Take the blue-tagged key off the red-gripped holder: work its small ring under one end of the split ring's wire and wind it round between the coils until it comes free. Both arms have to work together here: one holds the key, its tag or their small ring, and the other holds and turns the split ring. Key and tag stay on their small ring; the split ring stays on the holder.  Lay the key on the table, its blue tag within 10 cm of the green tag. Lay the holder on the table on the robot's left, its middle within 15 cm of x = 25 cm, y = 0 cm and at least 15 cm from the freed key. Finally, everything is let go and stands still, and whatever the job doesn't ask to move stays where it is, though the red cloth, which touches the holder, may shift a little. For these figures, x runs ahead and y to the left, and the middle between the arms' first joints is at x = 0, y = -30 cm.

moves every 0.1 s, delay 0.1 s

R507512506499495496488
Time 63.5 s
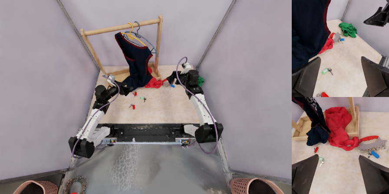C561 R545664384454531583587534536087 L462658362573498568564465431087

R513524512499491492488
R515531514499488490492
R517534516499485488488
R515531514501482488489
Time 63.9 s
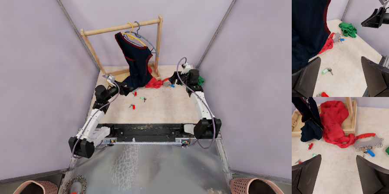C561 R548671387453536581588531537076 L462658362573498568564465431087

R513527512502481488492
R513525514503481488488
R513520515504480488488
R513518516505480489491
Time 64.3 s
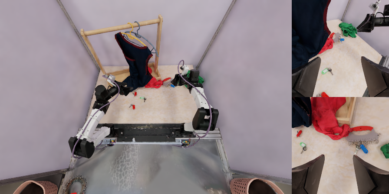C561 R555686392447546571585523548058 L462658362573498568564465431087

R514522515504481489489
R514527514504481490490
R513528513503481490492
R513529513503482491490
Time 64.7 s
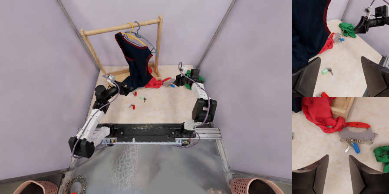C561 R559695396443552563579515559044 L462658362573498568564465431087

R513529513503482491490
R512527512504484492493
R508517509504487495500
R506512507504488496491
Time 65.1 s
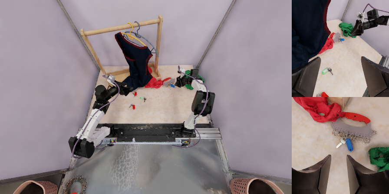C561 R565709400441560553571508570035 L462658362573498568564465431087

R505507507504490497491
R505506509504490498493
R504507507502492499500
R503506505501493500500
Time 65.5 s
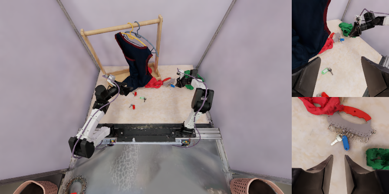C561 R567715402440563550566503575026 L462658362573498568564465431087

R502503504502494500500
R502500505502494501500
R503500505502495501500
R503500505502495501500
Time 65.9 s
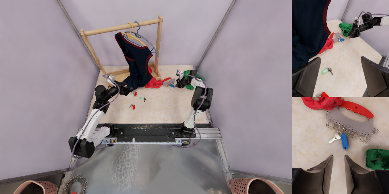C561 R567718403440565547563502578026 L462658362573498568564465431087

R502501504501496501500
R501498503501496502500
R500495503501497502500
R500493503501498503500
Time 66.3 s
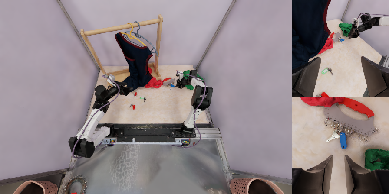C561 R568721404440566545561501579026 L462658362573498568564465431087

R500492502501498503500
R500492502501498503500
R500492502501498503500
R499494502501499503500
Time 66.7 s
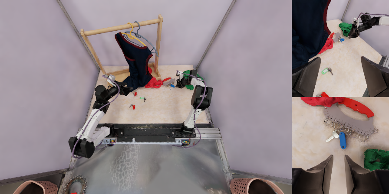C561 R569720404440566545560501580026 L462658362573498568564465431087

R498497500501499503500
R497499499
R498500499
hold
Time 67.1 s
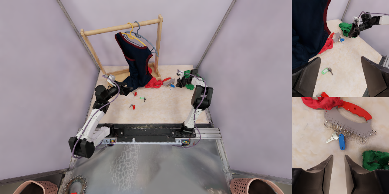C561 R569718404438564545560501580026 L462658362573498568564465431087

hold
R500502499
R500502499
R500502499
R501502499
R500502499
R500502499
hold
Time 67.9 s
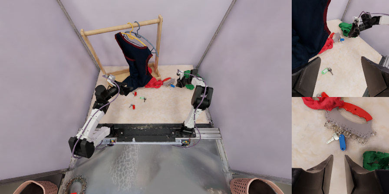C561 R568718404437563545559501581026 L462658362573498568564465431087

hold
hold
hold
hold
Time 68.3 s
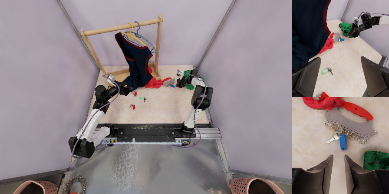C561 R568719404437563545559502581026 L462658362573498568564465431087

hold
R496507508504503504500
R493513515507506508500
R492513516507506509500
R491510519508506509500
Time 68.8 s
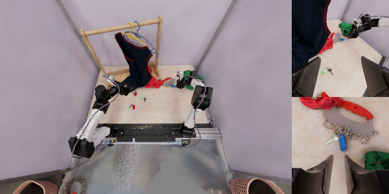C561 R568723405437561548562502579026 L462658362573498568564465431087

R491505521508504508500
R489506518507503507500
R489506516506503507500
R490505513505502506500
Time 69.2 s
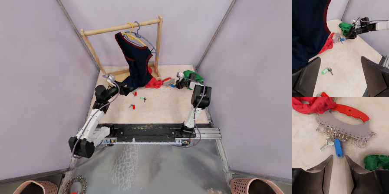C561 R567727408437554555566501575026 L462658362573498568564465431087

R489504510504501504500
R489504509503500503500
R488505507502499502500
R488507505
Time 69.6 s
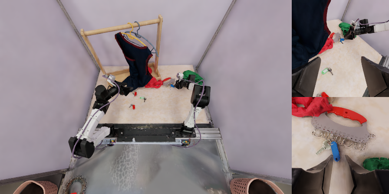C561 R566729411437551559568500573026 L462658362573498568564465431087

R490507503
R491504502
R493502502
R493501502
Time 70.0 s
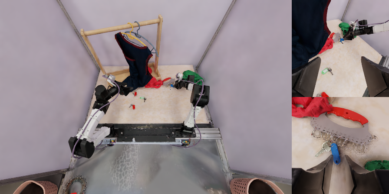C561 R565730411436550559568500573026 L462658362573498568564465431087

R493501502
R493501501
R494501501
R496500501
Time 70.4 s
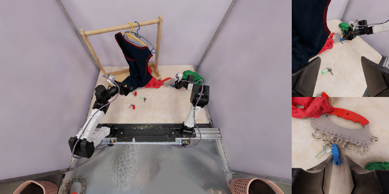C561 R564730412436550558568501574026 L462658362573498568564465431087

hold
hold
hold
hold
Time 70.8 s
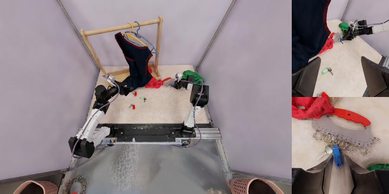C561 R563731412435550558567501574026 L462658362573498568564465431087

R500502501
R500505501
R500505501
R500507500
R500508500
R500507499
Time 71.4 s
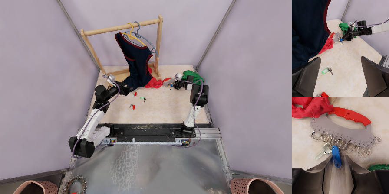C561 R564732412435549558567501574026 L462658362573498568564465431087

R500508498
R500509498
R500509497
R500511497
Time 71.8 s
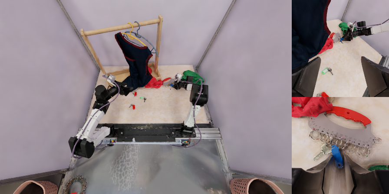C561 R564733413435549559567500574026 L462658362573498568564465431087

R500513496
R500513495
R500500500500500500500
R500500500500500500500
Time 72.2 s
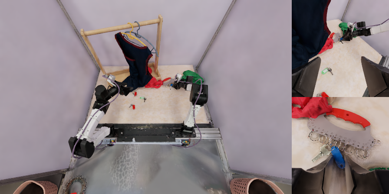C561 R563734414434547559567499575026 L462658362573498568564465431087

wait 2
R500499500
R500498500
R500498500500500500474
R500498500500500500474
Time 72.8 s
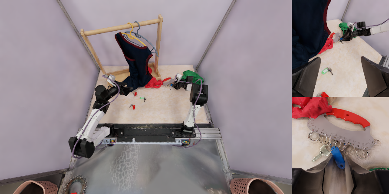C561 R563734414434547559567499575021 L462658362573498568564465431087

R500498500500500500484
hold
hold
hold
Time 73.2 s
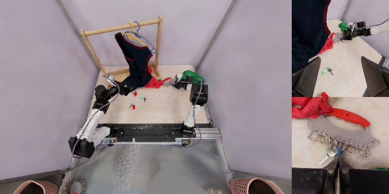C561 R563734414434547559567499575002 L462658362573498568564465431087

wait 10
R500497499499500499498
R500495498498500498498
R500492495497500497498
R500489494496500495498
R501484492495501493498
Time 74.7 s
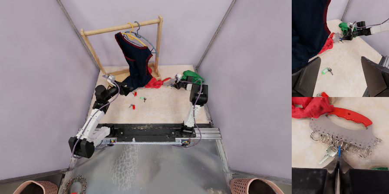C561 R562733412434549557566502575002 L462658362573498568564465431087

R503478494496501490498
R505472492495501487498
R506470490493501485498
R506468486491502483498
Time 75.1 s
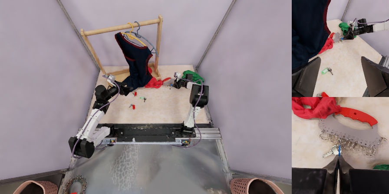C561 R561730409436555553566505575002 L462658362573498568564465431087

R507470481488502482498
R507480483490502485498
R509489489494501489498
R510497494498501492498
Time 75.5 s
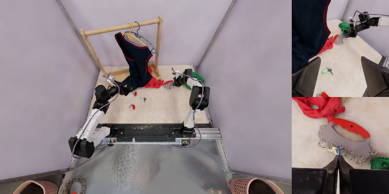C561 R560719405444568547567505574002 L462658362573498568564465431087

R509500498500500494498
R508497503503500495498
R507495505504500496498
R507494506504500496498
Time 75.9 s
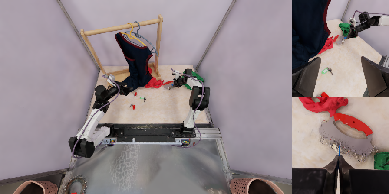C561 R561720403446572544567506574002 L462658362573498568564465431087

R505494506504500498498
R503493505503500499498
R501494504
R500494503
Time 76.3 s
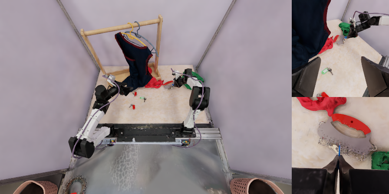C561 R562720404447573544567503574002 L462658362573498568564465431087

R500497502
hold
hold
R499497499502498498498
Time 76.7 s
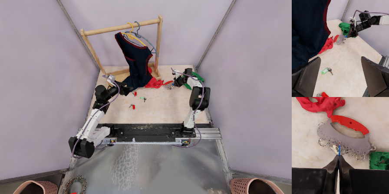C561 R562719404448572545567502574002 L462658362573498568564465431087

R499493497503496495498
R498489494504494492498
R498487491504493490498
R495484485503490487498
R493483481503488484498
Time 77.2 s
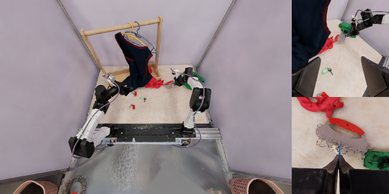C561 R563714404450573548564493577002 L462658362573498568564465431087

R493483478504486482498
R493482478506485481498
R493483478507484482498
R492487477507484482498
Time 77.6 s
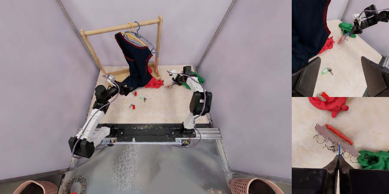C561 R560705400456576548551476583002 L462658362573498568564465431087

R491494475507483484498
R489499474506482485498
R487501475507482487498
R486500477508481488498
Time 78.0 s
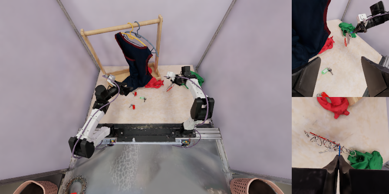C561 R557697395458575551532460586003 L462658362573498568564465431087

R484501478510481490498
R483500480511480491498
R481500483512480492498
R478499486513479493498
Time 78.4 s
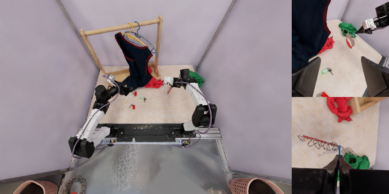C561 R553693389457574552515449585003 L462658362573498568564465431087

R476500487514479495498
R474501486514478496498
R472502486514478498498
R470501486514477499498
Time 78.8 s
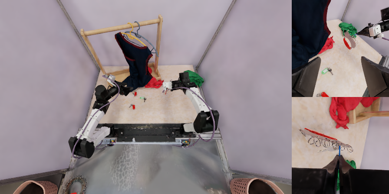C561 R547689384451569554493436576003 L462658362573498568564465431087

R468503486514477501498 L512508499500503508485
R466505486514477502498 L524516497499506515485
R465507486515477503498 L534523496499508522474
R464507486515476504498 L535524498500507526484
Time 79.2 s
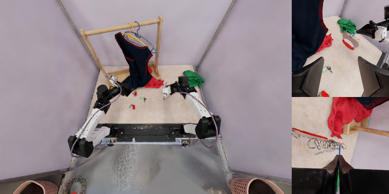C561 R541688380443563553480427565003 L465660361575501566562467429073

R464507487515477505498 L532525501502505527474
R464506487515477506498 L530526502502504528484
R470506490511482505498 L519518503503502521489
R474506491509484505498 L518516505503502519485
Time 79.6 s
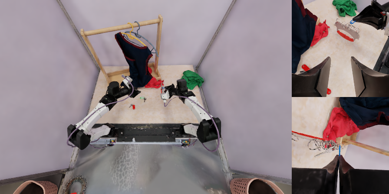C561 R531689375430553549470417547003 L480670359580524555559481421044

R477504493508486505498 L521517506503502518486
R480507492507487504498 L524515507503502517489
R482509491505489504498 L530517507503503514493
R484509492504490503498 L528518510503501511493
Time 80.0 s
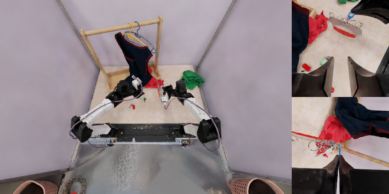C561 R527688374424547545468413537003 L488678359577538550557491419029

R485509492503491503498 L530517514504500509495
R488509493501493502498 L532514517505499505500
R490510494499494502498 L532507518506499501500
R492511494498495502498 L528500519507498498500
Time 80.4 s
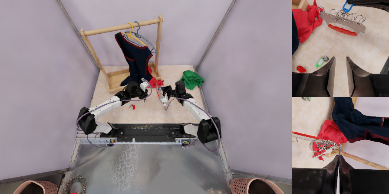C561 R524687373421544544468411531003 L497690360573549547556496417023

R493511495498496502498 L525492519508498496500
R494511495498496501498 L523487517507498495500
R494512495497497501498 L521485515507499495500
R495512495497497501498 L518485513506499495500
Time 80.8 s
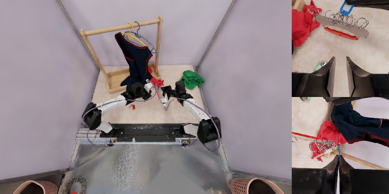C561 R524687373420543543468410530003 L503695363572550548556498417023

R496510497497498501498 L516486512505499495500
R498507499 L515487511505499495500
R499504501 L515487511505499495500
R500502501 L515487510505499495500
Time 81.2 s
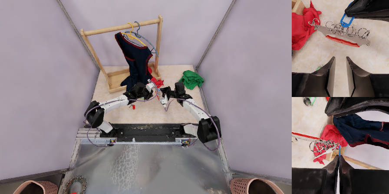C561 R523689371419543540468410530003 L505696365572549548556499417023

L514486510504499495500
L512484509504499495500
L510482508504499495500
L508481507504499495500
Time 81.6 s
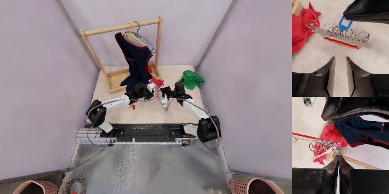C561 R522690372419543540468410530003 L507698366573549548556499417023

L508482506504499496500
L507482506503499496500
L507482506503499496500
L506485506503499496500
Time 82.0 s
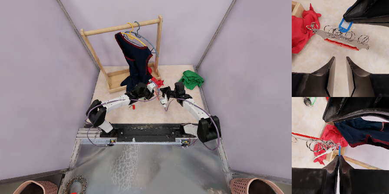C561 R522690372419543540468410530003 L508697366573547549556500417023

L504491504502499498500
L501498501
hold
hold
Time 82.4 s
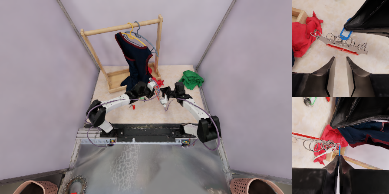C561 R522690372419543540468410530003 L510693367574544551556501417023

hold
L501503500504500493500
L502506501509500487500
L502509501513500481500
L501510500515500478500
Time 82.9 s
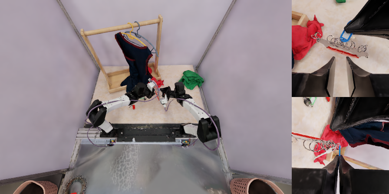C561 R522690372419543540468410531003 L510695368576538553557500418023

L505499503518500475500
L507493505519501473500
L507490505520501472500
L507488505520501472500
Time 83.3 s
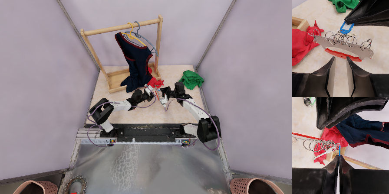C561 R522690372419543540468410531003 L511701368580520557558500418023

L508484503517501477500
L506480502513501483500
L504477501510501488500
L503479501507501491500
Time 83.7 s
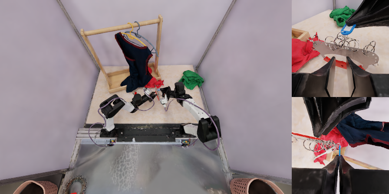C561 R522690372419543540468410531003 L514702371581494558558500419023

L505489502504501495500
L507495503502501498500
L505497502
L503498500
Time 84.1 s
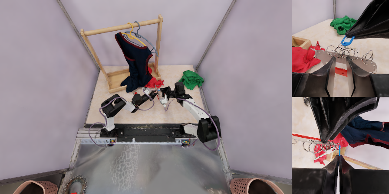C561 R522690372419543540468410531003 L516698372581487558558500419023

L501501498
L501502498
L501502498
L501502498
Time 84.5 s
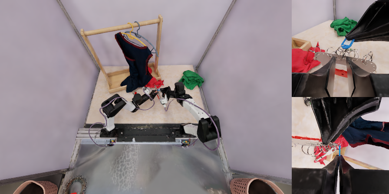C561 R522690371419543540468411531003 L516697373581486558558500419023

L500502498
L500502499
L500502499
L500502499
L500502499
L500502499
L500502499
L500502499
L500502499
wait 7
L499501500500500500478
L499501500500500500478
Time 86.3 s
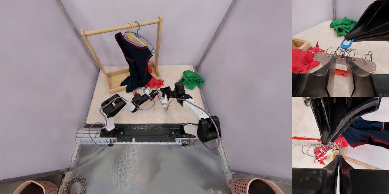C561 R522690371419543540468411531003 L516698372581486557558500418023

L499501500500500500486
hold
hold
hold
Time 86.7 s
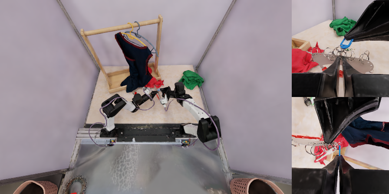C561 R523690371419543540468411531003 L517698372581486557557500418006

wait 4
R502502495
R504505490 L499501499
R506509486
R506512484
R505511486 L499499500
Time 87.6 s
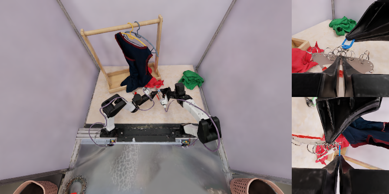C561 R523691370419543539468411532003 L516698371582487556557500417006

R503507491 L499498501495499506496
R502506494 L498497502491499513496
R502505495 L498497503487499519496
R502503496 L498493506485498522496
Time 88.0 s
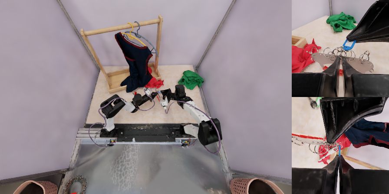C561 R524693368419543540468411532003 L517700370583494555555500416006

R501503496 L499494507485498523496
R502504495 L498495506485498524496
R501504495 L496497504485498525496
R501503496 L494499502484498526496
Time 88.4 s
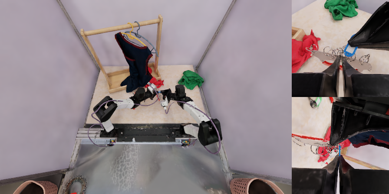C561 R524693368419543540468411531003 L518698371582519554555498416006

R499501497 L492499502484498526496
R498500497 L490498502485497526496
R498501497 L490498502485497526496
R498502498 L492502501485498527496
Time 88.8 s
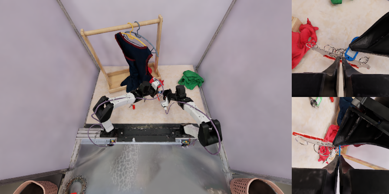C561 R525693368419542541468410530003 L519696371576544548555497416006

R498504498 L491506500484498528496
R498503497 L490505500485499528496
R497502497 L489504500485499527496
R496501497 L489503500486499527496
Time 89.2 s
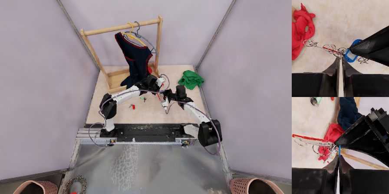C561 R525693368420543542468410531003 L520696372565565540555497417006

R496501497 L489502500491498520496
R496500497 L488501500496498513496
R495499497500497501498 L488500501500498507496
R496496499 L490496503502498505496
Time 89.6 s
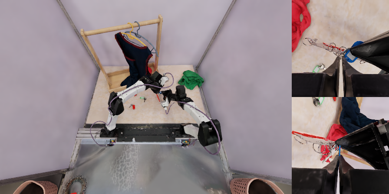C561 R525695367420544541467411533003 L520698371550581530555496417006

R498495501 L492495505503498503496
R499494502 L493494506503498503496
R499495502 L494494507503498502496
R500495503 L495494507503499502496
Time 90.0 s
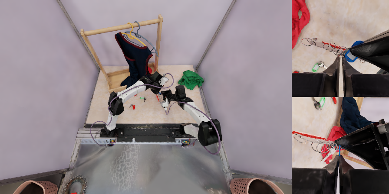C561 R524695367419544539467411532002 L519698370549583529555496417006

R501497503 L496496507503499501496
R501499502 L497498506
R502500501 L498499505
R502500501 L498499505
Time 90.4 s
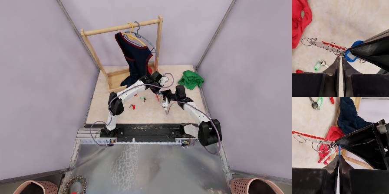C561 R524693367418542539468410530002 L518697370548583530555498417006

R502500501 L498499505
R502500501 L498499505
R502500501 L498499504
R501497503 L498499504504499496496
R500495505 L498499504507499492496
R498492509 L498499503509499489496
R496487512 L497497503510499487496
R495486514 L499495504510499486496
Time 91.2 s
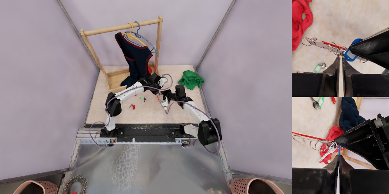C561 R524694368419544539467411532002 L518698370552578534555500417006

R496486514 L500496502509499486496
R497488512503501501498 L501497499506500489496
R498489509503501501498 L503498497503501492496
R499490507503502501498 L503499495500502495496
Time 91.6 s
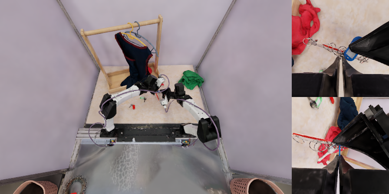C561 R523693370419545538467412533002 L517697373559568543557502418006

R499490506503502501498 L503500494499502496520
R499490506503501501498 L502500493498502496520
R499490506503501501498 L502500492498502497518
R499490506503501501498 L507499486497505496500
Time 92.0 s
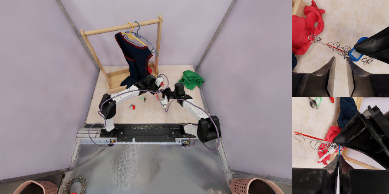C561 R523693370419545538466412533002 L515697375558567546559504420023

R499491505503501501498 L508499485496505497500
R499495504 L508499485496505497500
R500497503 L509496488497505497500
R500498503 L508496489497504497500
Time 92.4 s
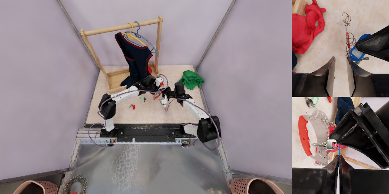C561 R523691371419544539467411532002 L514698375558567547560504420025

R500498502 L508497490497504497500
L505497493503502492500
R502503500 L501498496509501486500
R503504500 L498498500514499481500
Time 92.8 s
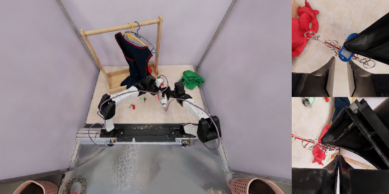C561 R522689372418542540468410529002 L516698371563565542556499417025

R504504500 L500492508518498477500
R503504500 L506484515521497474500
R503504500 L507482517522496472500
R503504500 L507481517522496472500
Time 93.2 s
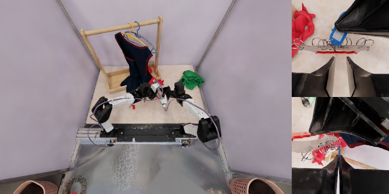C561 R522689372418542540468410529002 L515702367574548547554499416025

R503504500 L505479517522496471500
R502504499 L504476518522495470500
R502504499 L503478518522495470500
R502503499 L501485518521495472500
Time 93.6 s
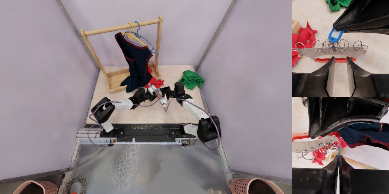C561 R522689371418542539468410529002 L516701367582524551553499415025

R502502500 L499491517520495473500
R501502500 L496489516515494479500
L495486515511494485500
L493484513507494490500
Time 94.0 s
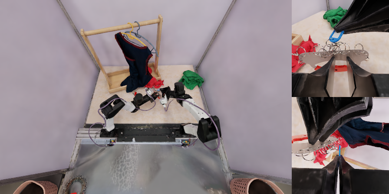C561 R522690371419543539468410530002 L519701368585495553553500415025

L492489513504494494500
L492499513502494497500
L492504513500494499500
L493507512499494500500
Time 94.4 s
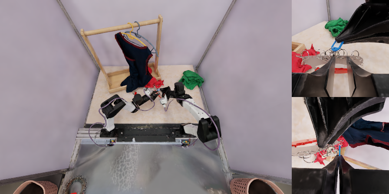C561 R522690371419543540467411531002 L518696369584485552553501415025

L495510509498495501500
L496509507498496502500
L497506505499497501500
L499503503
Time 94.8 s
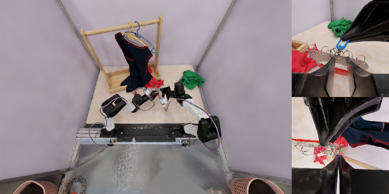C561 R522690371419543540467411531002 L517697371582485555556501417025

L500503500
L501502498
L502500498
L502500498
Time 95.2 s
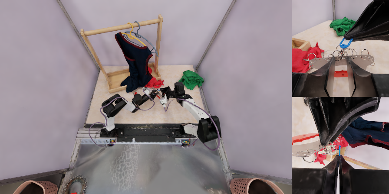C561 R522690371419543540467411531002 L516698372581486557558500418025

L502500498
L502500498
L502500498
L501500498
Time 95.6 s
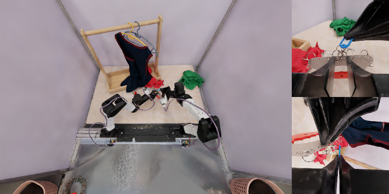C561 R522690371419543540467411531002 L516698372581486557558500418025

hold
L501500499500501501476
L501500499500501501476
L501500499500501501485
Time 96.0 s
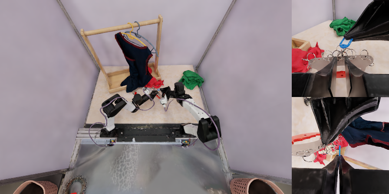C561 R522690372419543540467411531002 L516698372581486557558500418011

hold
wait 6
R502501495
R505504490 L500499499
R506507487 L499499499
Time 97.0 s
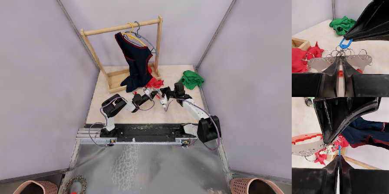C561 R522691371419543540467411531002 L517699372582487556557501418006

R506507487 L498496499
R504506491 L497495501
R502504494 L496494503496498504496
R501503497 L495494503492497511496
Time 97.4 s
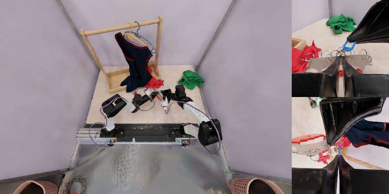C561 R524693368419543540468410531002 L518700370584489554554501416006

R500502498 L495493505488497516496
R500501498 L497493506487496519496
R502503499 L499495508486497521496
R502506499 L498501507485497523496
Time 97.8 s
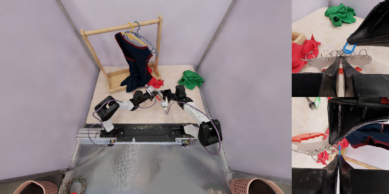C561 R523692367418541540469410529002 L517697370584507554554500416006

R502506499 L497505505484497524496
R502506499 L496505504484497524496
R502506499 L495505503485497524496
R502506499 L494503503485497524496
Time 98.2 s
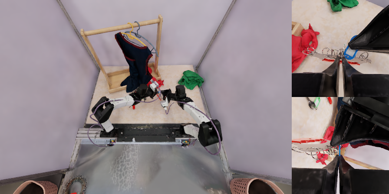C561 R524692367418541540468409528002 L518697371579534551554499416006

R502506499 L496504504486497524496
R502505499 L496510504485497525496
R502505499 L496514505485497525496
R501505499 L495512505485497525496
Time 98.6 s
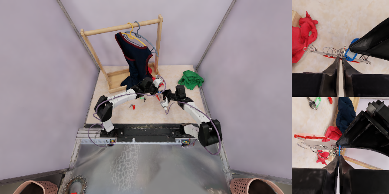C561 R524692367418542540468410529002 L518694371570557544554498416006

R501503499 L495510505485497525496
L495508504486497525496
L494508503491497518496
R498501498 L493508503496497512496
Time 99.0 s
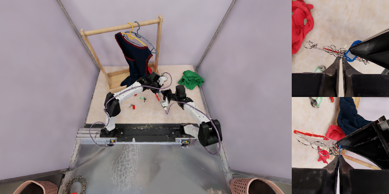C561 R525693367419543541468410530002 L519695371556576534555497416006

R497500498 L492507503499498507496
R497498500 L497503506501498503496
R498497501 L501500508503498501496
R499497501 L503501509503498500496
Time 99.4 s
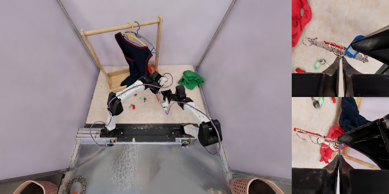C561 R525694367419544540467411531002 L517696369548583529555497417006

R499497502 L503501509503498500496
R499497502 L503501508
R499497502 L502500507
R499497502 L501499506
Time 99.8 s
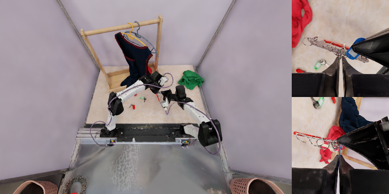C561 R525694367419544540467411531002 L517697370547583530556498417006

R499497502 L501499506
R499497501 L501499505
R500498501 L501499504
R500498500 L501499504
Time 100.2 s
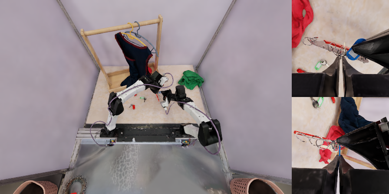C561 R524694367419543540467411531003 L517697371547583531556499417006

L501499503
L501500503
L501500502
L501500502
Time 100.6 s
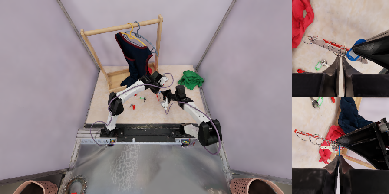C561 R524694367419543540467410531003 L517697371547583531556499417006

L500500502
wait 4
R499496502 L500500501503500496496
R498494503 L500500501506500492496
R497491506 L499500500508500489496
R494486508 L496494499509500487496
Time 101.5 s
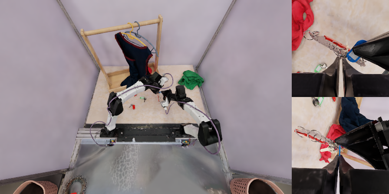C561 R525694368420544541467411531003 L518698372549581533556499417006

R493482511 L495489499510500487496
R492483511502498502498 L494490498509500487496
R493486509502498502498 L495493496506500491496
R494489506 L496495494502501495496
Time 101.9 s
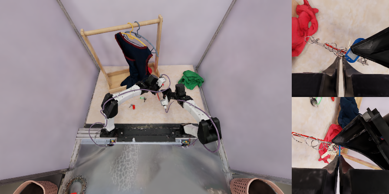C561 R524693370420545540467411533003 L518698373559568543557501418006

R495490504 L497496492499502498496
R495490503 L496498490498503499520
R496491503 L496499489497503499520
R496491503 L496499488497503499518
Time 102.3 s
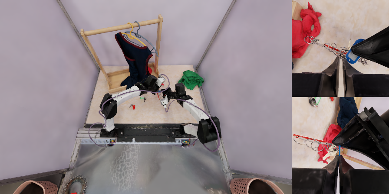C561 R524693370420545540467412533003 L518698375560565546559503419015

R495490504503499501498 L500498484497504499500
R496491504503499501498 L501499483496505500500
R498493504 L502501486496504500500
R500496503 L503504487496504501500
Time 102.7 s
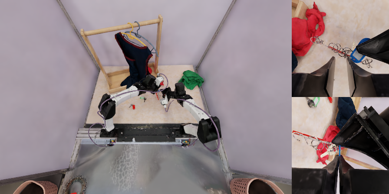C561 R523691370419544539468411532002 L516696376560564548560503420025

R500498503 L504505487496504501500
R500498503 L504505488496504501500
R500497503 L504504488501504494500
R500497503 L504504489506504487500
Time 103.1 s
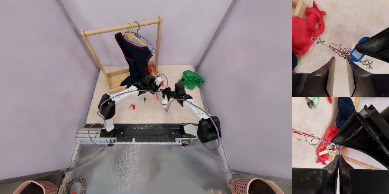C561 R523691370419544538468411533002 L515696375560565547560503420025

R500496503 L504502491511504480500
L506490506518499475500
R503505498 L507476522524495471500
R503506498498501498498 L507469529526493468500
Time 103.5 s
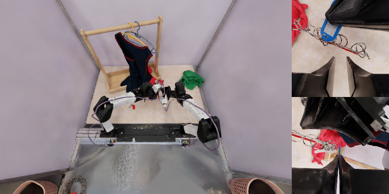C561 R522688372418541540469409529002 L515705364571558541552497415025

R503507497498501498498 L506467530526492467500
R503507497 L504466530526491467500
R503506498 L502466530526491467500
R503506498 L501466530525490467500
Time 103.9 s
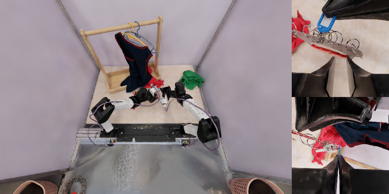C561 R522689371418541540468410529002 L517705364582532547550498414025

R502505498 L499473529524490467500
R502503499 L496478528522490468500
R501502499 L493476526518490474500
L490472524514490480500
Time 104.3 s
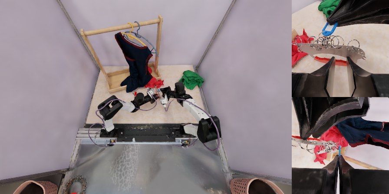C561 R523690371419543540468411531002 L519705365586507550550500413025

L488469522510490485500
L488475521507490489500
L487486521504490493500
L487492521502490495500
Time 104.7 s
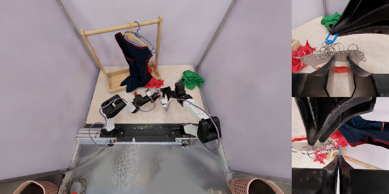C561 R523690371419543540467411530002 L520700367586490550550501413025

R500502499 L488495519501491496500
R500502499 L491499515500493498500
L494502511500494499500
L497502507500496500500
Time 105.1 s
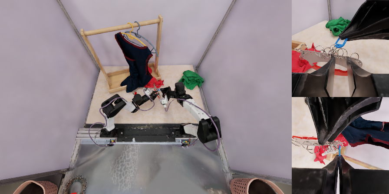C561 R523690371419543540467411530002 L518697370584486553553501415025

L498501504
hold
hold
L502500499
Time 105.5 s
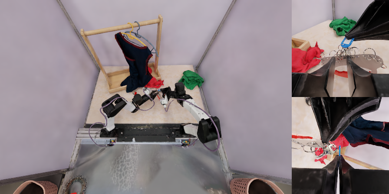C561 R523690371419544540467411531002 L517698372581486557557500418025

L502500498
L502500498
L502500498
L502500498
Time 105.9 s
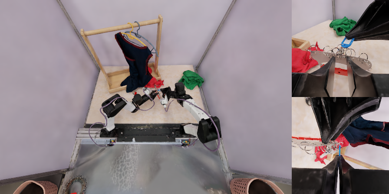C561 R523690371419544540467411531002 L517698372581486557557500418025

L502500499
hold
hold
L501500499500501500476
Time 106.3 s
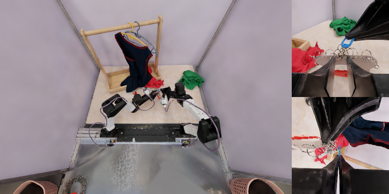C561 R523690371419544540467411531002 L517698372581486557557500418025

L501500499500501500476
L501500499500500500484
L501500500500500500495
L501500500500500500495
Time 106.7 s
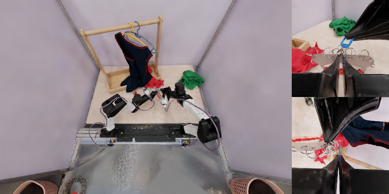C561 R523690371419543540467411531002 L517698372581486557557500418006

L501500500500500500495
hold
hold
hold
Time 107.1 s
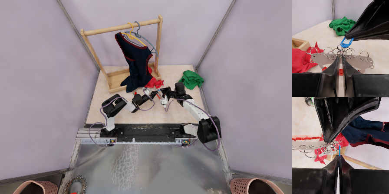C561 R523690371419543540467411530002 L517698372581486557557500418006

hold
R501502495
R503505491 L500500500
R504509488 L499500499
R504512488
R503511491 L498500500
R501509495 L497500501495499507495
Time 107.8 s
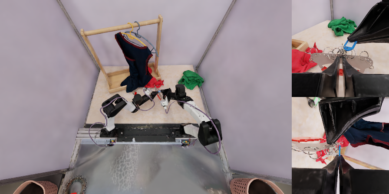C561 R524691368419542540468410529002 L518698371582486555556500417006

R501507497 L497499501491499513495
R501507497 L497498502487498519495
R500505498 L496496502485498522495
R501506498 L496498502484498523495
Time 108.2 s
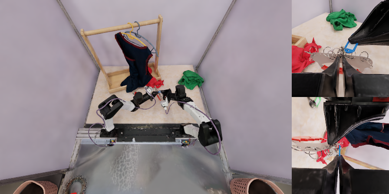C561 R524692367419542540468410529002 L518698371583496555555500416006

R502507498 L495502501483498525495
R502507498 L494506499483498526495
R502506499 L493507498483498526495
R500505498 L491506498483498526495
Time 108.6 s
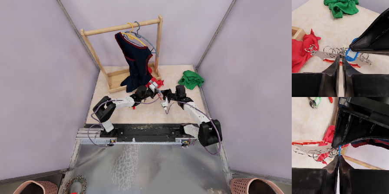C561 R524692367419542540468410529002 L519696372582522553555499416006

R499503498 L490503498484498526495
R500503498 L490504498484498526495
R500504498 L491510498483498526495
R500504498 L491511498484498526495
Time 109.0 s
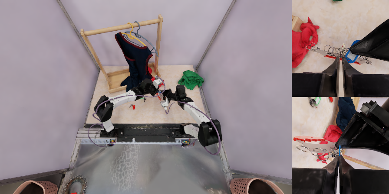C561 R524692368419542541468410529002 L520695372573550547555498416006

R500503498 L490510498484498526495
R499503498 L490508498485498526495
R498501498 L489506499485498526495
R498500498 L489505498490498519495
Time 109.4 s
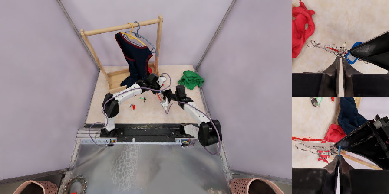C561 R525693368420543541467410530002 L520696372558573536555497416006

R497500498 L488504498495498512495
R497499498 L489503498499498507495
R497498500 L491500501501498504495
R499498501 L493498503502498503495
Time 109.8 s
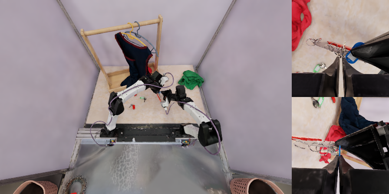C561 R525694367419544540467411531002 L519697371550582530555497417006

R500498502 L495498504502498502495
R500498502 L495498504502498502495
R500498502 L496497504
R500498502 L497497504
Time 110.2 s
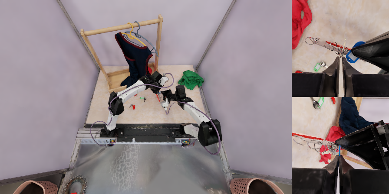C561 R524694367419544539467411531003 L518697371548583530556498417006

R500498502 L498498503
R500498502 L499498503
L499499502
L500499502
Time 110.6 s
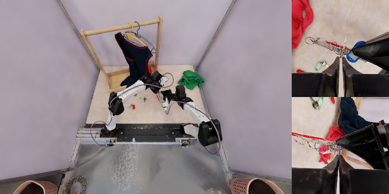C561 R524694367419543539467411530003 L518697371547583531556499417006

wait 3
R500497502 L500499501502500497495
R500494504 L500500501504500495495
R499491506 L500500501505500493495
R498488508 L499498501506500492495
R497484511 L500494502507500490495
R497483512 L501494501507500490496
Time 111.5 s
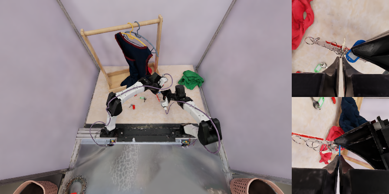C561 R524694368419544539467411532003 L518698371550579534557500418006

R498485510 L501495500504501492495
R499486508 L502495499502501494496
R500488506 L503497497500502495519
R500489505 L502499495499502496520
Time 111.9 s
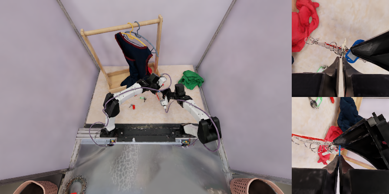C561 R523693369419544539466411532003 L517697373553575540558502419006

R500489505 L502499494499503496518
R500487506503501502498 L506497491498504496500
R500487506503501501498 L506497490497504497500
R500489505503501501498 L506499489497504498500
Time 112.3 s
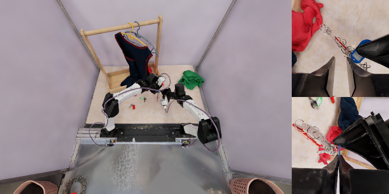C561 R523693369419545538466412533002 L516697374553574543560504420025

R500491504 L505501490496504498500
R500494504 L505502491497503499500
R500495503 L505503490496503499500
R500495503 L504503490501503493500
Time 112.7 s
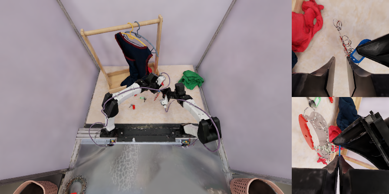C561 R523691370419544539467411533002 L516696375554573543560503420025

R500495503 L503503490506503487500
R500495503503500501498 L503502491511503481500
R500496503 L507494500515501477500
R501503499 L508484514520497474500
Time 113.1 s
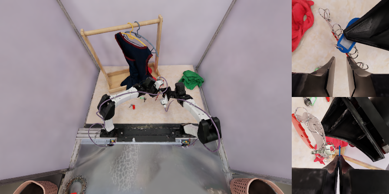C561 R523689371419542540468410530002 L514702368562568539554498416025

R502507497 L508479521522495472500
R502509496497500499498 L506477523523493472500
R502508496497500499498 L505476523523493472500
R501509496497500499498 L504474524522492471500
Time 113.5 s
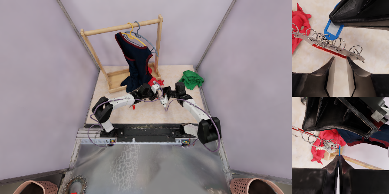C561 R523688371419541541469409528002 L516704365576547544551498414025

R501508496497500499498 L503473523522492470500
R501508496497500499498 L501472523522491470500
R502508496497500499498 L500476524521491470500
R501506497 L498483524520491471500
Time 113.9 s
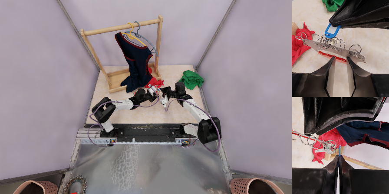C561 R523689371419542541468410529002 L517701366585520549550500414025

R501505498 L497487522519491472500
R500503498 L494485521514491478500
R500502499 L492480520510491483500
L490478519506491488500
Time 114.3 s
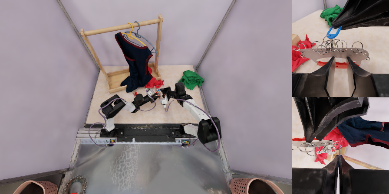C561 R523690370419543540468411531002 L520703367586496550550501414025

L490485519503491492500
L489495519501491495500
L489500519499490497500
L490503517499491498500
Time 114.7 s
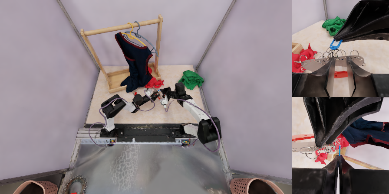C561 R523690370419543540468411531002 L519697367586487550551502414025

L493506514498492500500
L495506511498494500500
L496504508498495501500
L497502506499497500500
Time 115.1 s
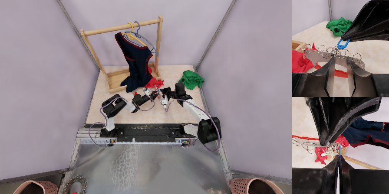C561 R523690370419543540468411531002 L518698370583486554555501416025

L499500503
hold
L503500497
L504500497
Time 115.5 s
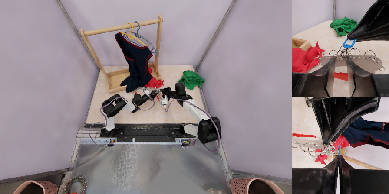C561 R523690370419543540468411531002 L516698372581486557558500419025

L504500497
L503500497
L503500497
L503500497
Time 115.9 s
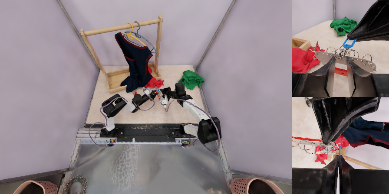C561 R523690370419543540468411531002 L516698372581486557558500419025

L503500498
L502500499
hold
L501500499500501501476
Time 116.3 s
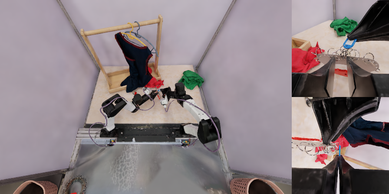C561 R523690370419543540468411531002 L516698372581486557558500419025

L501500499500501501476
L501500499500501500485
L500500500500500500495
L500500499500500500495
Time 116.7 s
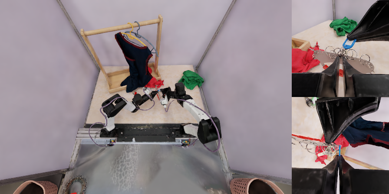C561 R523690370419543540468411531002 L517698372581486557558500418007

L500500499500500500495
hold
hold
hold
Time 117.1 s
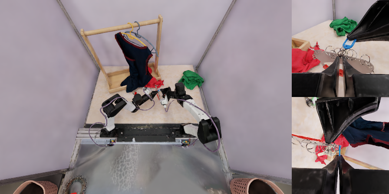C561 R523690370419543540468411531002 L517698372581486557558500418007

hold
R502502496
R503504492
R504509490 L499500499
R503511490 L498500499
R502511493 L497500500
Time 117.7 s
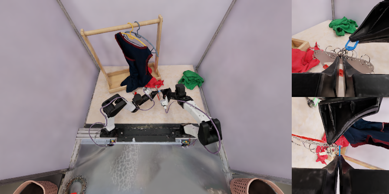C561 R524691368419542540468410530002 L517698372582486556557500418007

R501509496 L497500500496499507495
R501508497 L497499500491499513495
R501506497 L497497501487499519495
R501505498 L498495502486498521495
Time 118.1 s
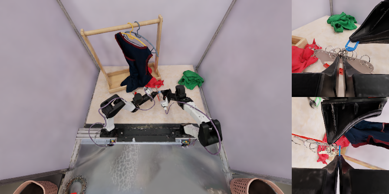C561 R524692367419542541468410529002 L517699371583492555556500417007

R501506497 L499496503486499523495
R501508497497499499498 L498500502486499524495
R501508497497500499498 L495504502485498525495
R501508497497500499498 L494503500485499526495
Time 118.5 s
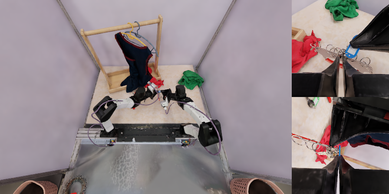C561 R524691368418541541468409528002 L518697372582516555556498417007

R501508497496500499498 L492504500485498526495
R501506498497500499498 L491504499485498527495
R500505498 L492505499485498526495
R500504499 L492509500485499527495
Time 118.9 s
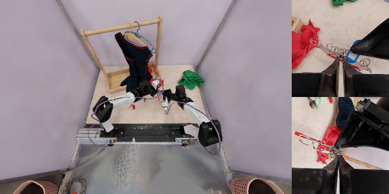C561 R524692367419542540468410529002 L519695372575544549556497417007

R500504499 L492512500485499527495
R500503499 L491510501486499527495
R499502499 L491508501486499527495
L491506502487499526495
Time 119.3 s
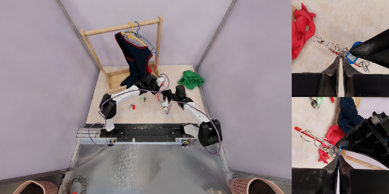C561 R525693367419543541467410530002 L520696372562568539556496417007

L490505501491499520495
R498499499 L488505501496499513495
R497498499 L489503501500499507495
R498498499 L491500502502499504495
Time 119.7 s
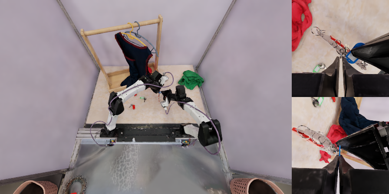C561 R525694367420544541467411531002 L520697372550581530556496417007

R499497501 L495498504503500503495
R499497501 L496497504503500502495
R499497501 L497497505503500502495
R499497501 L498496505503499501495
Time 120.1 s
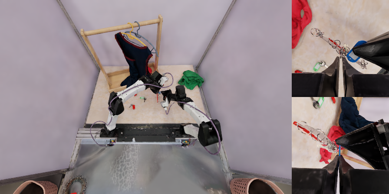C561 R524694367419544540467411531002 L518698371548583530556497417007

R500497502 L500496504
R500498502 L500497503
R500498502 L500498503
R501498502 L500499502
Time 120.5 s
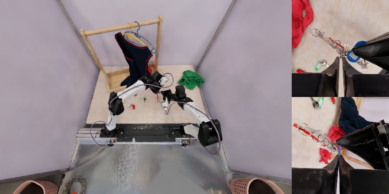C561 R524694367419543539467411531002 L518697371547583531556499417007

R501498501 L501499502
R500498501 L500499502
R500498501 L501499502
R501499501 L501499502
L501499502
L501499502
L501499502
L501499502
L501499502
L501499502
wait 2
R500497502 L501499501502500497495
R499495503 L500499501503500495495
R498492505 L500500500505500493495
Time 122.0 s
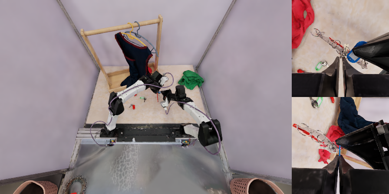C561 R524693367419543540467410530003 L518697371547582532557500418007

R496489507 L498499499505500492495
R495486509 L498497499506500491495
R495486510 L499496498505501491495
R496489507 L498498497503501493495
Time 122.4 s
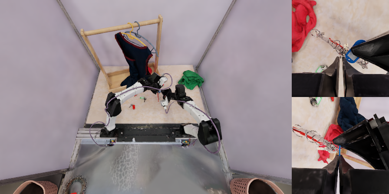C561 R524693369420544541467411531003 L518698372552578536557501418007

R496490505 L499499495501502496495
R497492503 L500500493499502498519
R497492502 L499501492498502499519
R497492502 L499502491498502499517
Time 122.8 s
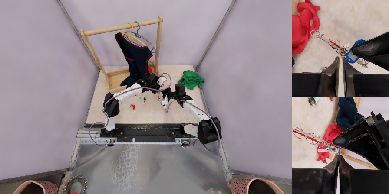C561 R524692370420544540467411532003 L517697374554573542559503419015

R497491503 L502501488497504498500
R497491503 L502501488496504499500
R497492503 L502501490496503499500
R497494502 L503503490496503500500
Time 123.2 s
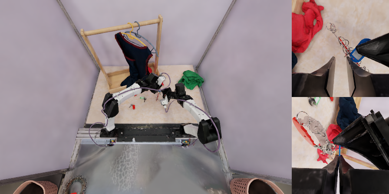C561 R524692370420545540467411532002 L516696375554572543560503420024

R498495502 L503504490496503500500
R498495502 L503504490496503500500
R498495502 L502503490501503494500
R498494502 L502503491506503487500
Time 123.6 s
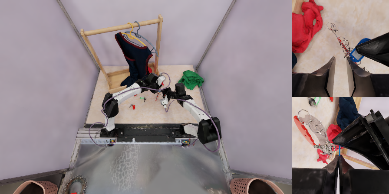C561 R524692370420545539467412533002 L516696375555572543559503420024

R498494503 L502502492511503481500
R499496501 L505493503516500477500
R502504498 L508482517521496474500
R503508497497500499498 L509477523523494472500
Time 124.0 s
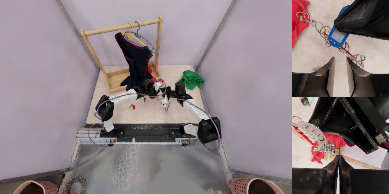C561 R523688371418541541468409528002 L514703366566564539553497415024

R503509497497500499498 L508477525524493471500
R503509497497500499498 L506477525524492471500
R502509497497500499498 L505476525524492470500
R502509497497500499498 L504472525523491470500
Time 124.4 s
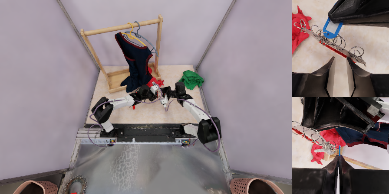C561 R522688371418541540469409528002 L516705365578543545551498414024

R502508497 L502470525523491469500
R502507497 L501473525522491469500
R501507498 L499482523521491470500
R501505499 L496486522520491471500
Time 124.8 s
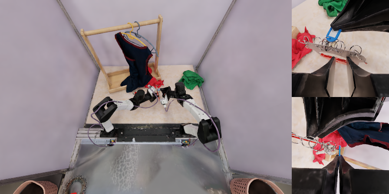C561 R523689371418542539468410530002 L518701366586514550550500414024

R501503499 L494483521515491477500
L492478520511491482500
L490476519508491487500
L489483519505490491500
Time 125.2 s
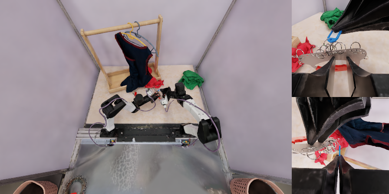C561 R523690370418543539468411531002 L520701367587493550550501413024

L488494519502490494500
L488499519500490496500
L489503518499491498500
L491506515498492499500
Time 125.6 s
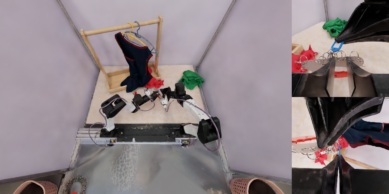C561 R523690370418543539468411531002 L519697368585486550551502414024

L494505511498493500500
L496503507499495500500
L497502505499496500500
L499501503
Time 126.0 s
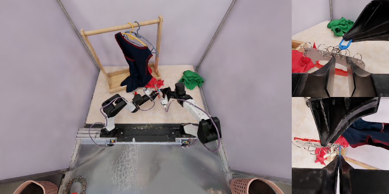C561 R523690370418543539468411531002 L518698371582486555556500417024

hold
hold
L502500497
L502500497
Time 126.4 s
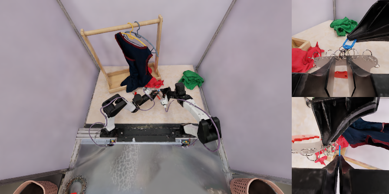C561 R523690370418543539468411531002 L517698372580486558558500419024

L502500497
L502500497
L502500497
L502500498
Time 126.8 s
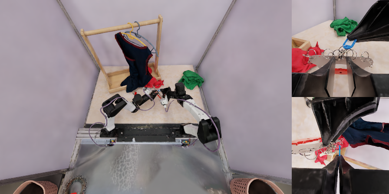C561 R523690370418543539468411531002 L517698372580486558558500419024

L502500498
L502500498
L501500498
L501500498
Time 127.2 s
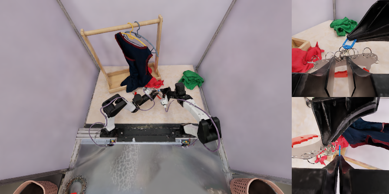C561 R523690370418543539468411531002 L517698372581486558558500419024

hold
L501500499500501501476
L501500499500501501476
L500500500500500501485
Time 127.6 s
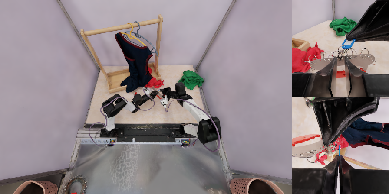C561 R523690370418543539468411531002 L517698372581486557557500418011

hold
hold
hold
hold
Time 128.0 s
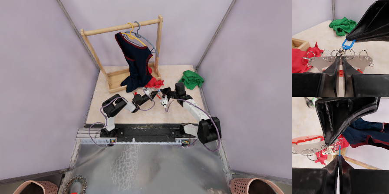C561 R523690370418543539468411531002 L517698372581486557557500418006

hold
hold
hold
hold
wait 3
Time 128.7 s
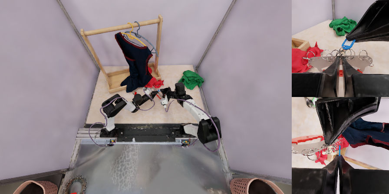C561 R523690370419543539468411531002 L517698372581487557557500418006

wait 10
R502501497 L500500500
R503504493 L499500499
R504508490
R504511489 L498500499
R503511492 L498499499
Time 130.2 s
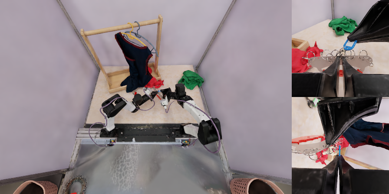C561 R523691368418542539468410530002 L517698371582487556556500417006

R502509495 L497498500496499505496
R502508497 L496497501492499512496
R502507497 L497496502488499517496
R501507497 L498496503486498520496
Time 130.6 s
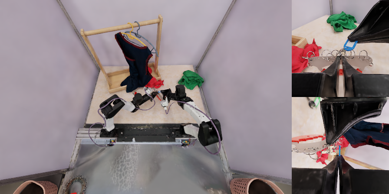C561 R524691368418541540468410528002 L517699370583496555555500417006

R502509496497500499498 L500498504486498521496
R502512496496500499498 L499502504485498522496
R502512496495500498498 L498503503485498523496
R501510497496500499498 L497502503485498523496
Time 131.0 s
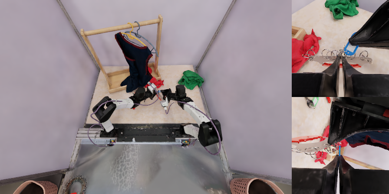C561 R524691368418541540468409528002 L518697371582521554555499417006

R501507498497500499498 L496500502485498523496
R501505498 L495500502485498523496
R501505498 L496502502485498523496
R501505499 L498508501485498524496
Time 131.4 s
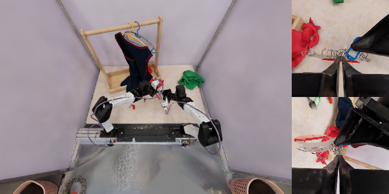C561 R524692367418541540468410528002 L518695371575545549556498417006

R500505499 L497514502485498525496
R500504499 L495514502485498526496
R499503499 L495511502485498525496
L494509502486498525496
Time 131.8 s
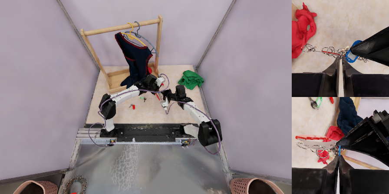C561 R524693367419542540468410530002 L519695371564565541555498417006

L493508502491498518496
L493508502495498512496
L493507503499498506496
L498503505501498503496
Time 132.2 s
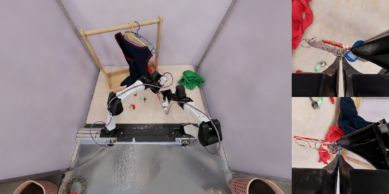C561 R524693367419543539467410530002 L517697370549582530556497417006

L503501508503499500496
L505499509504499499496
L506499509503499499496
R500498501 L506499509503499498496
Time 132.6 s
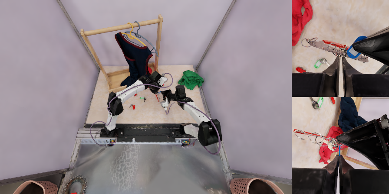C561 R524694367419543539467411531002 L516697370546584530556498417006

R500498501 L505499508503499498496
R500498501 L502499505
L501499503
hold
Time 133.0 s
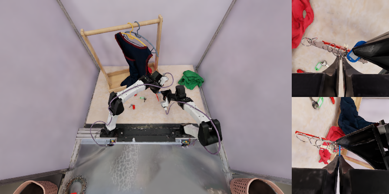C561 R524694367419543539467411531003 L518697371547583531556499417006

hold
R500496502 L500500501502500498496
R500494504 L499500501504500496496
R498491506 L499499500505500494496
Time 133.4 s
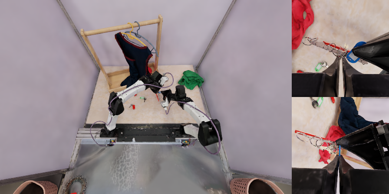C561 R525694367419544540467411531003 L518698371548582531556499417006

R496485507 L498492501506499492496
R494480509502499502498 L498487502507499491496
R494478511503499502498 L498485501507499490496
R495480510503499502498 L498487501505500492496
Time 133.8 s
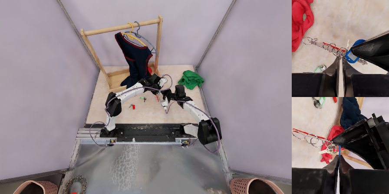C561 R524695368420545539467412533003 L518700371552578536556501417006

R495482508504499501498 L499488499502500494496
R496483505504499501498 L501489498500501496520
R496485504503499501498 L500490496499501497520
R496485504503499501498 L499491495499501498518
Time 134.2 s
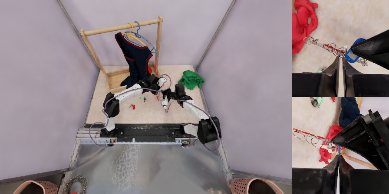C561 R524694369420545539467412534003 L517699373554574541558503419015

R496483505504499502498 L502492491498503497500
R496484505504499502498 L502493491497503498500
R496487504504499502498 L502495491497503498500
R497491503504499501498 L503499491496503499500
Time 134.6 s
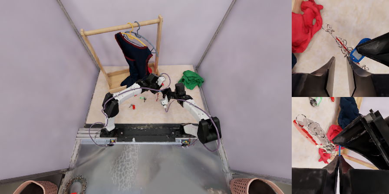C561 R524692370420545539467412534002 L516697375554573543559504420025

R498493502503499501498 L503502490496503499500
R498494502503499501498 L504503490496503500500
R498494502503499501498 L503503490501503493500
R498494502503499501498 L503503490506503487500
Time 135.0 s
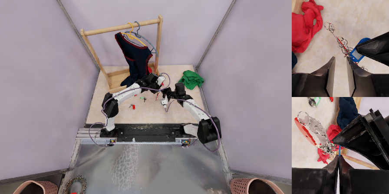C561 R524692370420545539467412533002 L516697375555572543559503419025

R498494502503499501498 L502502491510503481500
R499496501 L506495501515500477500
R502504499 L507487516520496474500
R503509497497501499498 L507483522523494473500
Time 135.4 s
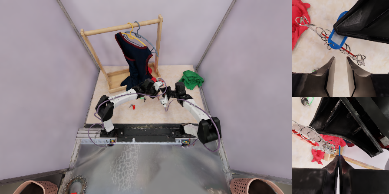C561 R522688371418541540469409528002 L515702366567563539553497415025

R503509497497501498498 L505482524523493473500
R503509497497501498498 L504480525524492472500
R503509497497501498498 L503477525523492471500
R503509497497501498498 L501476525523491470500
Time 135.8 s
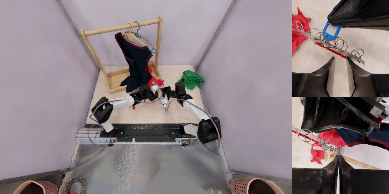C561 R522688371418541540469409528002 L516704365579542545551497414025

R503508498 L500474525523491470500
R503506498 L499477525523491470500
R503505499 L497485525521490471500
R502504500 L494489523520490472500
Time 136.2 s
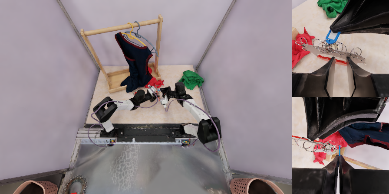C561 R523689370418542539468410530002 L519701366586513549550500413025

R502503500 L491486522515490478500
R501502500 L489482520511490483500
R501502500 L488480519507490488500
L487486519504490492500
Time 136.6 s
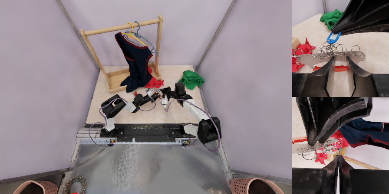C561 R523690370419543539467411531002 L520700367587492550550501413025

L487496519502490495500
L487500518501490497500
L488503517500491498500
R499498500 L490506513499492499500
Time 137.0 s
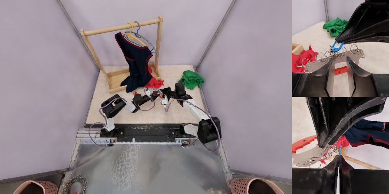C561 R523691370419544540467411531002 L520696368585486550551502414025

R499498500 L493507510498493500500
R499497500 L495506507498495501500
R499497501 L497505504498497501500
R499497500 L499504501
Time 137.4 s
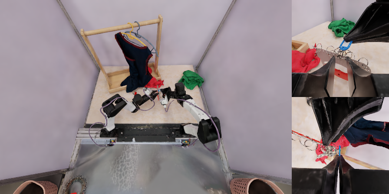C561 R523691370420544540467411531002 L517697371582485556557501418025

R499497500 L501503499
R499497500 L501503498
R499497500 L502503498
R499498500 L502503498
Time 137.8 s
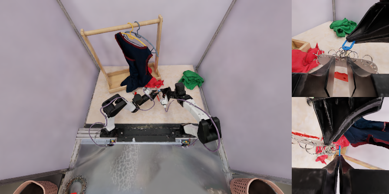C561 R523691370420544540467411531002 L517697372581485557558500418025

R499498501 L502503498
R500498500 L502502498
R500498500 L501501498
R499498500
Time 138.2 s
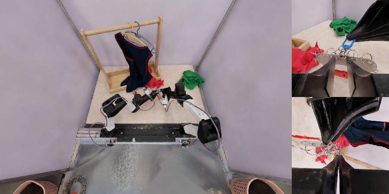C561 R523691370420544540467411531002 L517698372581486557558500418025

R499498500
hold
hold
hold
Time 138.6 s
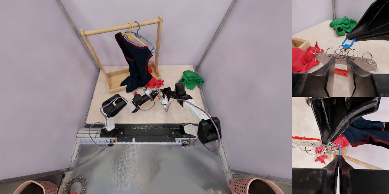C561 R523690370419544540467411531002 L517698372581487557558500418025

hold
hold
L501499499501501500476
L501498499501500500476
L500498500501500500485
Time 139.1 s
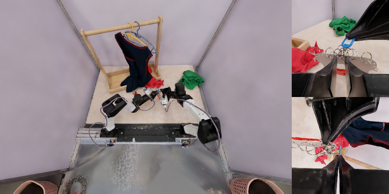C561 R523690370419543539467411531002 L517698372581487557557500418011

hold
hold
hold
hold
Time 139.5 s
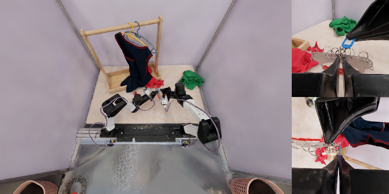C561 R523690370419544539467411531002 L517698372581487557557500418006

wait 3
R501502497 L500499499
R503504493
R504509490 L499499499
R504513488 L498500499
R503513490 L498501500
R502512494 L498499500495499506496
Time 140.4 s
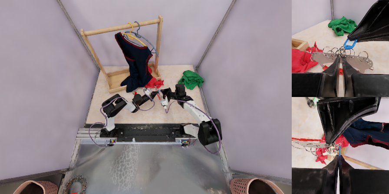C561 R524691368419543540468410530002 L517698371582487555556500417006

R501510496 L498497501491499512496
R501509496 L498497502487499518496
R501509496 L500497503485498522496
R502511495 L502498505485498523496
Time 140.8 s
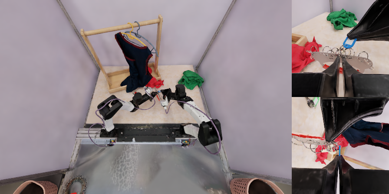C561 R523691368419542540468410528002 L517698370583499556556500417006

R502512495497500499498 L501501505484498524496
R502512496497500499498 L499503505484498525496
R502508498 L498502503484498525496
R501505499 L496501503484498525496
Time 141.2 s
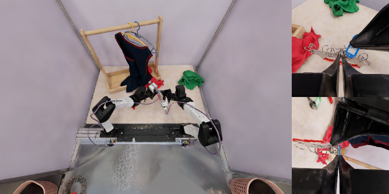C561 R524692367418542540468410529002 L518698371581522554555499417006

R501503500 L494500502484497525496
R501503500 L494501502484497525496
R501503500 L495506502484498526496
R501503499 L494511501483498527496
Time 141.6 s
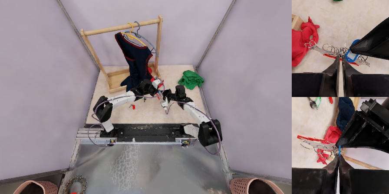C561 R524692367418542540468410529002 L519695372573549547555498417006

R500504499 L493510501484498527496
R500503498 L492508501484498527496
R499503498 L492506501485498526496
R499502498 L491506501490497520496
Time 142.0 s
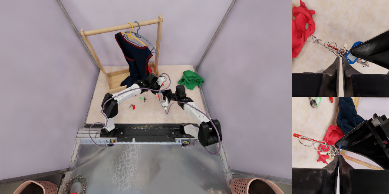C561 R525693368419542541468410529002 L520696372559572536555497416006

R498502498 L490505500495497513496
R497501497 L489504500499497508496
R497500499 L493500502501498504496
R498499500 L497497505502498502496
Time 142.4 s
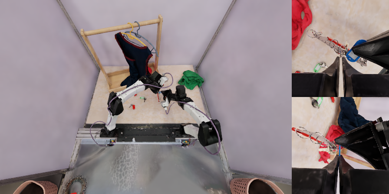C561 R525693367419543540468410530002 L518698371549582530556497417006

L498496506502498502496
L499496506502498501496
R500498501 L500497505
R500498501 L500500503
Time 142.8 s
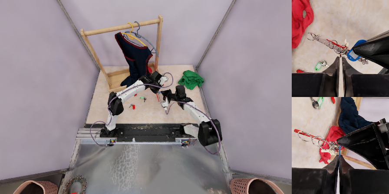C561 R524694367419543540467411531003 L518697371548582531556498417006

R500498501 L501501502
R500498501 L501501502
R500498501 L501501502
R500498501
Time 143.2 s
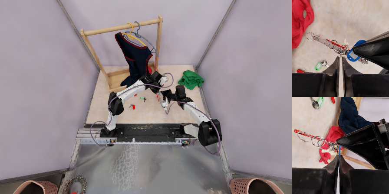C561 R524694367419543540467411531003 L518697371547582531556499417006

R500498501 L501499502
R500498501 L501499502
L501499502
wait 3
R500496502 L500499501502500497496
R499494504 L500499501504500495496
R498491506 L500500501505500493496
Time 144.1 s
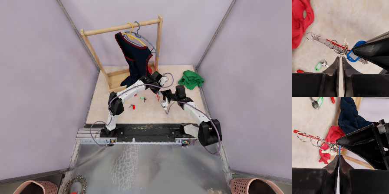C561 R524694367419543540467411531003 L518697371547582531556499417006

R497486508 L499497500506500492496
R496482510 L499491501508500490496
R495480511 L498489501508500490496
R495482509503499502498 L498491500505500492496
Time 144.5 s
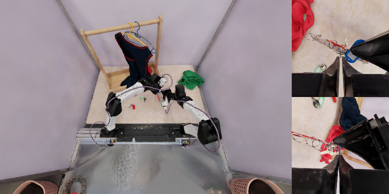C561 R524694368420545539467412533003 L518699371551579534556500417006

R496484507503499502498 L499492498503501494496
R497486505503500502498 L500494496501501496520
R497486504503500502498 L499495495500501497520
R497486504503500502498 L499494495500501497518
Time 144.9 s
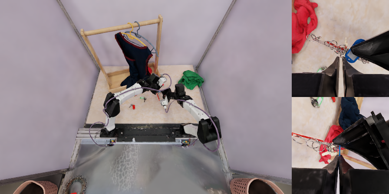C561 R524694369420545539466412533002 L517699374553575540558502419015

R497485505504500502498 L503494490499503497500
R497485505503500502498 L503494491499503497500
R498487504503500501498 L503496491498503498500
R499490503 L504500491498503499500
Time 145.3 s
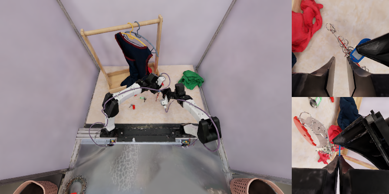C561 R524692370419545539467411533002 L516697375554573543560503420025

R499494502 L505503490497503500500
R500496502 L505505490497503500500
R500496502 L504505490501503494500
R500496502 L504505490506503487500
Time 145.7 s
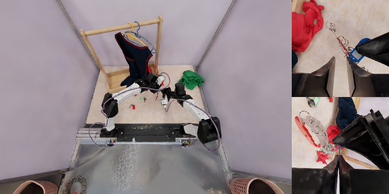C561 R523691370419544539467411533002 L516696375555572543560503420025

R500496502 L504503491510503482500
R500497502 L506494501516501477500
R501505498 L506482518521497474500
R502508497 L505476524523494472500
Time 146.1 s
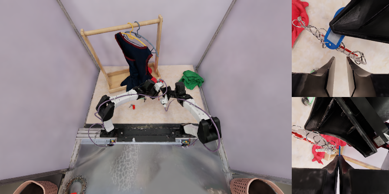C561 R523688371419542541468410529002 L516703365564566538553497415025

R502508496 L504475527523493472500
R502508496 L502474528523492471500
R502508496 L501474528523492471500
R502508497 L499473528523491470500
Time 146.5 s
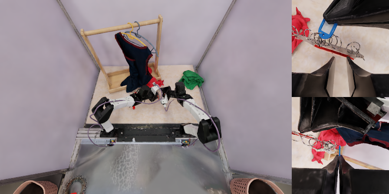C561 R523688371419542541468410529002 L517704364579542545550498414025

R502508497 L498471528523491470500
R502507497 L497474528522490470500
R501506498 L496482527520490471500
R501505498 L493486526519490472500
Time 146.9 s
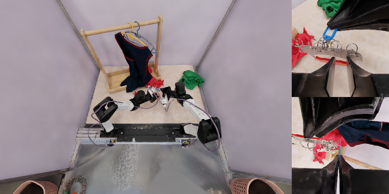C561 R523689371419543540468410530002 L519702365586512550550500413025

R501504499 L491484525515490478500
L490480523511491483500
L488478522507491488500
L488484522504491492500
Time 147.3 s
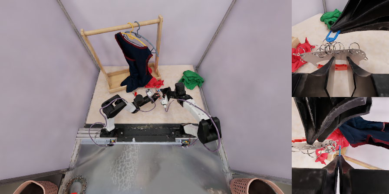C561 R523690370419543539467411531002 L520702366586494550550501413025

L487495522501490496500
L487500522500490498500
L489503519499491499500
L492504515499492500500
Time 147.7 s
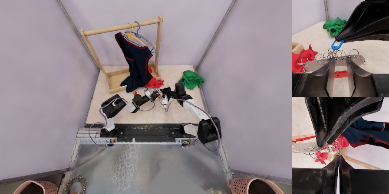C561 R523690370419543539467411531002 L519697368585486551552501414025

L495504511499494500500
L497502508499496500500
L498500505
L500498502
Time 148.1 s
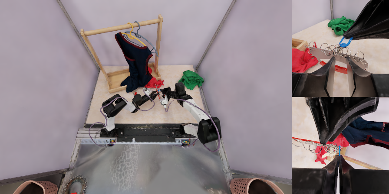C561 R523690370419543539467411531002 L517699371582487556556500417025

L502498500
L502498500
L502498500
L502498500
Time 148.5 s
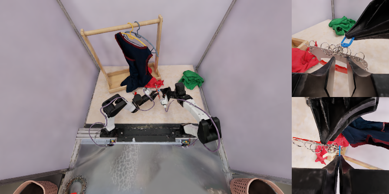C561 R523690370419543539467411531002 L517699371582487556557500418025

L502499500
hold
hold
hold
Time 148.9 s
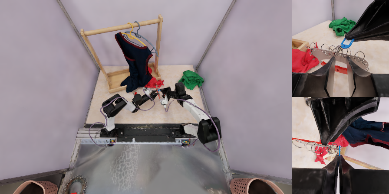C561 R523690370419543540467411531002 L517698372581486556557500418025

hold
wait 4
L500501499500500500476
L500501499500500500476
L500501499500500501485
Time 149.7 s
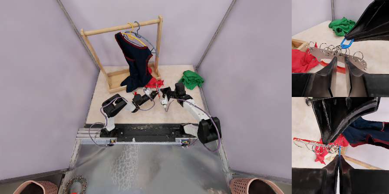C561 R523690370419543540467411531002 L517698372582486556557500418008

hold
hold
hold
hold
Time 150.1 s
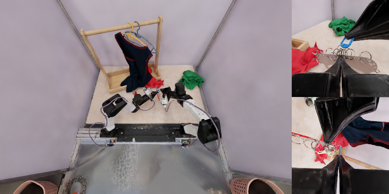C561 R523690370419543540467411531002 L517698372582486556557500418000

hold
hold
hold
L500498499
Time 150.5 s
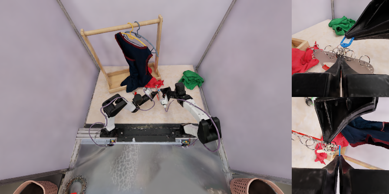C561 R523690370419543540467411531002 L517699372582487556557500418000

L500498499
L500497499
L500498499
L499498500
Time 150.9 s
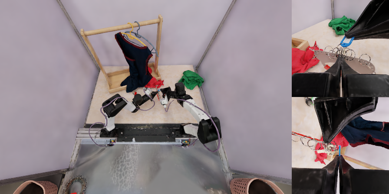C561 R523690370419543540467411531002 L517699372582487556557500418000

L499498500
L499498500
L500498499
L500498499
L499498500
L499498500
L499498500
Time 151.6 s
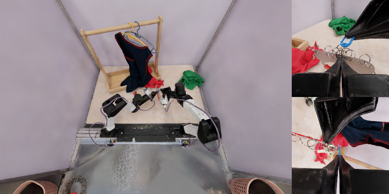C561 R523690370419543540467411531002 L517699372582487556557501418000

hold
hold
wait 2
L497501498500500500524
L494502496500500500524
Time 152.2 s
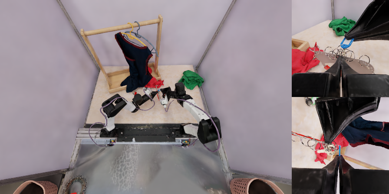C561 R523690370419543540467411531002 L517698372582486556557501418001

L494502496500500500522
L496501496
L498498498
L501497500
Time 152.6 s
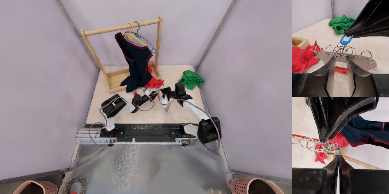C561 R523690370419543540467411531002 L516699371582488556557500418025

L503497502
L504497502
L504497503
L505497504
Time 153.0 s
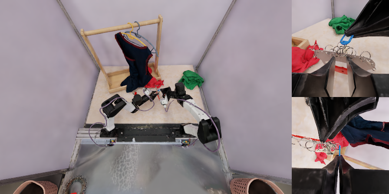C561 R523690370419543540467411531002 L516699371582488556557500418025

L505497504
L505497504
L505498504
L504499504
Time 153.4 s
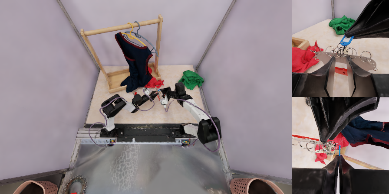C561 R523690370419543540467411531002 L516698371582487556557501418025

L504500503
L502504502
L501506501
L501506500
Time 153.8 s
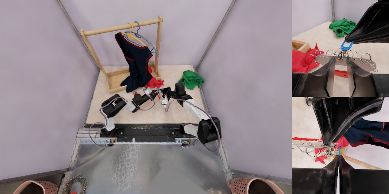C561 R523690370419543540467411531002 L517697372581485556557501418025

L501503499
hold
hold
L499499501500500499476
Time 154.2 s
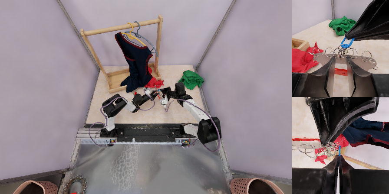C561 R523690370419543540467411531002 L517698372582487556557501418025

L500499500500500499476
L500499500500500499485
hold
hold
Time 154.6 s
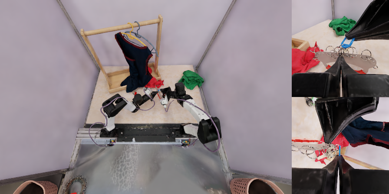C561 R523690370419543540467411531002 L517699372582487556557501418000

hold
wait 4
L496498498500500500514
L493498496500500500512
L493498496500500500512
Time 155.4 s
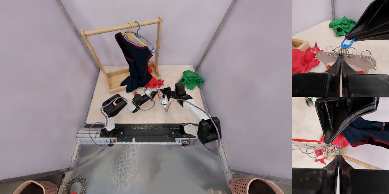C561 R523690370419543540467411531002 L517698372581486556557501418007

L492498495499500500512
L491498494499500501512
L493498496499500501509
L495496498
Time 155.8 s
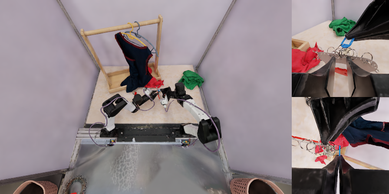C561 R523690370419543540467411531002 L517698371581485556557501418024

L498497499
L499497501
L500497501
L500497501
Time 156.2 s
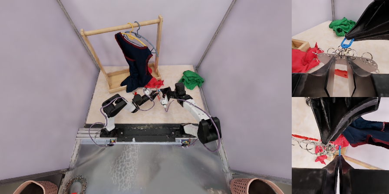C561 R523690370419543540467411531002 L517698371581485556557501418024

L500497501
L500498501
hold
hold
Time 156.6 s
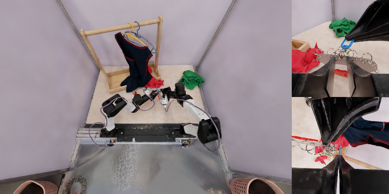C561 R523690370419543540467411531002 L517698372581485556557501418024

L499498500
L499497500
L499496500
L499497500
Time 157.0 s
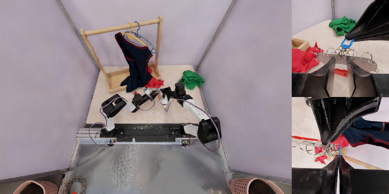C561 R523690370419543540467411531002 L517698372582487556557501418024

hold
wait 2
L501500501
L501500502
L502500502
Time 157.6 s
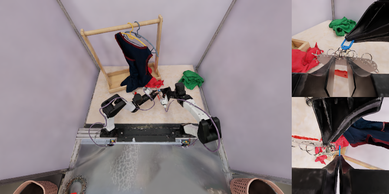C561 R523690370419543540467411531002 L517697372582487556557501418024

L502500502
L502501502
L501503501
L501504501
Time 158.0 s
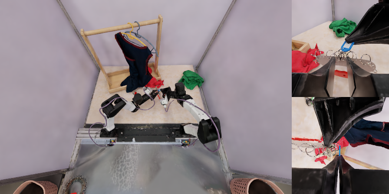C561 R523690370419543540467411531002 L517696372581486556557501418024

L501504501
L501504501
L501504501
L500504501
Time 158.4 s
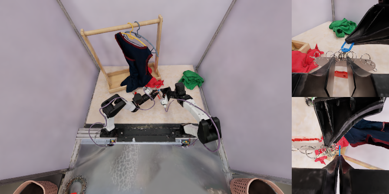C561 R523690370419543540467411531002 L518696372581485556557501418024

L500505500
L500505500
L500505500
L500505500
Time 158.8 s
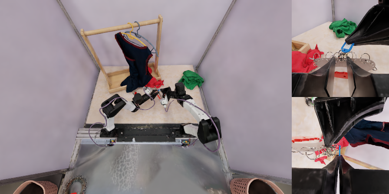C561 R523690370419543540467411531002 L518696372581485556557501418024

L500505500
L500504500
L500502500
hold
L500500500500500500476
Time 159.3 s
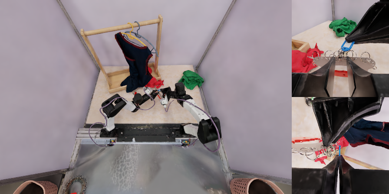C561 R523690370419543540467411531002 L518697372581486556557501418024

L500500500500500500476
L500500500500500500485
L500500500500500500495
L500500500500500500495
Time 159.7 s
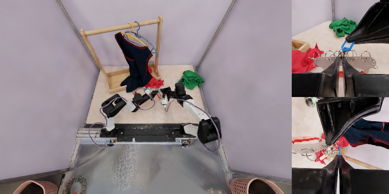C561 R523690370419543540467411531002 L518697372581486556557501418006

L500500499500501500495
L500501499
hold
hold
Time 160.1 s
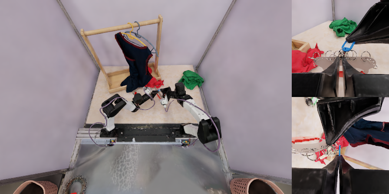C561 R523690370419543540467411531002 L518697372581486557557500418006

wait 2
R502502496
R503505492 L500501499
R504509490 L499501498
R503511489 L499501498
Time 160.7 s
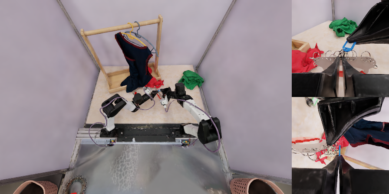C561 R523690370419543540467411531002 L518697372581486556557500418006

R502511492 L498500499
R501509495 L498500499496499506495
R501507496 L497500499491499513495
R501506497 L497498500487499519495
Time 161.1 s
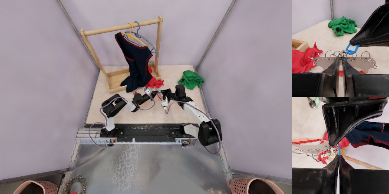C561 R524692368419543540468410530002 L518698372583489555555500417006

R500503498 L497495501485498522495
R500503498 L498496502485498524495
R501505498 L497499501485498525495
R501506498 L496502500485498526495
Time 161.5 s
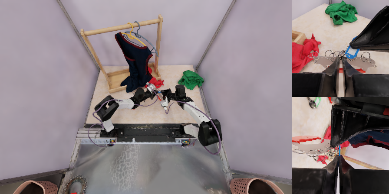C561 R524692368419542540468410529002 L519697372583512554555498417006

R501505498 L494504498485498527495
R500505497 L492505497485498527495
R500504497 L491503497486498527495
R500503498 L492503497486499527495
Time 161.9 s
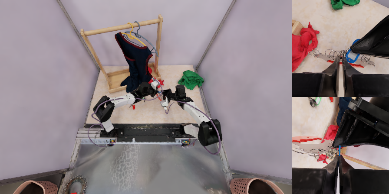C561 R524693368419543541468410530002 L519696373578538550555496417006

R500503498 L493507497486499528495
R500503498 L492509498486499528495
R499503498 L491508497487499528495
R499502498 L490507498487499527495
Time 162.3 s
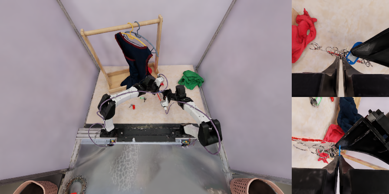C561 R525693368420543541468410530002 L520696373569559543556495417006

R498500498 L490505497487500527495
R498500498 L490504497492500520495
R497499498 L489504497497500514495
R497498498 L489502498501500508495
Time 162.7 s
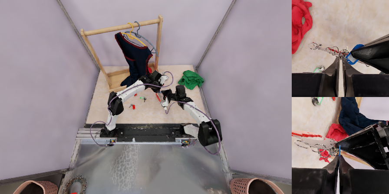C561 R525694368420544541467411532002 L520697372553579530556494418006

R497497499 L492499500503500506495
R498497500 L494497502504500504495
R499497501 L495496503505500504495
R499497502 L496496504504500503495
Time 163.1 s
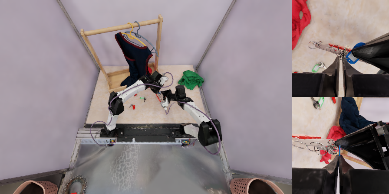C561 R525694367419544539467411532002 L519698371550582529556495417006

R500497502 L496496504504499502495
R500497502 L497496504
R500498502 L498497504
R500498502 L498497504
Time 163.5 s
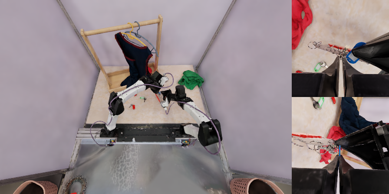C561 R524694367419544539467411532002 L518698371548582530556498417006

R500498502 L498497503
R500498502 L499497503
R500495503 L498497503506499494495
R499493505 L498496502510499487495
R499491507 L498496502513499483495
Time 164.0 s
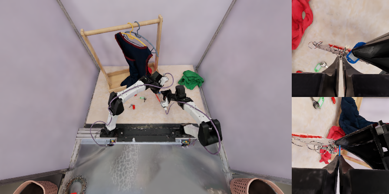C561 R524694367419544539467411532002 L518698371549581532556499417006

R498488509 L502493505514500481495
R500486511 L507492507512500481495
R500486512 L508493506512501480495
R500487511 L507495503511501480495
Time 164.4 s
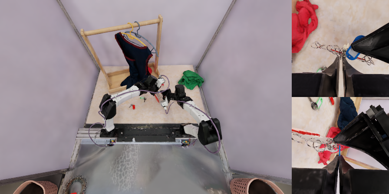C561 R523693368418543538467411531002 L516698371559568543557502418006

R500488510 L506496501509502482495
R501488509 L506496501505502487495
R502489508 L507497500502502491495
R502491507 L506499497499503494495
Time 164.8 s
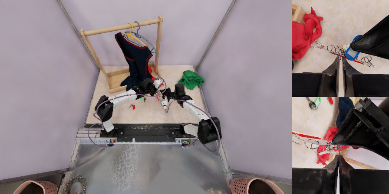C561 R523692369418543538467411531002 L516697372566556550558503419006

R502493506 L504502495498503496495
R503494506 L503504493497503497495
R503494505 L503504493497503497495
R502495504 L502505492496503498495
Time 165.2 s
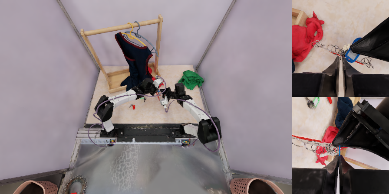C561 R523691370418543538467411531002 L517696374568553551558504419006

R502496503 L502505492496503499495
R502496503 L501505493496502499495
R501496503 L501505494497502500495
R501496503 L501504494
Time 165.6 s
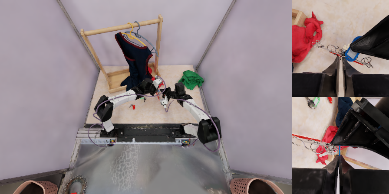C561 R523691370419544538467411532002 L517696373569552550558502418006

R501496503 L501503495
R500496503 L501503496
R500496502 L501502496
R500496502 L501502496
R500496502 L501502496
R500497501 L501502497
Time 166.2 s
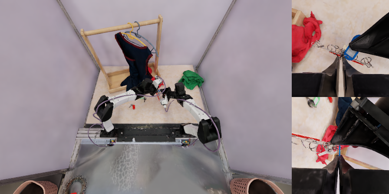C561 R523691370419544539467411532002 L517696373570552549557501418006

R499497501 L500502497
R499497501 L500502498
R499497501 L499502499
R500497501
R500497501 L499502500
R500497501
R499497501
R499497501
R499498501 L499502500500500501519
R500499501 L499502500500500501519
L499502500500500501517
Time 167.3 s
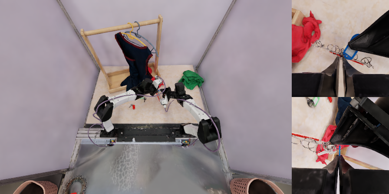C561 R523690371419543540467411531002 L517697372569553548557500418015

R501506497 L502497503
R501514493494499499498 L503494504507499491500
R502518491492499498498 L503494504512499484500
R502518491492500498498 L503492504516499478500
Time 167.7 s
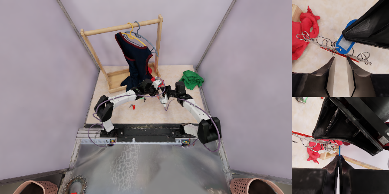C561 R522686372418539542469408525002 L515700371569555547557500418024

R502518492492500498498 L507477507520500473500
R502517493493500498498 L513461512524500468500
R502514494495500498498 L515453513526500465500
R502511496496500499498 L513453513526499464500
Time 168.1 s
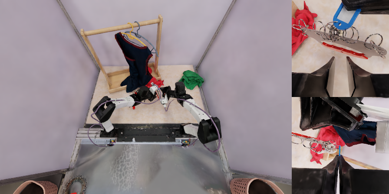C561 R522687371418541541468409528002 L514708368576541551556499417024

R501509497 L510455513526499465500
R501507498 L509462513525498466500
R501504499 L506469511524498467500
L503468510519498474500
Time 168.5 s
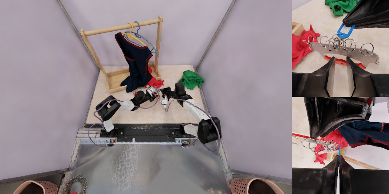C561 R523690370419543539468411531002 L517705370582511556556500417024

L501465508515498480500
R500499501 L499461506511498485500
R500499501 L498466506509498488500
L498476505506498491500
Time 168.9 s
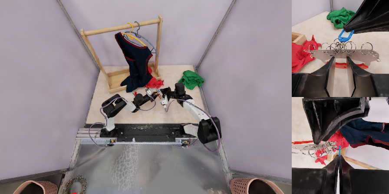C561 R523690370419543539467411531002 L518703371583495556556500417024

L498481505505498493500
R500498501 L497485505504499495500
L498490504502499497500
L498495503
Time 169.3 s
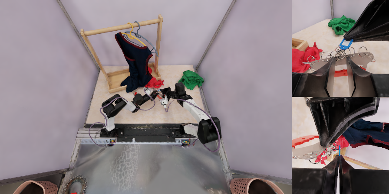C561 R523690370419543539468411531002 L518698372582487556556501417024

L500498501
hold
hold
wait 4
L501500500500500500476
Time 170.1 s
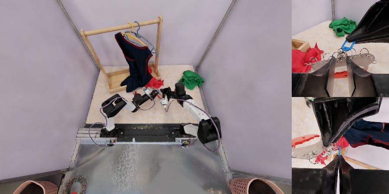C561 R523690370419543539468411531002 L517697372581486556557500418024

L501500500500500500476
L501500500500500500485
hold
hold
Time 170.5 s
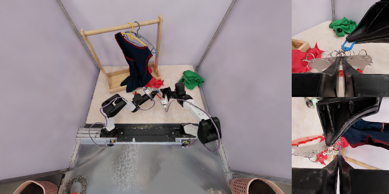C561 R523690370419543539468411531002 L517697372581486556557500418006

hold
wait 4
R501502497
R503505493
R503509490 L500500500
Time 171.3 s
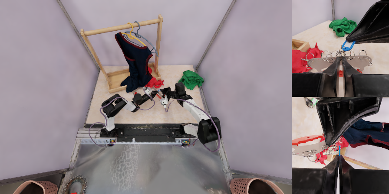C561 R523690370419543539468410531002 L517697372581486556557500418006

R504512488 L499500500
R503513489 L499500499
R502511492 L499500499496500506496
R502510494 L498499499491500513496
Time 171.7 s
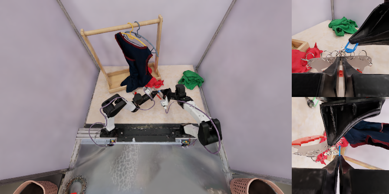C561 R523691368418542540468410529002 L518698372582487556556500417006

R501508495 L498498500488499518496
R501507495 L498497501486499522496
R502508495 L498500501485499523496
R502509494497500499498 L497509500484499526496
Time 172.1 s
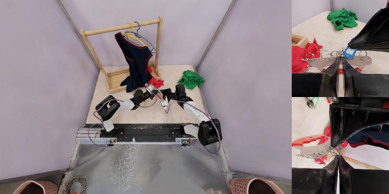C561 R523691368418541540468409528002 L518695372583504556556499417006

R502510494496500499498 L496512499483500527496
R501510495496500499498 L494512498483500527496
R501508496497500499498 L492511497483499527496
R500506496497500499498 L492509497484499526496
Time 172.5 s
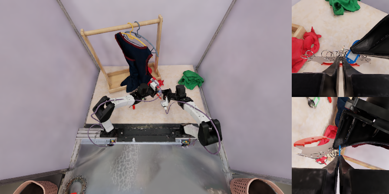C561 R524692368418541540468409528002 L519695373579531553556498417006

R500506497 L492509498485499526496
R500505497 L492513500485499527496
R500506497497500499498 L492515500485499527496
R500505498 L492514501485499527496
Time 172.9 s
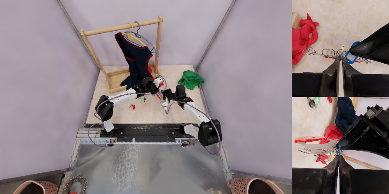C561 R524692368419542540468410529002 L520694372570556545556497417006

R500504499 L491512501486499527496
R499503499 L491510501486499526496
R499502499 L491509500491499520496
R498501499 L490508500495499513496
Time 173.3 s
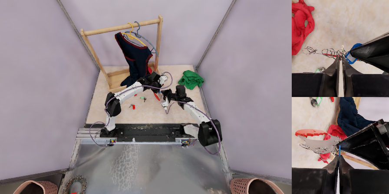C561 R525693368419543541468410530002 L520695372555577534556496417006

R498500499 L490507500499500507496
R498499500 L492505502501500505496
R498497502 L495503503502500503496
R499497502 L496503504502500503496
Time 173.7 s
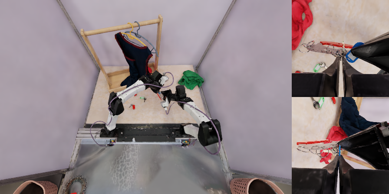C561 R525694367419544539467411532002 L519696371549581531556497418006

R499496502 L497502504
R499496502 L498502504
R499496502 L499501504
R500497502 L499501503
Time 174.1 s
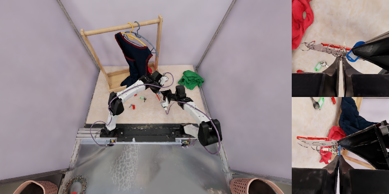C561 R524694367419543539467411531002 L518696371548582531556499417006

R500498502 L500501503
R500498501 L500501502
L500501502
L501501502
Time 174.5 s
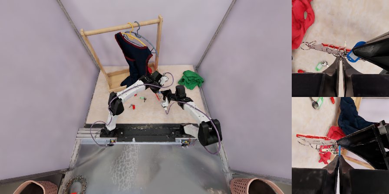C561 R524694367419543539468411531002 L518696372547582532556500417006

hold
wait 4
R500497502 L500499501504500493496
R499494504 L500499501509500487496
R498491505 L499498500512500483496
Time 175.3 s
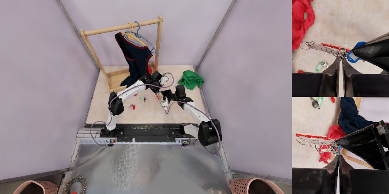C561 R525694367420544540467411531002 L518698371548581532556500417006

R496487506 L499489502514499480496
R497481509503499502498 L501483505513499480496
R497480510503500502498 L502484505513499480496
R496481511503500502498 L501486504513500479496
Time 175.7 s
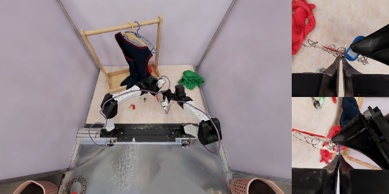C561 R524694368420545539466412533002 L517700371558571540556501417006

R497483509 L500488501511500482496
R497483509503500502498 L500489500507500486496
R498483508503500502498 L501488499503501491496
R499484507503500502498 L501490497501501494496
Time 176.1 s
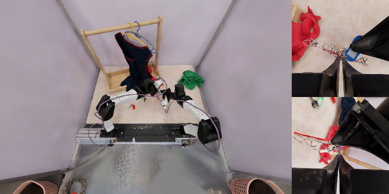C561 R523693369420545539466412533002 L518699373567556548557503418006

R499486506503500502498 L499493495499501495496
R499487505503500502498 L499494493499502496496
R499488505503500502498 L499495493499502496496
R499490504 L499497493498502498496
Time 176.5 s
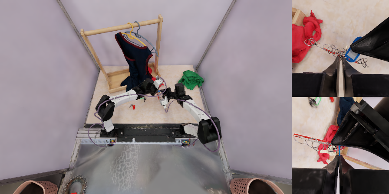C561 R523692370420545539467412533002 L518698373568554550558503418006

R500494502 L500500494498502499496
R500497501 L501502495
L501503495
L501503495
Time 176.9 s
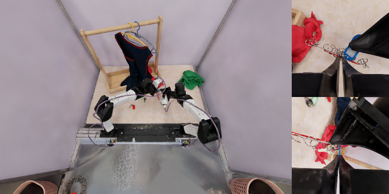C561 R523690370419543540468411531002 L517696373569552550558501418006

L501503495
L501503496
L500503496
L500502496
L500503497
L500502497
L500503498
L500503498
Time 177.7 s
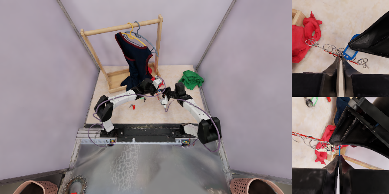C561 R523690370419543540468411531002 L517696373570552549557501418006

L499503499
L499503499
L499503499
L499503499
L499503499
L499503500
R500500500 L499503500499500501520
R500501500 L500502500499500501520
L500502500499500501518
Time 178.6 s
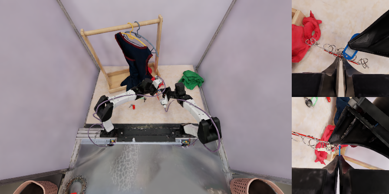C561 R523689371419542540468410530002 L517697372570553548557500418015

R501505499 L501499503
R502508497496500498498 L501496505507498492500
R502509497496500498498 L501495505512498485500
R502508497496500498498 L501494505516498479500
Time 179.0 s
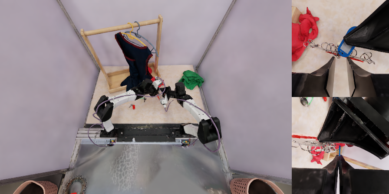C561 R522688371418540541469409528002 L516700371570554547556499417025

R502507497497500498498 L505481508520498474500
R501506498 L511465512523499469500
R501503500 L513458514525499467500
L512457514526499466500
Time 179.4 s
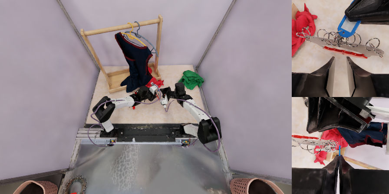C561 R523690370418542539468410531002 L514707368576540551556499417025

L510459514526498466500
L508467513524498467500
R500499502 L505474511523498469500
R500499502 L503472510518498475500
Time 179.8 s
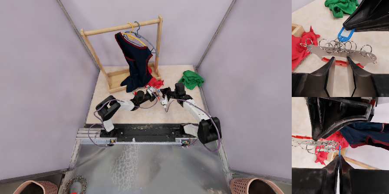C561 R523690370419543539467411531002 L517704370583510555556500417025

R500499502 L500468508514498481500
R500499502 L498466507511498486500
R500499502 L497472506508498490500
R500499502 L497481506505498493500
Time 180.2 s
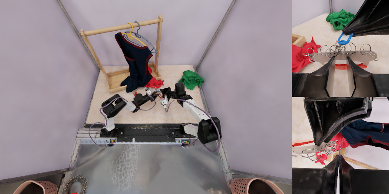C561 R523690370419543539467411531002 L519701371583493555555500417025

R500499502 L496487506504497495500
R500498502 L497490506503498496500
R501498502 L498494504502498497500
R501498502 L499499503
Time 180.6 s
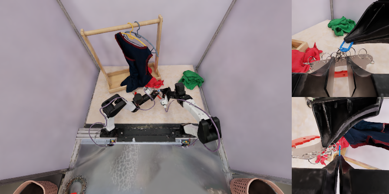C561 R523691370419543539467411531002 L518697372582486555556501417025

R500497501 L500502502
R500498501 L500505501
R500498501 L500506501
R500498501 L500505501
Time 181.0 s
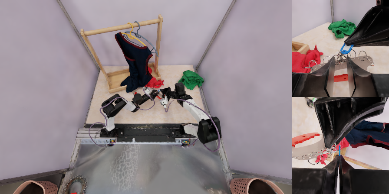C561 R523691370419544539467411531002 L518696372582484555556501417025

R500498501 L500504501
L500503501
L500502501
L500502500
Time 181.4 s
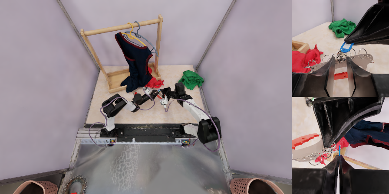C561 R523690370419543539467411531002 L518697372582485556556501417025

hold
L500502500
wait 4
L500501500499500501476
L501501500499500501476
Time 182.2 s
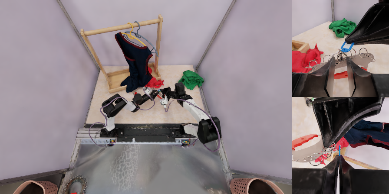C561 R523690370419543539467411531002 L518697372581485556557500418021

L501501500500500501484
L501499499500501500495
L502499498500501500495
L502499498500501500495
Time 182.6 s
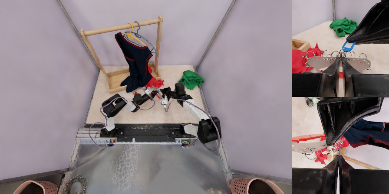C561 R523691370419543539467411531002 L517697373581486557558500418006

L501499499
hold
hold
hold
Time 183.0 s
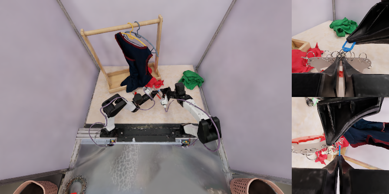C561 R523691370419543539467411531002 L517697373581486557558500418006

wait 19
R501501495 L500500499
R503504491
R503508489 L499499498
R503512488 L499500499
R503515488 L498501500
R502515490 L497502501495499507496
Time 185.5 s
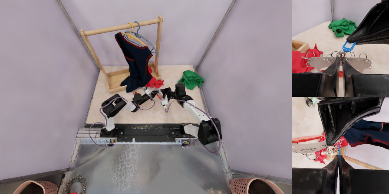C561 R523690369419542540468410529002 L518697372582486556556500417006

R502514491 L496502501491498513496
R502513492 L497501501487498519496
R502512492 L498501503486498522496
R502515492496500499498 L499504504485498524496
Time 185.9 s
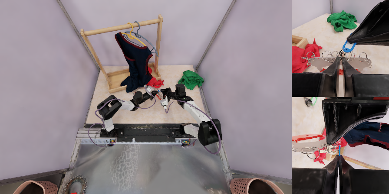C561 R523689369418541541468409527002 L517696371583499556556499417006

R503518492495500499498 L498508504485498525496
R503519493494501498498 L497510502485499526496
R503516494495501498498 L495509501485499526496
R503510497496501499498 L495506501486499525496
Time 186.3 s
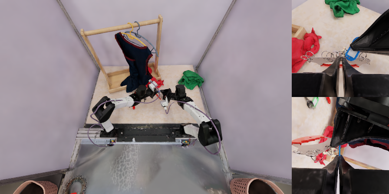C561 R523691368418541540468409528002 L518696372580527553556497417006

R502508498497501499498 L495503501487499524496
R502506498497501499498 L496504502487499524496
R502506499497501499498 L497509502486499526496
R502505499 L496515502486499527496
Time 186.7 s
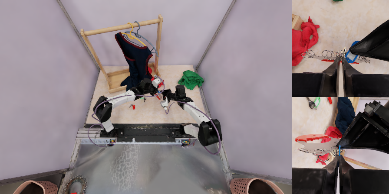C561 R523692367418541540468409528002 L519693372573550547555496417006

R501505499 L494515503486498527496
R501504499 L493513503487499526496
R500503499 L493511503487499526496
R500502499 L492510503492499520496
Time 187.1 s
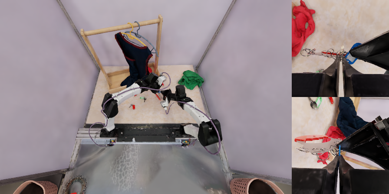C561 R524693367418542540468410530002 L520694372559573536556495417006

L492509503497499513496
R499501499 L491508503501499508496
L495504505503499504496
R498498501 L499501508504500502496
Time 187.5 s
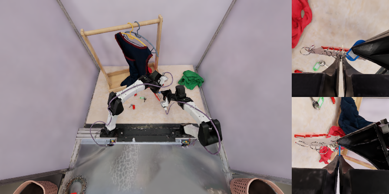C561 R524694367419544539467411531002 L518696371549582529557496418006

R499498501 L502500509505500501496
R499498501 L502499508504500501496
R499498501 L502499508504500500496
R499498501 L502499508503499500496
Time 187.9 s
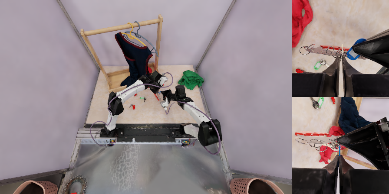C561 R524694367419544539467411531002 L517697371548583530556498417006

R499498501 L502500505
R500498501 L503501505
L502500504
L501500504
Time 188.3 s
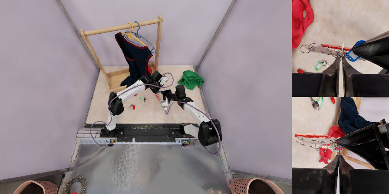C561 R524694367419543539467411531002 L518697371547583531556499417006

L501499503
L500500503
L500500502
hold
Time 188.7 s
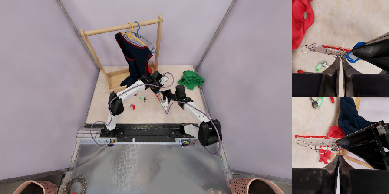C561 R524693367419543540468411531002 L518697372548582532556499417006

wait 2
R499497501 L499500501502500497496
R499495503 L499500501504500494496
R498493505 L499500501505500493496
R497488506 L498496500506500492496
R496482508503499501498 L498491501506500491496
R495479510504499501498 L498489500506500490496
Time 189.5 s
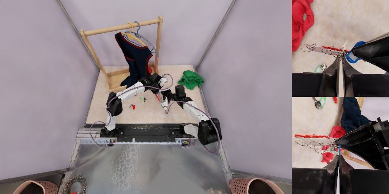C561 R524696368420545539467412534002 L518699372551579534556500417006

R495477511504499501498 L498489500507500490496
R495479510504499501498 L498490498505500491496
R496481507504499501498 L498491497503500493496
R496483506505499501498 L499492496501501495496
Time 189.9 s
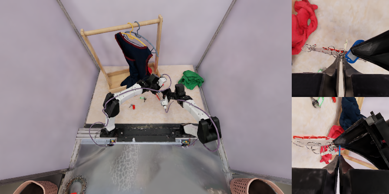C561 R524694369420545539467412534002 L518698373556573540557501418006

R497484505504499501498 L499494494500501497496
R497484505504499501498 L498494494500501497496
R497484504504499501498 L498494494500501497496
R497485504505499501498 L498494494
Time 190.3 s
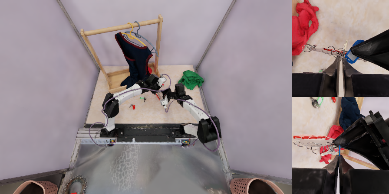C561 R524693370420546539467412534002 L518698373557571541557502418006

R497488503504499501498 L499497494
R498493502503499501498 L500501493497502500496
R498495501 L500504493497502501496
R498496501 L500504493497502501496
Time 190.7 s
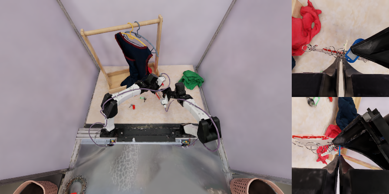C561 R524691370419544539467411533002 L518696374558569543558502418006

R498496501 L500504493497502501496
R499496501 L500504493497502501496
R499496501 L500504494497502501496
R499496501 L500504494497501501496
R499496501 L500503495
R499496501 L499503497
R499496501 L500503497
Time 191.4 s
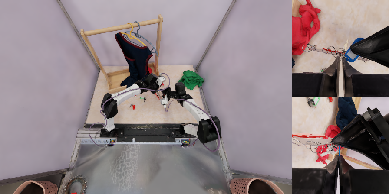C561 R523691370419544539467411533002 L517696373558570542558501418006

R499496501 L500502498
R500497501 L500502498
R500497501 L501501499
R500497501
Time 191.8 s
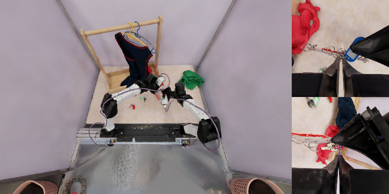C561 R523691370419544539467411533002 L517696373558571541558501418006

R500497501
R500497501
R500497501
R500498501 L501500499500501500520
R500498501 L501500499500501500520
R500498501 L501500499500501500518
L507498496
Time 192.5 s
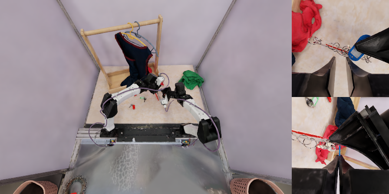C561 R523689371418542540468410529002 L515697373556572540558500419023

R503513497495501498498 L506496502507501492500
R505522496491502496498 L500496509512498486500
R505524496490502496498 L498495510516497481500
R505523496490502496498 L500484513520496476500
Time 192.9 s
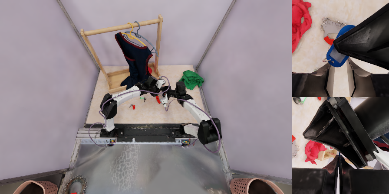C561 R522684372417537541470407522002 L516702368560571537554497416024

R505522496491502496498 L506470519524496471500
R504517497493502497498 L508466522525496469500
R504511498496502498498 L507467522525496469500
R503506500498502499498 L506468522524496469500
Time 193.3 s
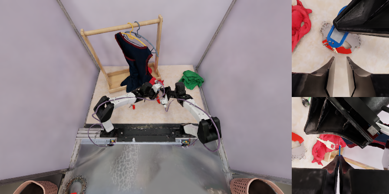C561 R522689371418541539468410529002 L516705366572554544554498416024

R502504500 L503467521524495469500
R502503500 L502465520524495468500
R501503500 L502463519525495468500
R501502499 L501466518524495468500
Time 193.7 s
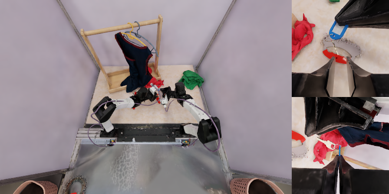C561 R523689371419543540468410530002 L517704367581529551553499415024

R500502499 L499473518523495469500
L496477516522495470500
L493475514517495476500
R500498501 L491471512514495482500
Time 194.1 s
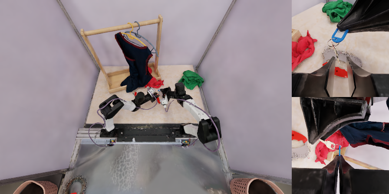C561 R523691370419543539467411531002 L520705369585503553553499415024

R500497501 L490468510510495487500
R500497501 L490474510508494490500
R499498501 L489484510505494494500
R499498500 L489488510504494495500
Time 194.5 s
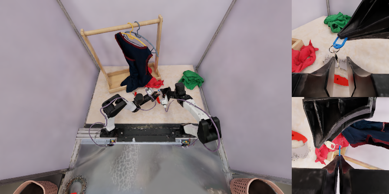C561 R523690370419543540468411531002 L520700370584491553553500415024

L490492509502495496500
L492495507501496497500
L495497505501497499500
L497500502
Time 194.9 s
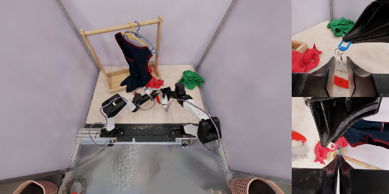C561 R523690371419543540468410531002 L518697371583486554555501417024

L499502501
L500502500
hold
L501501500500500501476
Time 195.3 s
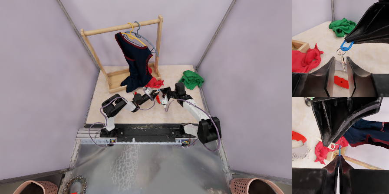C561 R523690371419543540468410531002 L518697372582485556557500418024

L501501499500500501476
L501501499500500501485
hold
hold
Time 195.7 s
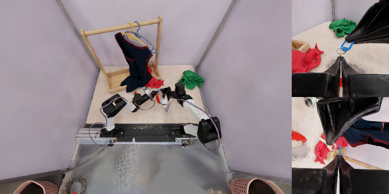C561 R523690371419543540468410531002 L518697372581485556557500418002

hold
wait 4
L500501500499500500515
L500501500499500500515
L500501501499500500514
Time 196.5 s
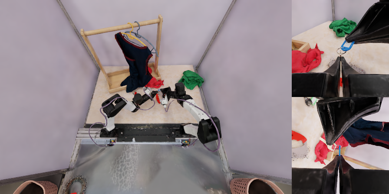C561 R523690371419543540468410531002 L518697372581486556557501418009

hold
L500497500
L501497499
L501497499
L497497497501500499509
L493497496501500499509
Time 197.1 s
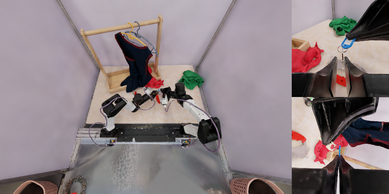C561 R523690370419542540468410530002 L518698372581487557557501418016

R504500501498502500498 L485496490496495503513
R508500501496504501498 L478494486493491508507
R513500501493507502498 L480493486489486510509
R518499501490509503498 L485499490486484511505
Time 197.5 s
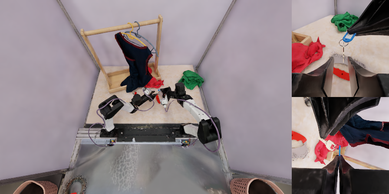C561 R523690370419543540469410532002 L513697369579492561561500421031

R526498501487514504498 L490518496481481513507
R532497502484517505498 L491535502476480515500
R534495502483518506498 L494534506475479513506
R535494502482519506498 L495525506477478510500
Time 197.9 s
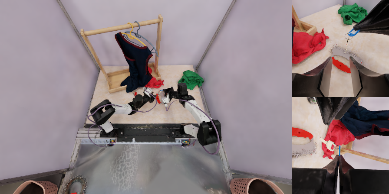C561 R530691370422544544476414545002 L511697366569509571572496431038

R535493503482519507498 L497518505478478508505
R534492502482519507498 L497517504478478508500
R534493501481519507498 L498520504478478508500
R534493500481519507498 L497526504477478509500
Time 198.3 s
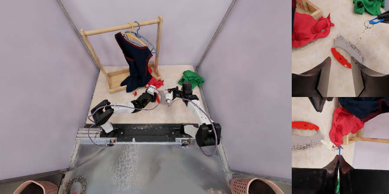C561 R539690371427547550489420559002 L512700367556526579582490444043

R534494500481519507498 L497535503476478510500
R534496499481519507498 L496540501475478512500
R534498499480519507498 L497539501475478512505
R534499499480519507498 L497537500476478511505
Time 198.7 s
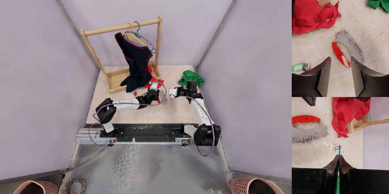C561 R550688372435551555508432573003 L515703369537546581593485465043

R531500499481517506498 L497536500476479511500
R528500498483516505498 L495537498476479512500
R521500497486512505498 L495537498476479512500
R517500497488510504498 L493536498478479512500
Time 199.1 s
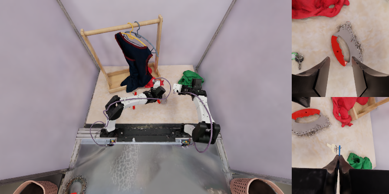C561 R558688372441557557524444580003 L519709371521564574598485485047

R512500498491507503498 L489532495482483511500
R508499499494504502498 L487529495484485511500
R505498499497503501498 L486525495485487510500
R505497500498502500498 L490521499487488509500
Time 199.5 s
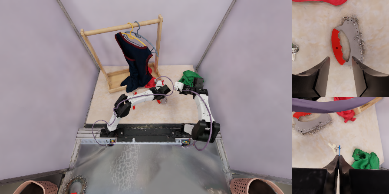C561 R561689371442559556529451582002 L521714371508574566599490499047

R505496501 L490522499487489508500
R505496501 L488521497489491508500
R504497501 L488521496488492508500
R503499501 L490520495488492508500
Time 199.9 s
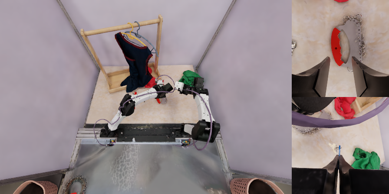C561 R562688371443560556530452582002 L522717372499580560599494510047

L492518497489492507500
L489518496491494507500
L484518493492496507500
L484514493494497506500
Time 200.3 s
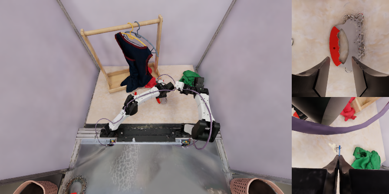C561 R562688371443561556531453583002 L523719373495583555599496515047

L488511496495497505500
L488511497496497505500
L489511497496498505500
L491510498497498504500
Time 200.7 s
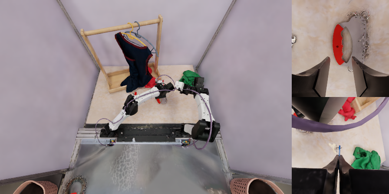C561 R562688371443561556531453583002 L522719372493584554599498516047

L495509499498499502500
L498505500
L500502500
hold
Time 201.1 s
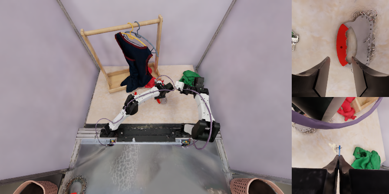C561 R562688371443561556531453583002 L520721371489585551598501518047

hold
L501509502
L501515504
L501516505
L502515506
L504514506
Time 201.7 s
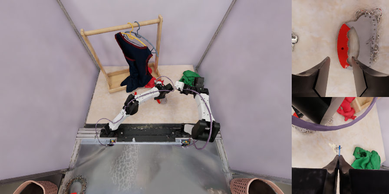C561 R562688371443561556531453583002 L519725371488585551598503518047

L504513505
L504512505
L503511504
L503510504
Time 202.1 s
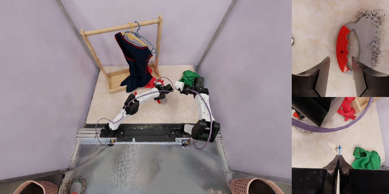C561 R562688371443561556531453583002 L520728372489585551598502519047

L502511504
L502511504
L502509503
L502505503
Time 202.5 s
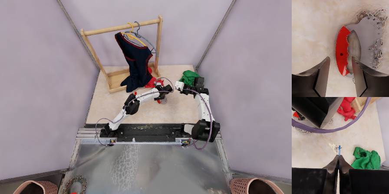C561 R562688371443561556531453583002 L520730373489585551598502519047

L503503502
L502502502
L502502502
L501502501
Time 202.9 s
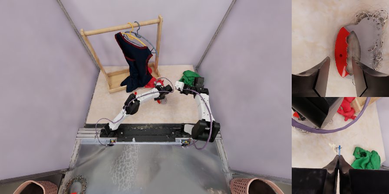C561 R562688371443561556531453583002 L520731373489585551598501519047

L500503501
hold
hold
hold
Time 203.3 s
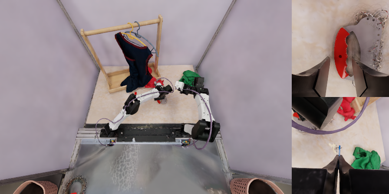C561 R562688371443561556531453583002 L520732373490585551598501518047

L500502500
L500504500
L500507500
L500508499
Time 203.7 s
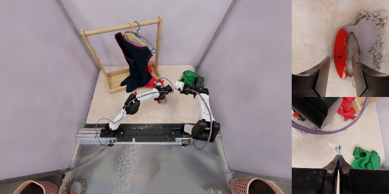C561 R562688371443560556531453583002 L520732374490585552598501518047

L500509499
L500508500
L500509500
L500500500
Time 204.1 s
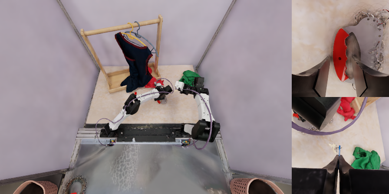C561 R562688371443560556531453583002 L521734374490585552598500518047

L500500500500500500500
L500499500
L500498499
hold
L500497499
L500496499
L500496499500500500460
L500496499500500500460
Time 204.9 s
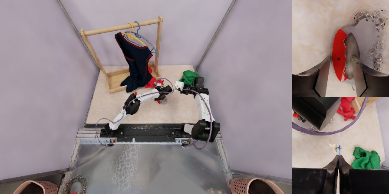C561 R562688371443560556531453583002 L521734374491585552598500518042

L499496499500500500464
L499497499500500500472
L499497499500500500472
L500497499500500500472
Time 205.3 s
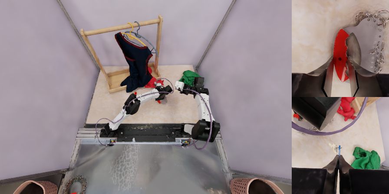C561 R562688371443560556531453583002 L521734374491585552598500518030

L499497500
L499497500
L500497499
L500497499
L499497499
L499497499
L500497499
L500497499
L500497500
L500497499
L499497500
L500497500
L500497500
L500497500
L501497501
L502498501
L502498501
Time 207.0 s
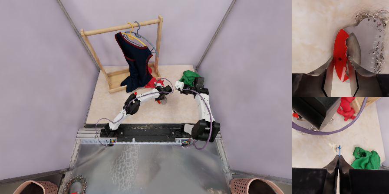C561 R562688371443560556531453583003 L520733374490585552598501518030

L502498502
L502498502
L502498502
L502498501
L502498501
L502498501
L502498501
L502498501
L501496501
L500493501
L498486500
L496479499
L493469498
L489462496
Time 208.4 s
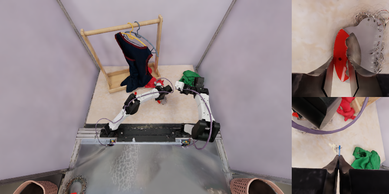C561 R562688371443560556531453583003 L520731373490585552598500518030

L485455495
L483451495
L486463497
L491476499
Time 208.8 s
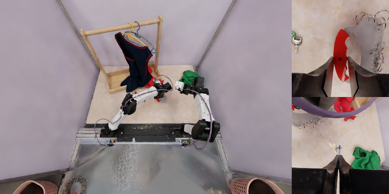C561 R562688371443560556531453583003 L517720372491585552598499518030

L494490499
L496498499
L497498500
L498498500
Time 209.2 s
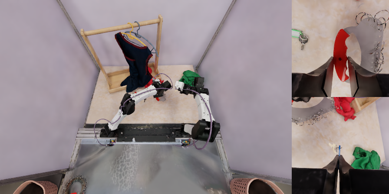C561 R562688371443560556531453583003 L516716372491585552598500518030

L499498501
hold
hold
hold
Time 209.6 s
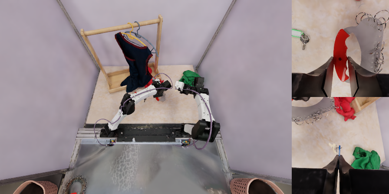C561 R562688371443560556531453583003 L515715372491585552598500518030

L500502500
L500502499
L500502499
L494501496
L487500493
L478499488499501501490
L473492487
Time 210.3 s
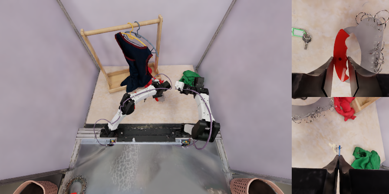C561 R562688371443560556531453582003 L514716371489585551598502518030

R495501500500501501498 L470486487502502497490
R490502500 L466486486502502496490
R488503499499501501498 L471490488502502497490
R482507498497501502498 L471494489502502497490
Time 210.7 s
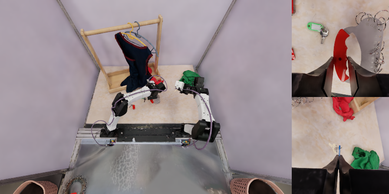C561 R562687372443560557531451582003 L501713365488586550599504516030

R479511496495502503498 L469498490502502498490
R480514496494503503498 L470502489
R475516496494504503498 L466500491
R470516497494505503498 L466499493502502498490
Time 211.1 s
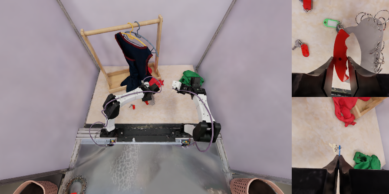C561 R555687372442559556531453583003 L490711361489586550599504515030

R470516497495505503498 L468502494
R468515498494506503498 L465502494
R469515500495507504498 L465503496
R472513501495507503498 L468505495
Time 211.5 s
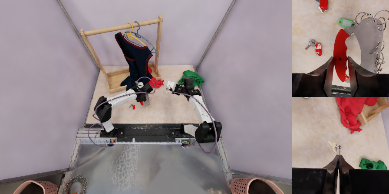C561 R546690371440560553532457584003 L480710359490585551599503515030

R470515501495507504498 L465505495
R470517502494508504498 L465505496
R472519502494507503498 L467507496500503499490
R470521501493507503498 L464507496
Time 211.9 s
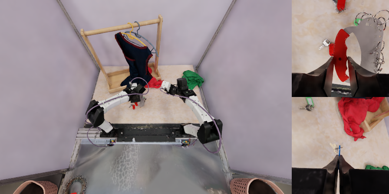C561 R534691371439559553536461585003 L466709357490585551599502515030

R469520502494508503498 L464507498500503499490
R472518502495507503498 L468509498500503499490
R469519501495507503498 L466509498
R469519502495508503498 L466509498500503500490
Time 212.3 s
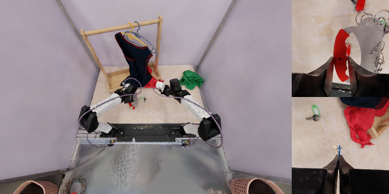C561 R524694370438560552539466586003 L453709356490585551599502516030

R471518502495507503498 L469509498499504500490
R469519501495507503498 L466510498499504500490
R469517503496507504498 L466510498500504499490
R470513504497507504498 L469511498500504499490
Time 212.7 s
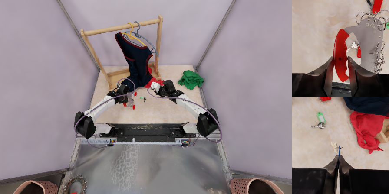C561 R515699370439561550542471586003 L441709355490586551599502516030

R466512503498506504498 L468511498500504500490
R465510505498507505498 L468511500500505499490
R467506506499506505498 L471513501499505499490
R465505507499507506498 L468514500499505499490
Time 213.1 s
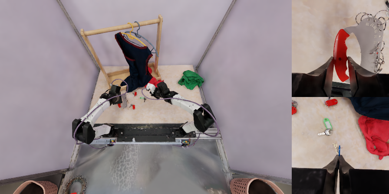C561 R505705368439563548544476587003 L428710354490586551598501518030

R464504508500507506498 L468513501500507499490
R466503507500507506498 L472513501501507499490
R463505506500506506498 L470514502501507499490
R463506506499506506498 L470516503501507499490
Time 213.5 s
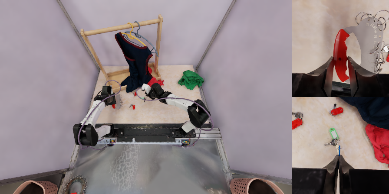C561 R496708368438562548546480586003 L416712352489586549598502519030

R465505507500506506498 L473516504501507498490
R463506506499506506498 L471520505501506499490
R462507505499506506498 L471523506501508498490
R465506505500506506498 L475524506501507498490
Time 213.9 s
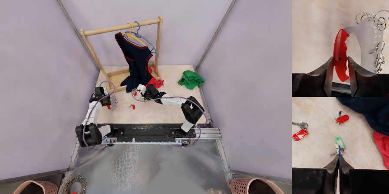C561 R487711368437562547549484586003 L406714352488586550598502519030

R464507504500506506498 L479529506501507498490
R465508503499506506498 L486532507502507498490
R465506505499506506498 L493533508503507498490
R467505504499506505498 L497532508503506498490
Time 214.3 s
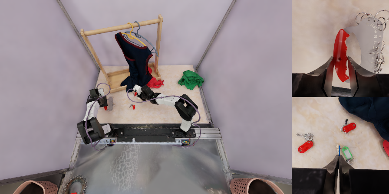C561 R476715369436561547551489585003 L396721351489587548598502518030

R474504504500505505498 L502525509503505498490
R479502503500505504498 L503520510504504498490
R488507503500505507498 L503517508503503498490
R493512503499505509498 L504517506503502498490
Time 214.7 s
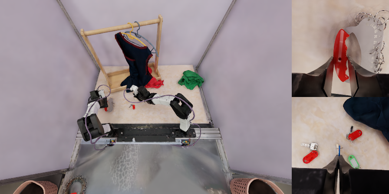C561 R469718369436561547553492584002 L395726352491587549599502515030

R499517501499504511498 L504516504502502498490
R504524498498503510498 L505515503501502497490
R509527497498502508498 L505513503501502497490
R510524500500502507498 L505512503501502497490
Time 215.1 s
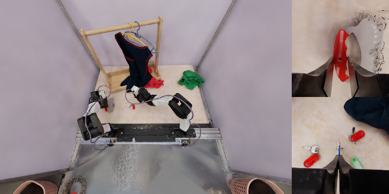C561 R469721368432556548556497583002 L394728352490586550599502515030

R510520500501502507498 L505511502501502497490
R509518500502501506498 L505511501501502497490
R506514499502501505498 L505512501500502497490
R506513499501501504498 L505510500
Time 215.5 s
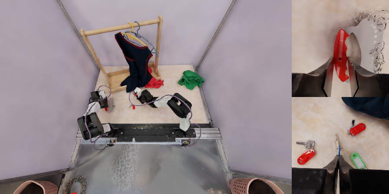C561 R473727368431553548557499582002 L395729353491586551599502514030

R506512499501501503498 L503505502
R507514498 L502501502
R508516498 L501499502
R507515498
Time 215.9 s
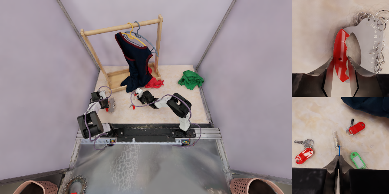C561 R473728368429551549557499582002 L395731353493586551599500513030

R508515498
R508514498
R508514497
R507513497
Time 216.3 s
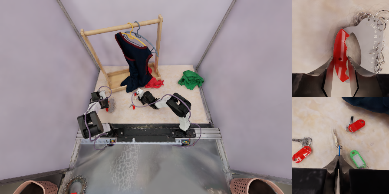C561 R475730368429550549557499582002 L395731353493586551599500513030

R505512497
R505510498
R505511498
R505511497
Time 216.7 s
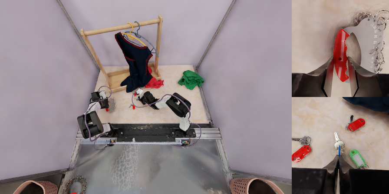C561 R475730368429550549557500582002 L395731353493586551599500513030

R505511497
R505510497
R503505499
hold
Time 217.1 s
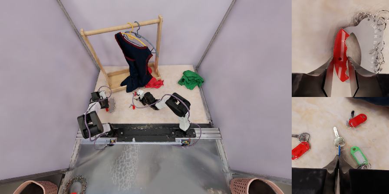C561 R476733367429551549557500582002 L395731353493586551599500513030

hold
R500500501500501501518 L500500499500500500516
R501500500500501501518 L499500499500500500516
R501501500500500500516 L499500499500500500516
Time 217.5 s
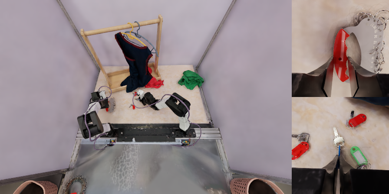C561 R476733367429550549557500582011 L395731353494586551599500513036

hold
hold
L500500500
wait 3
R505488497 L500486496
R510477493 L501471492
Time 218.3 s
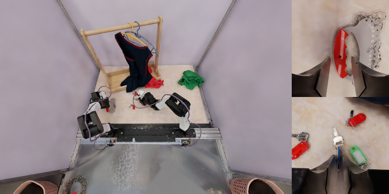C561 R476733367429550550557500582019 L396731353494586551599500513045

R514465490 L501458488
R515453489 L500448489
R513447490 L501448486
R514453489 L503453481
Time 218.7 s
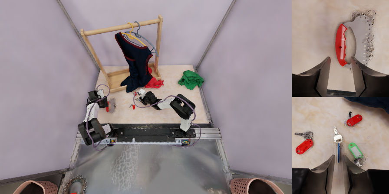C561 R479727366429551550558500582019 L396721351492585553599501513045

R514468489 L504470483497500498500
R511478490498499498500 L504484488496500498500
R508485493 L503496493497500498500
R506485494 L501498498
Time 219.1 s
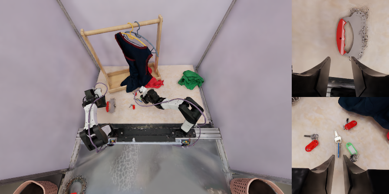C561 R482715364429549550558500582019 L396710346493585552599500514045

R504482495 L499496502
R503478497 L499495503
R501475497 L498495504
R500476498 L498495504
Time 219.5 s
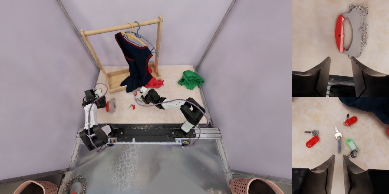C561 R484715362430552549558500582019 L397711345493586550599500513045

R499478499 L498497503
R498480500502499502500
R497480501502499503500
R496480502503499503500
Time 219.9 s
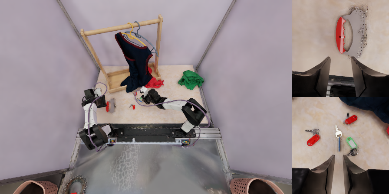C561 R485714362431553549558501582019 L396710346493586551599500514045

R496481502503499503500
R497486501502499502500
R499495500
R500502499
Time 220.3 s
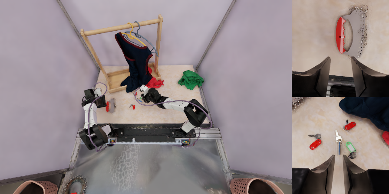C561 R484708362429549550557500582019 L396710346493586551599500513045

R501505499
R501504500
R501503500
R500503500
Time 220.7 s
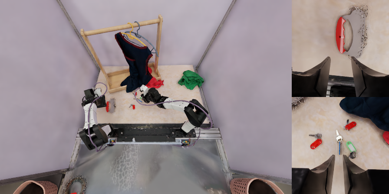C561 R484708362429550549557500582019 L396710346493586551599500514045

R500503500
R500503500
R500503500
R500503500
R500503500
R500503500
R500503500
R500502500
R501502500
R500502500
R500502500
R500502500
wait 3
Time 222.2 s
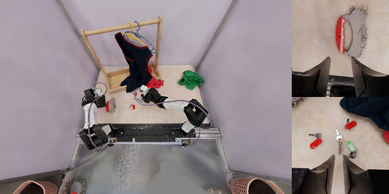C561 R484709362429550549557500582019 L396710346493586551599500514045

hold
hold
hold
hold
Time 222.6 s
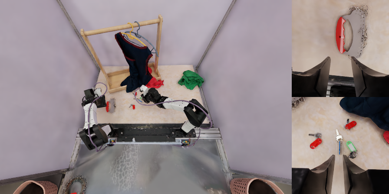C561 R484709362429550549557500582019 L396710346493586551599500514045

hold
hold
hold
hold
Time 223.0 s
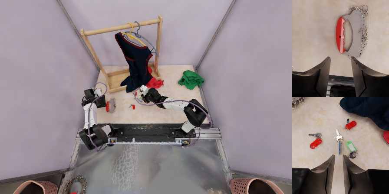C561 R484709362429550549557500582019 L396710346493586551599500514045

hold
hold
hold
hold
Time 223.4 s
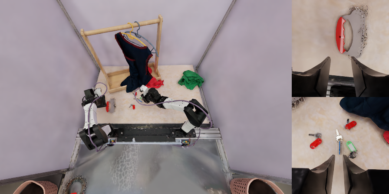C561 R484709362429550549557500582019 L396710346493586551599500514045

done
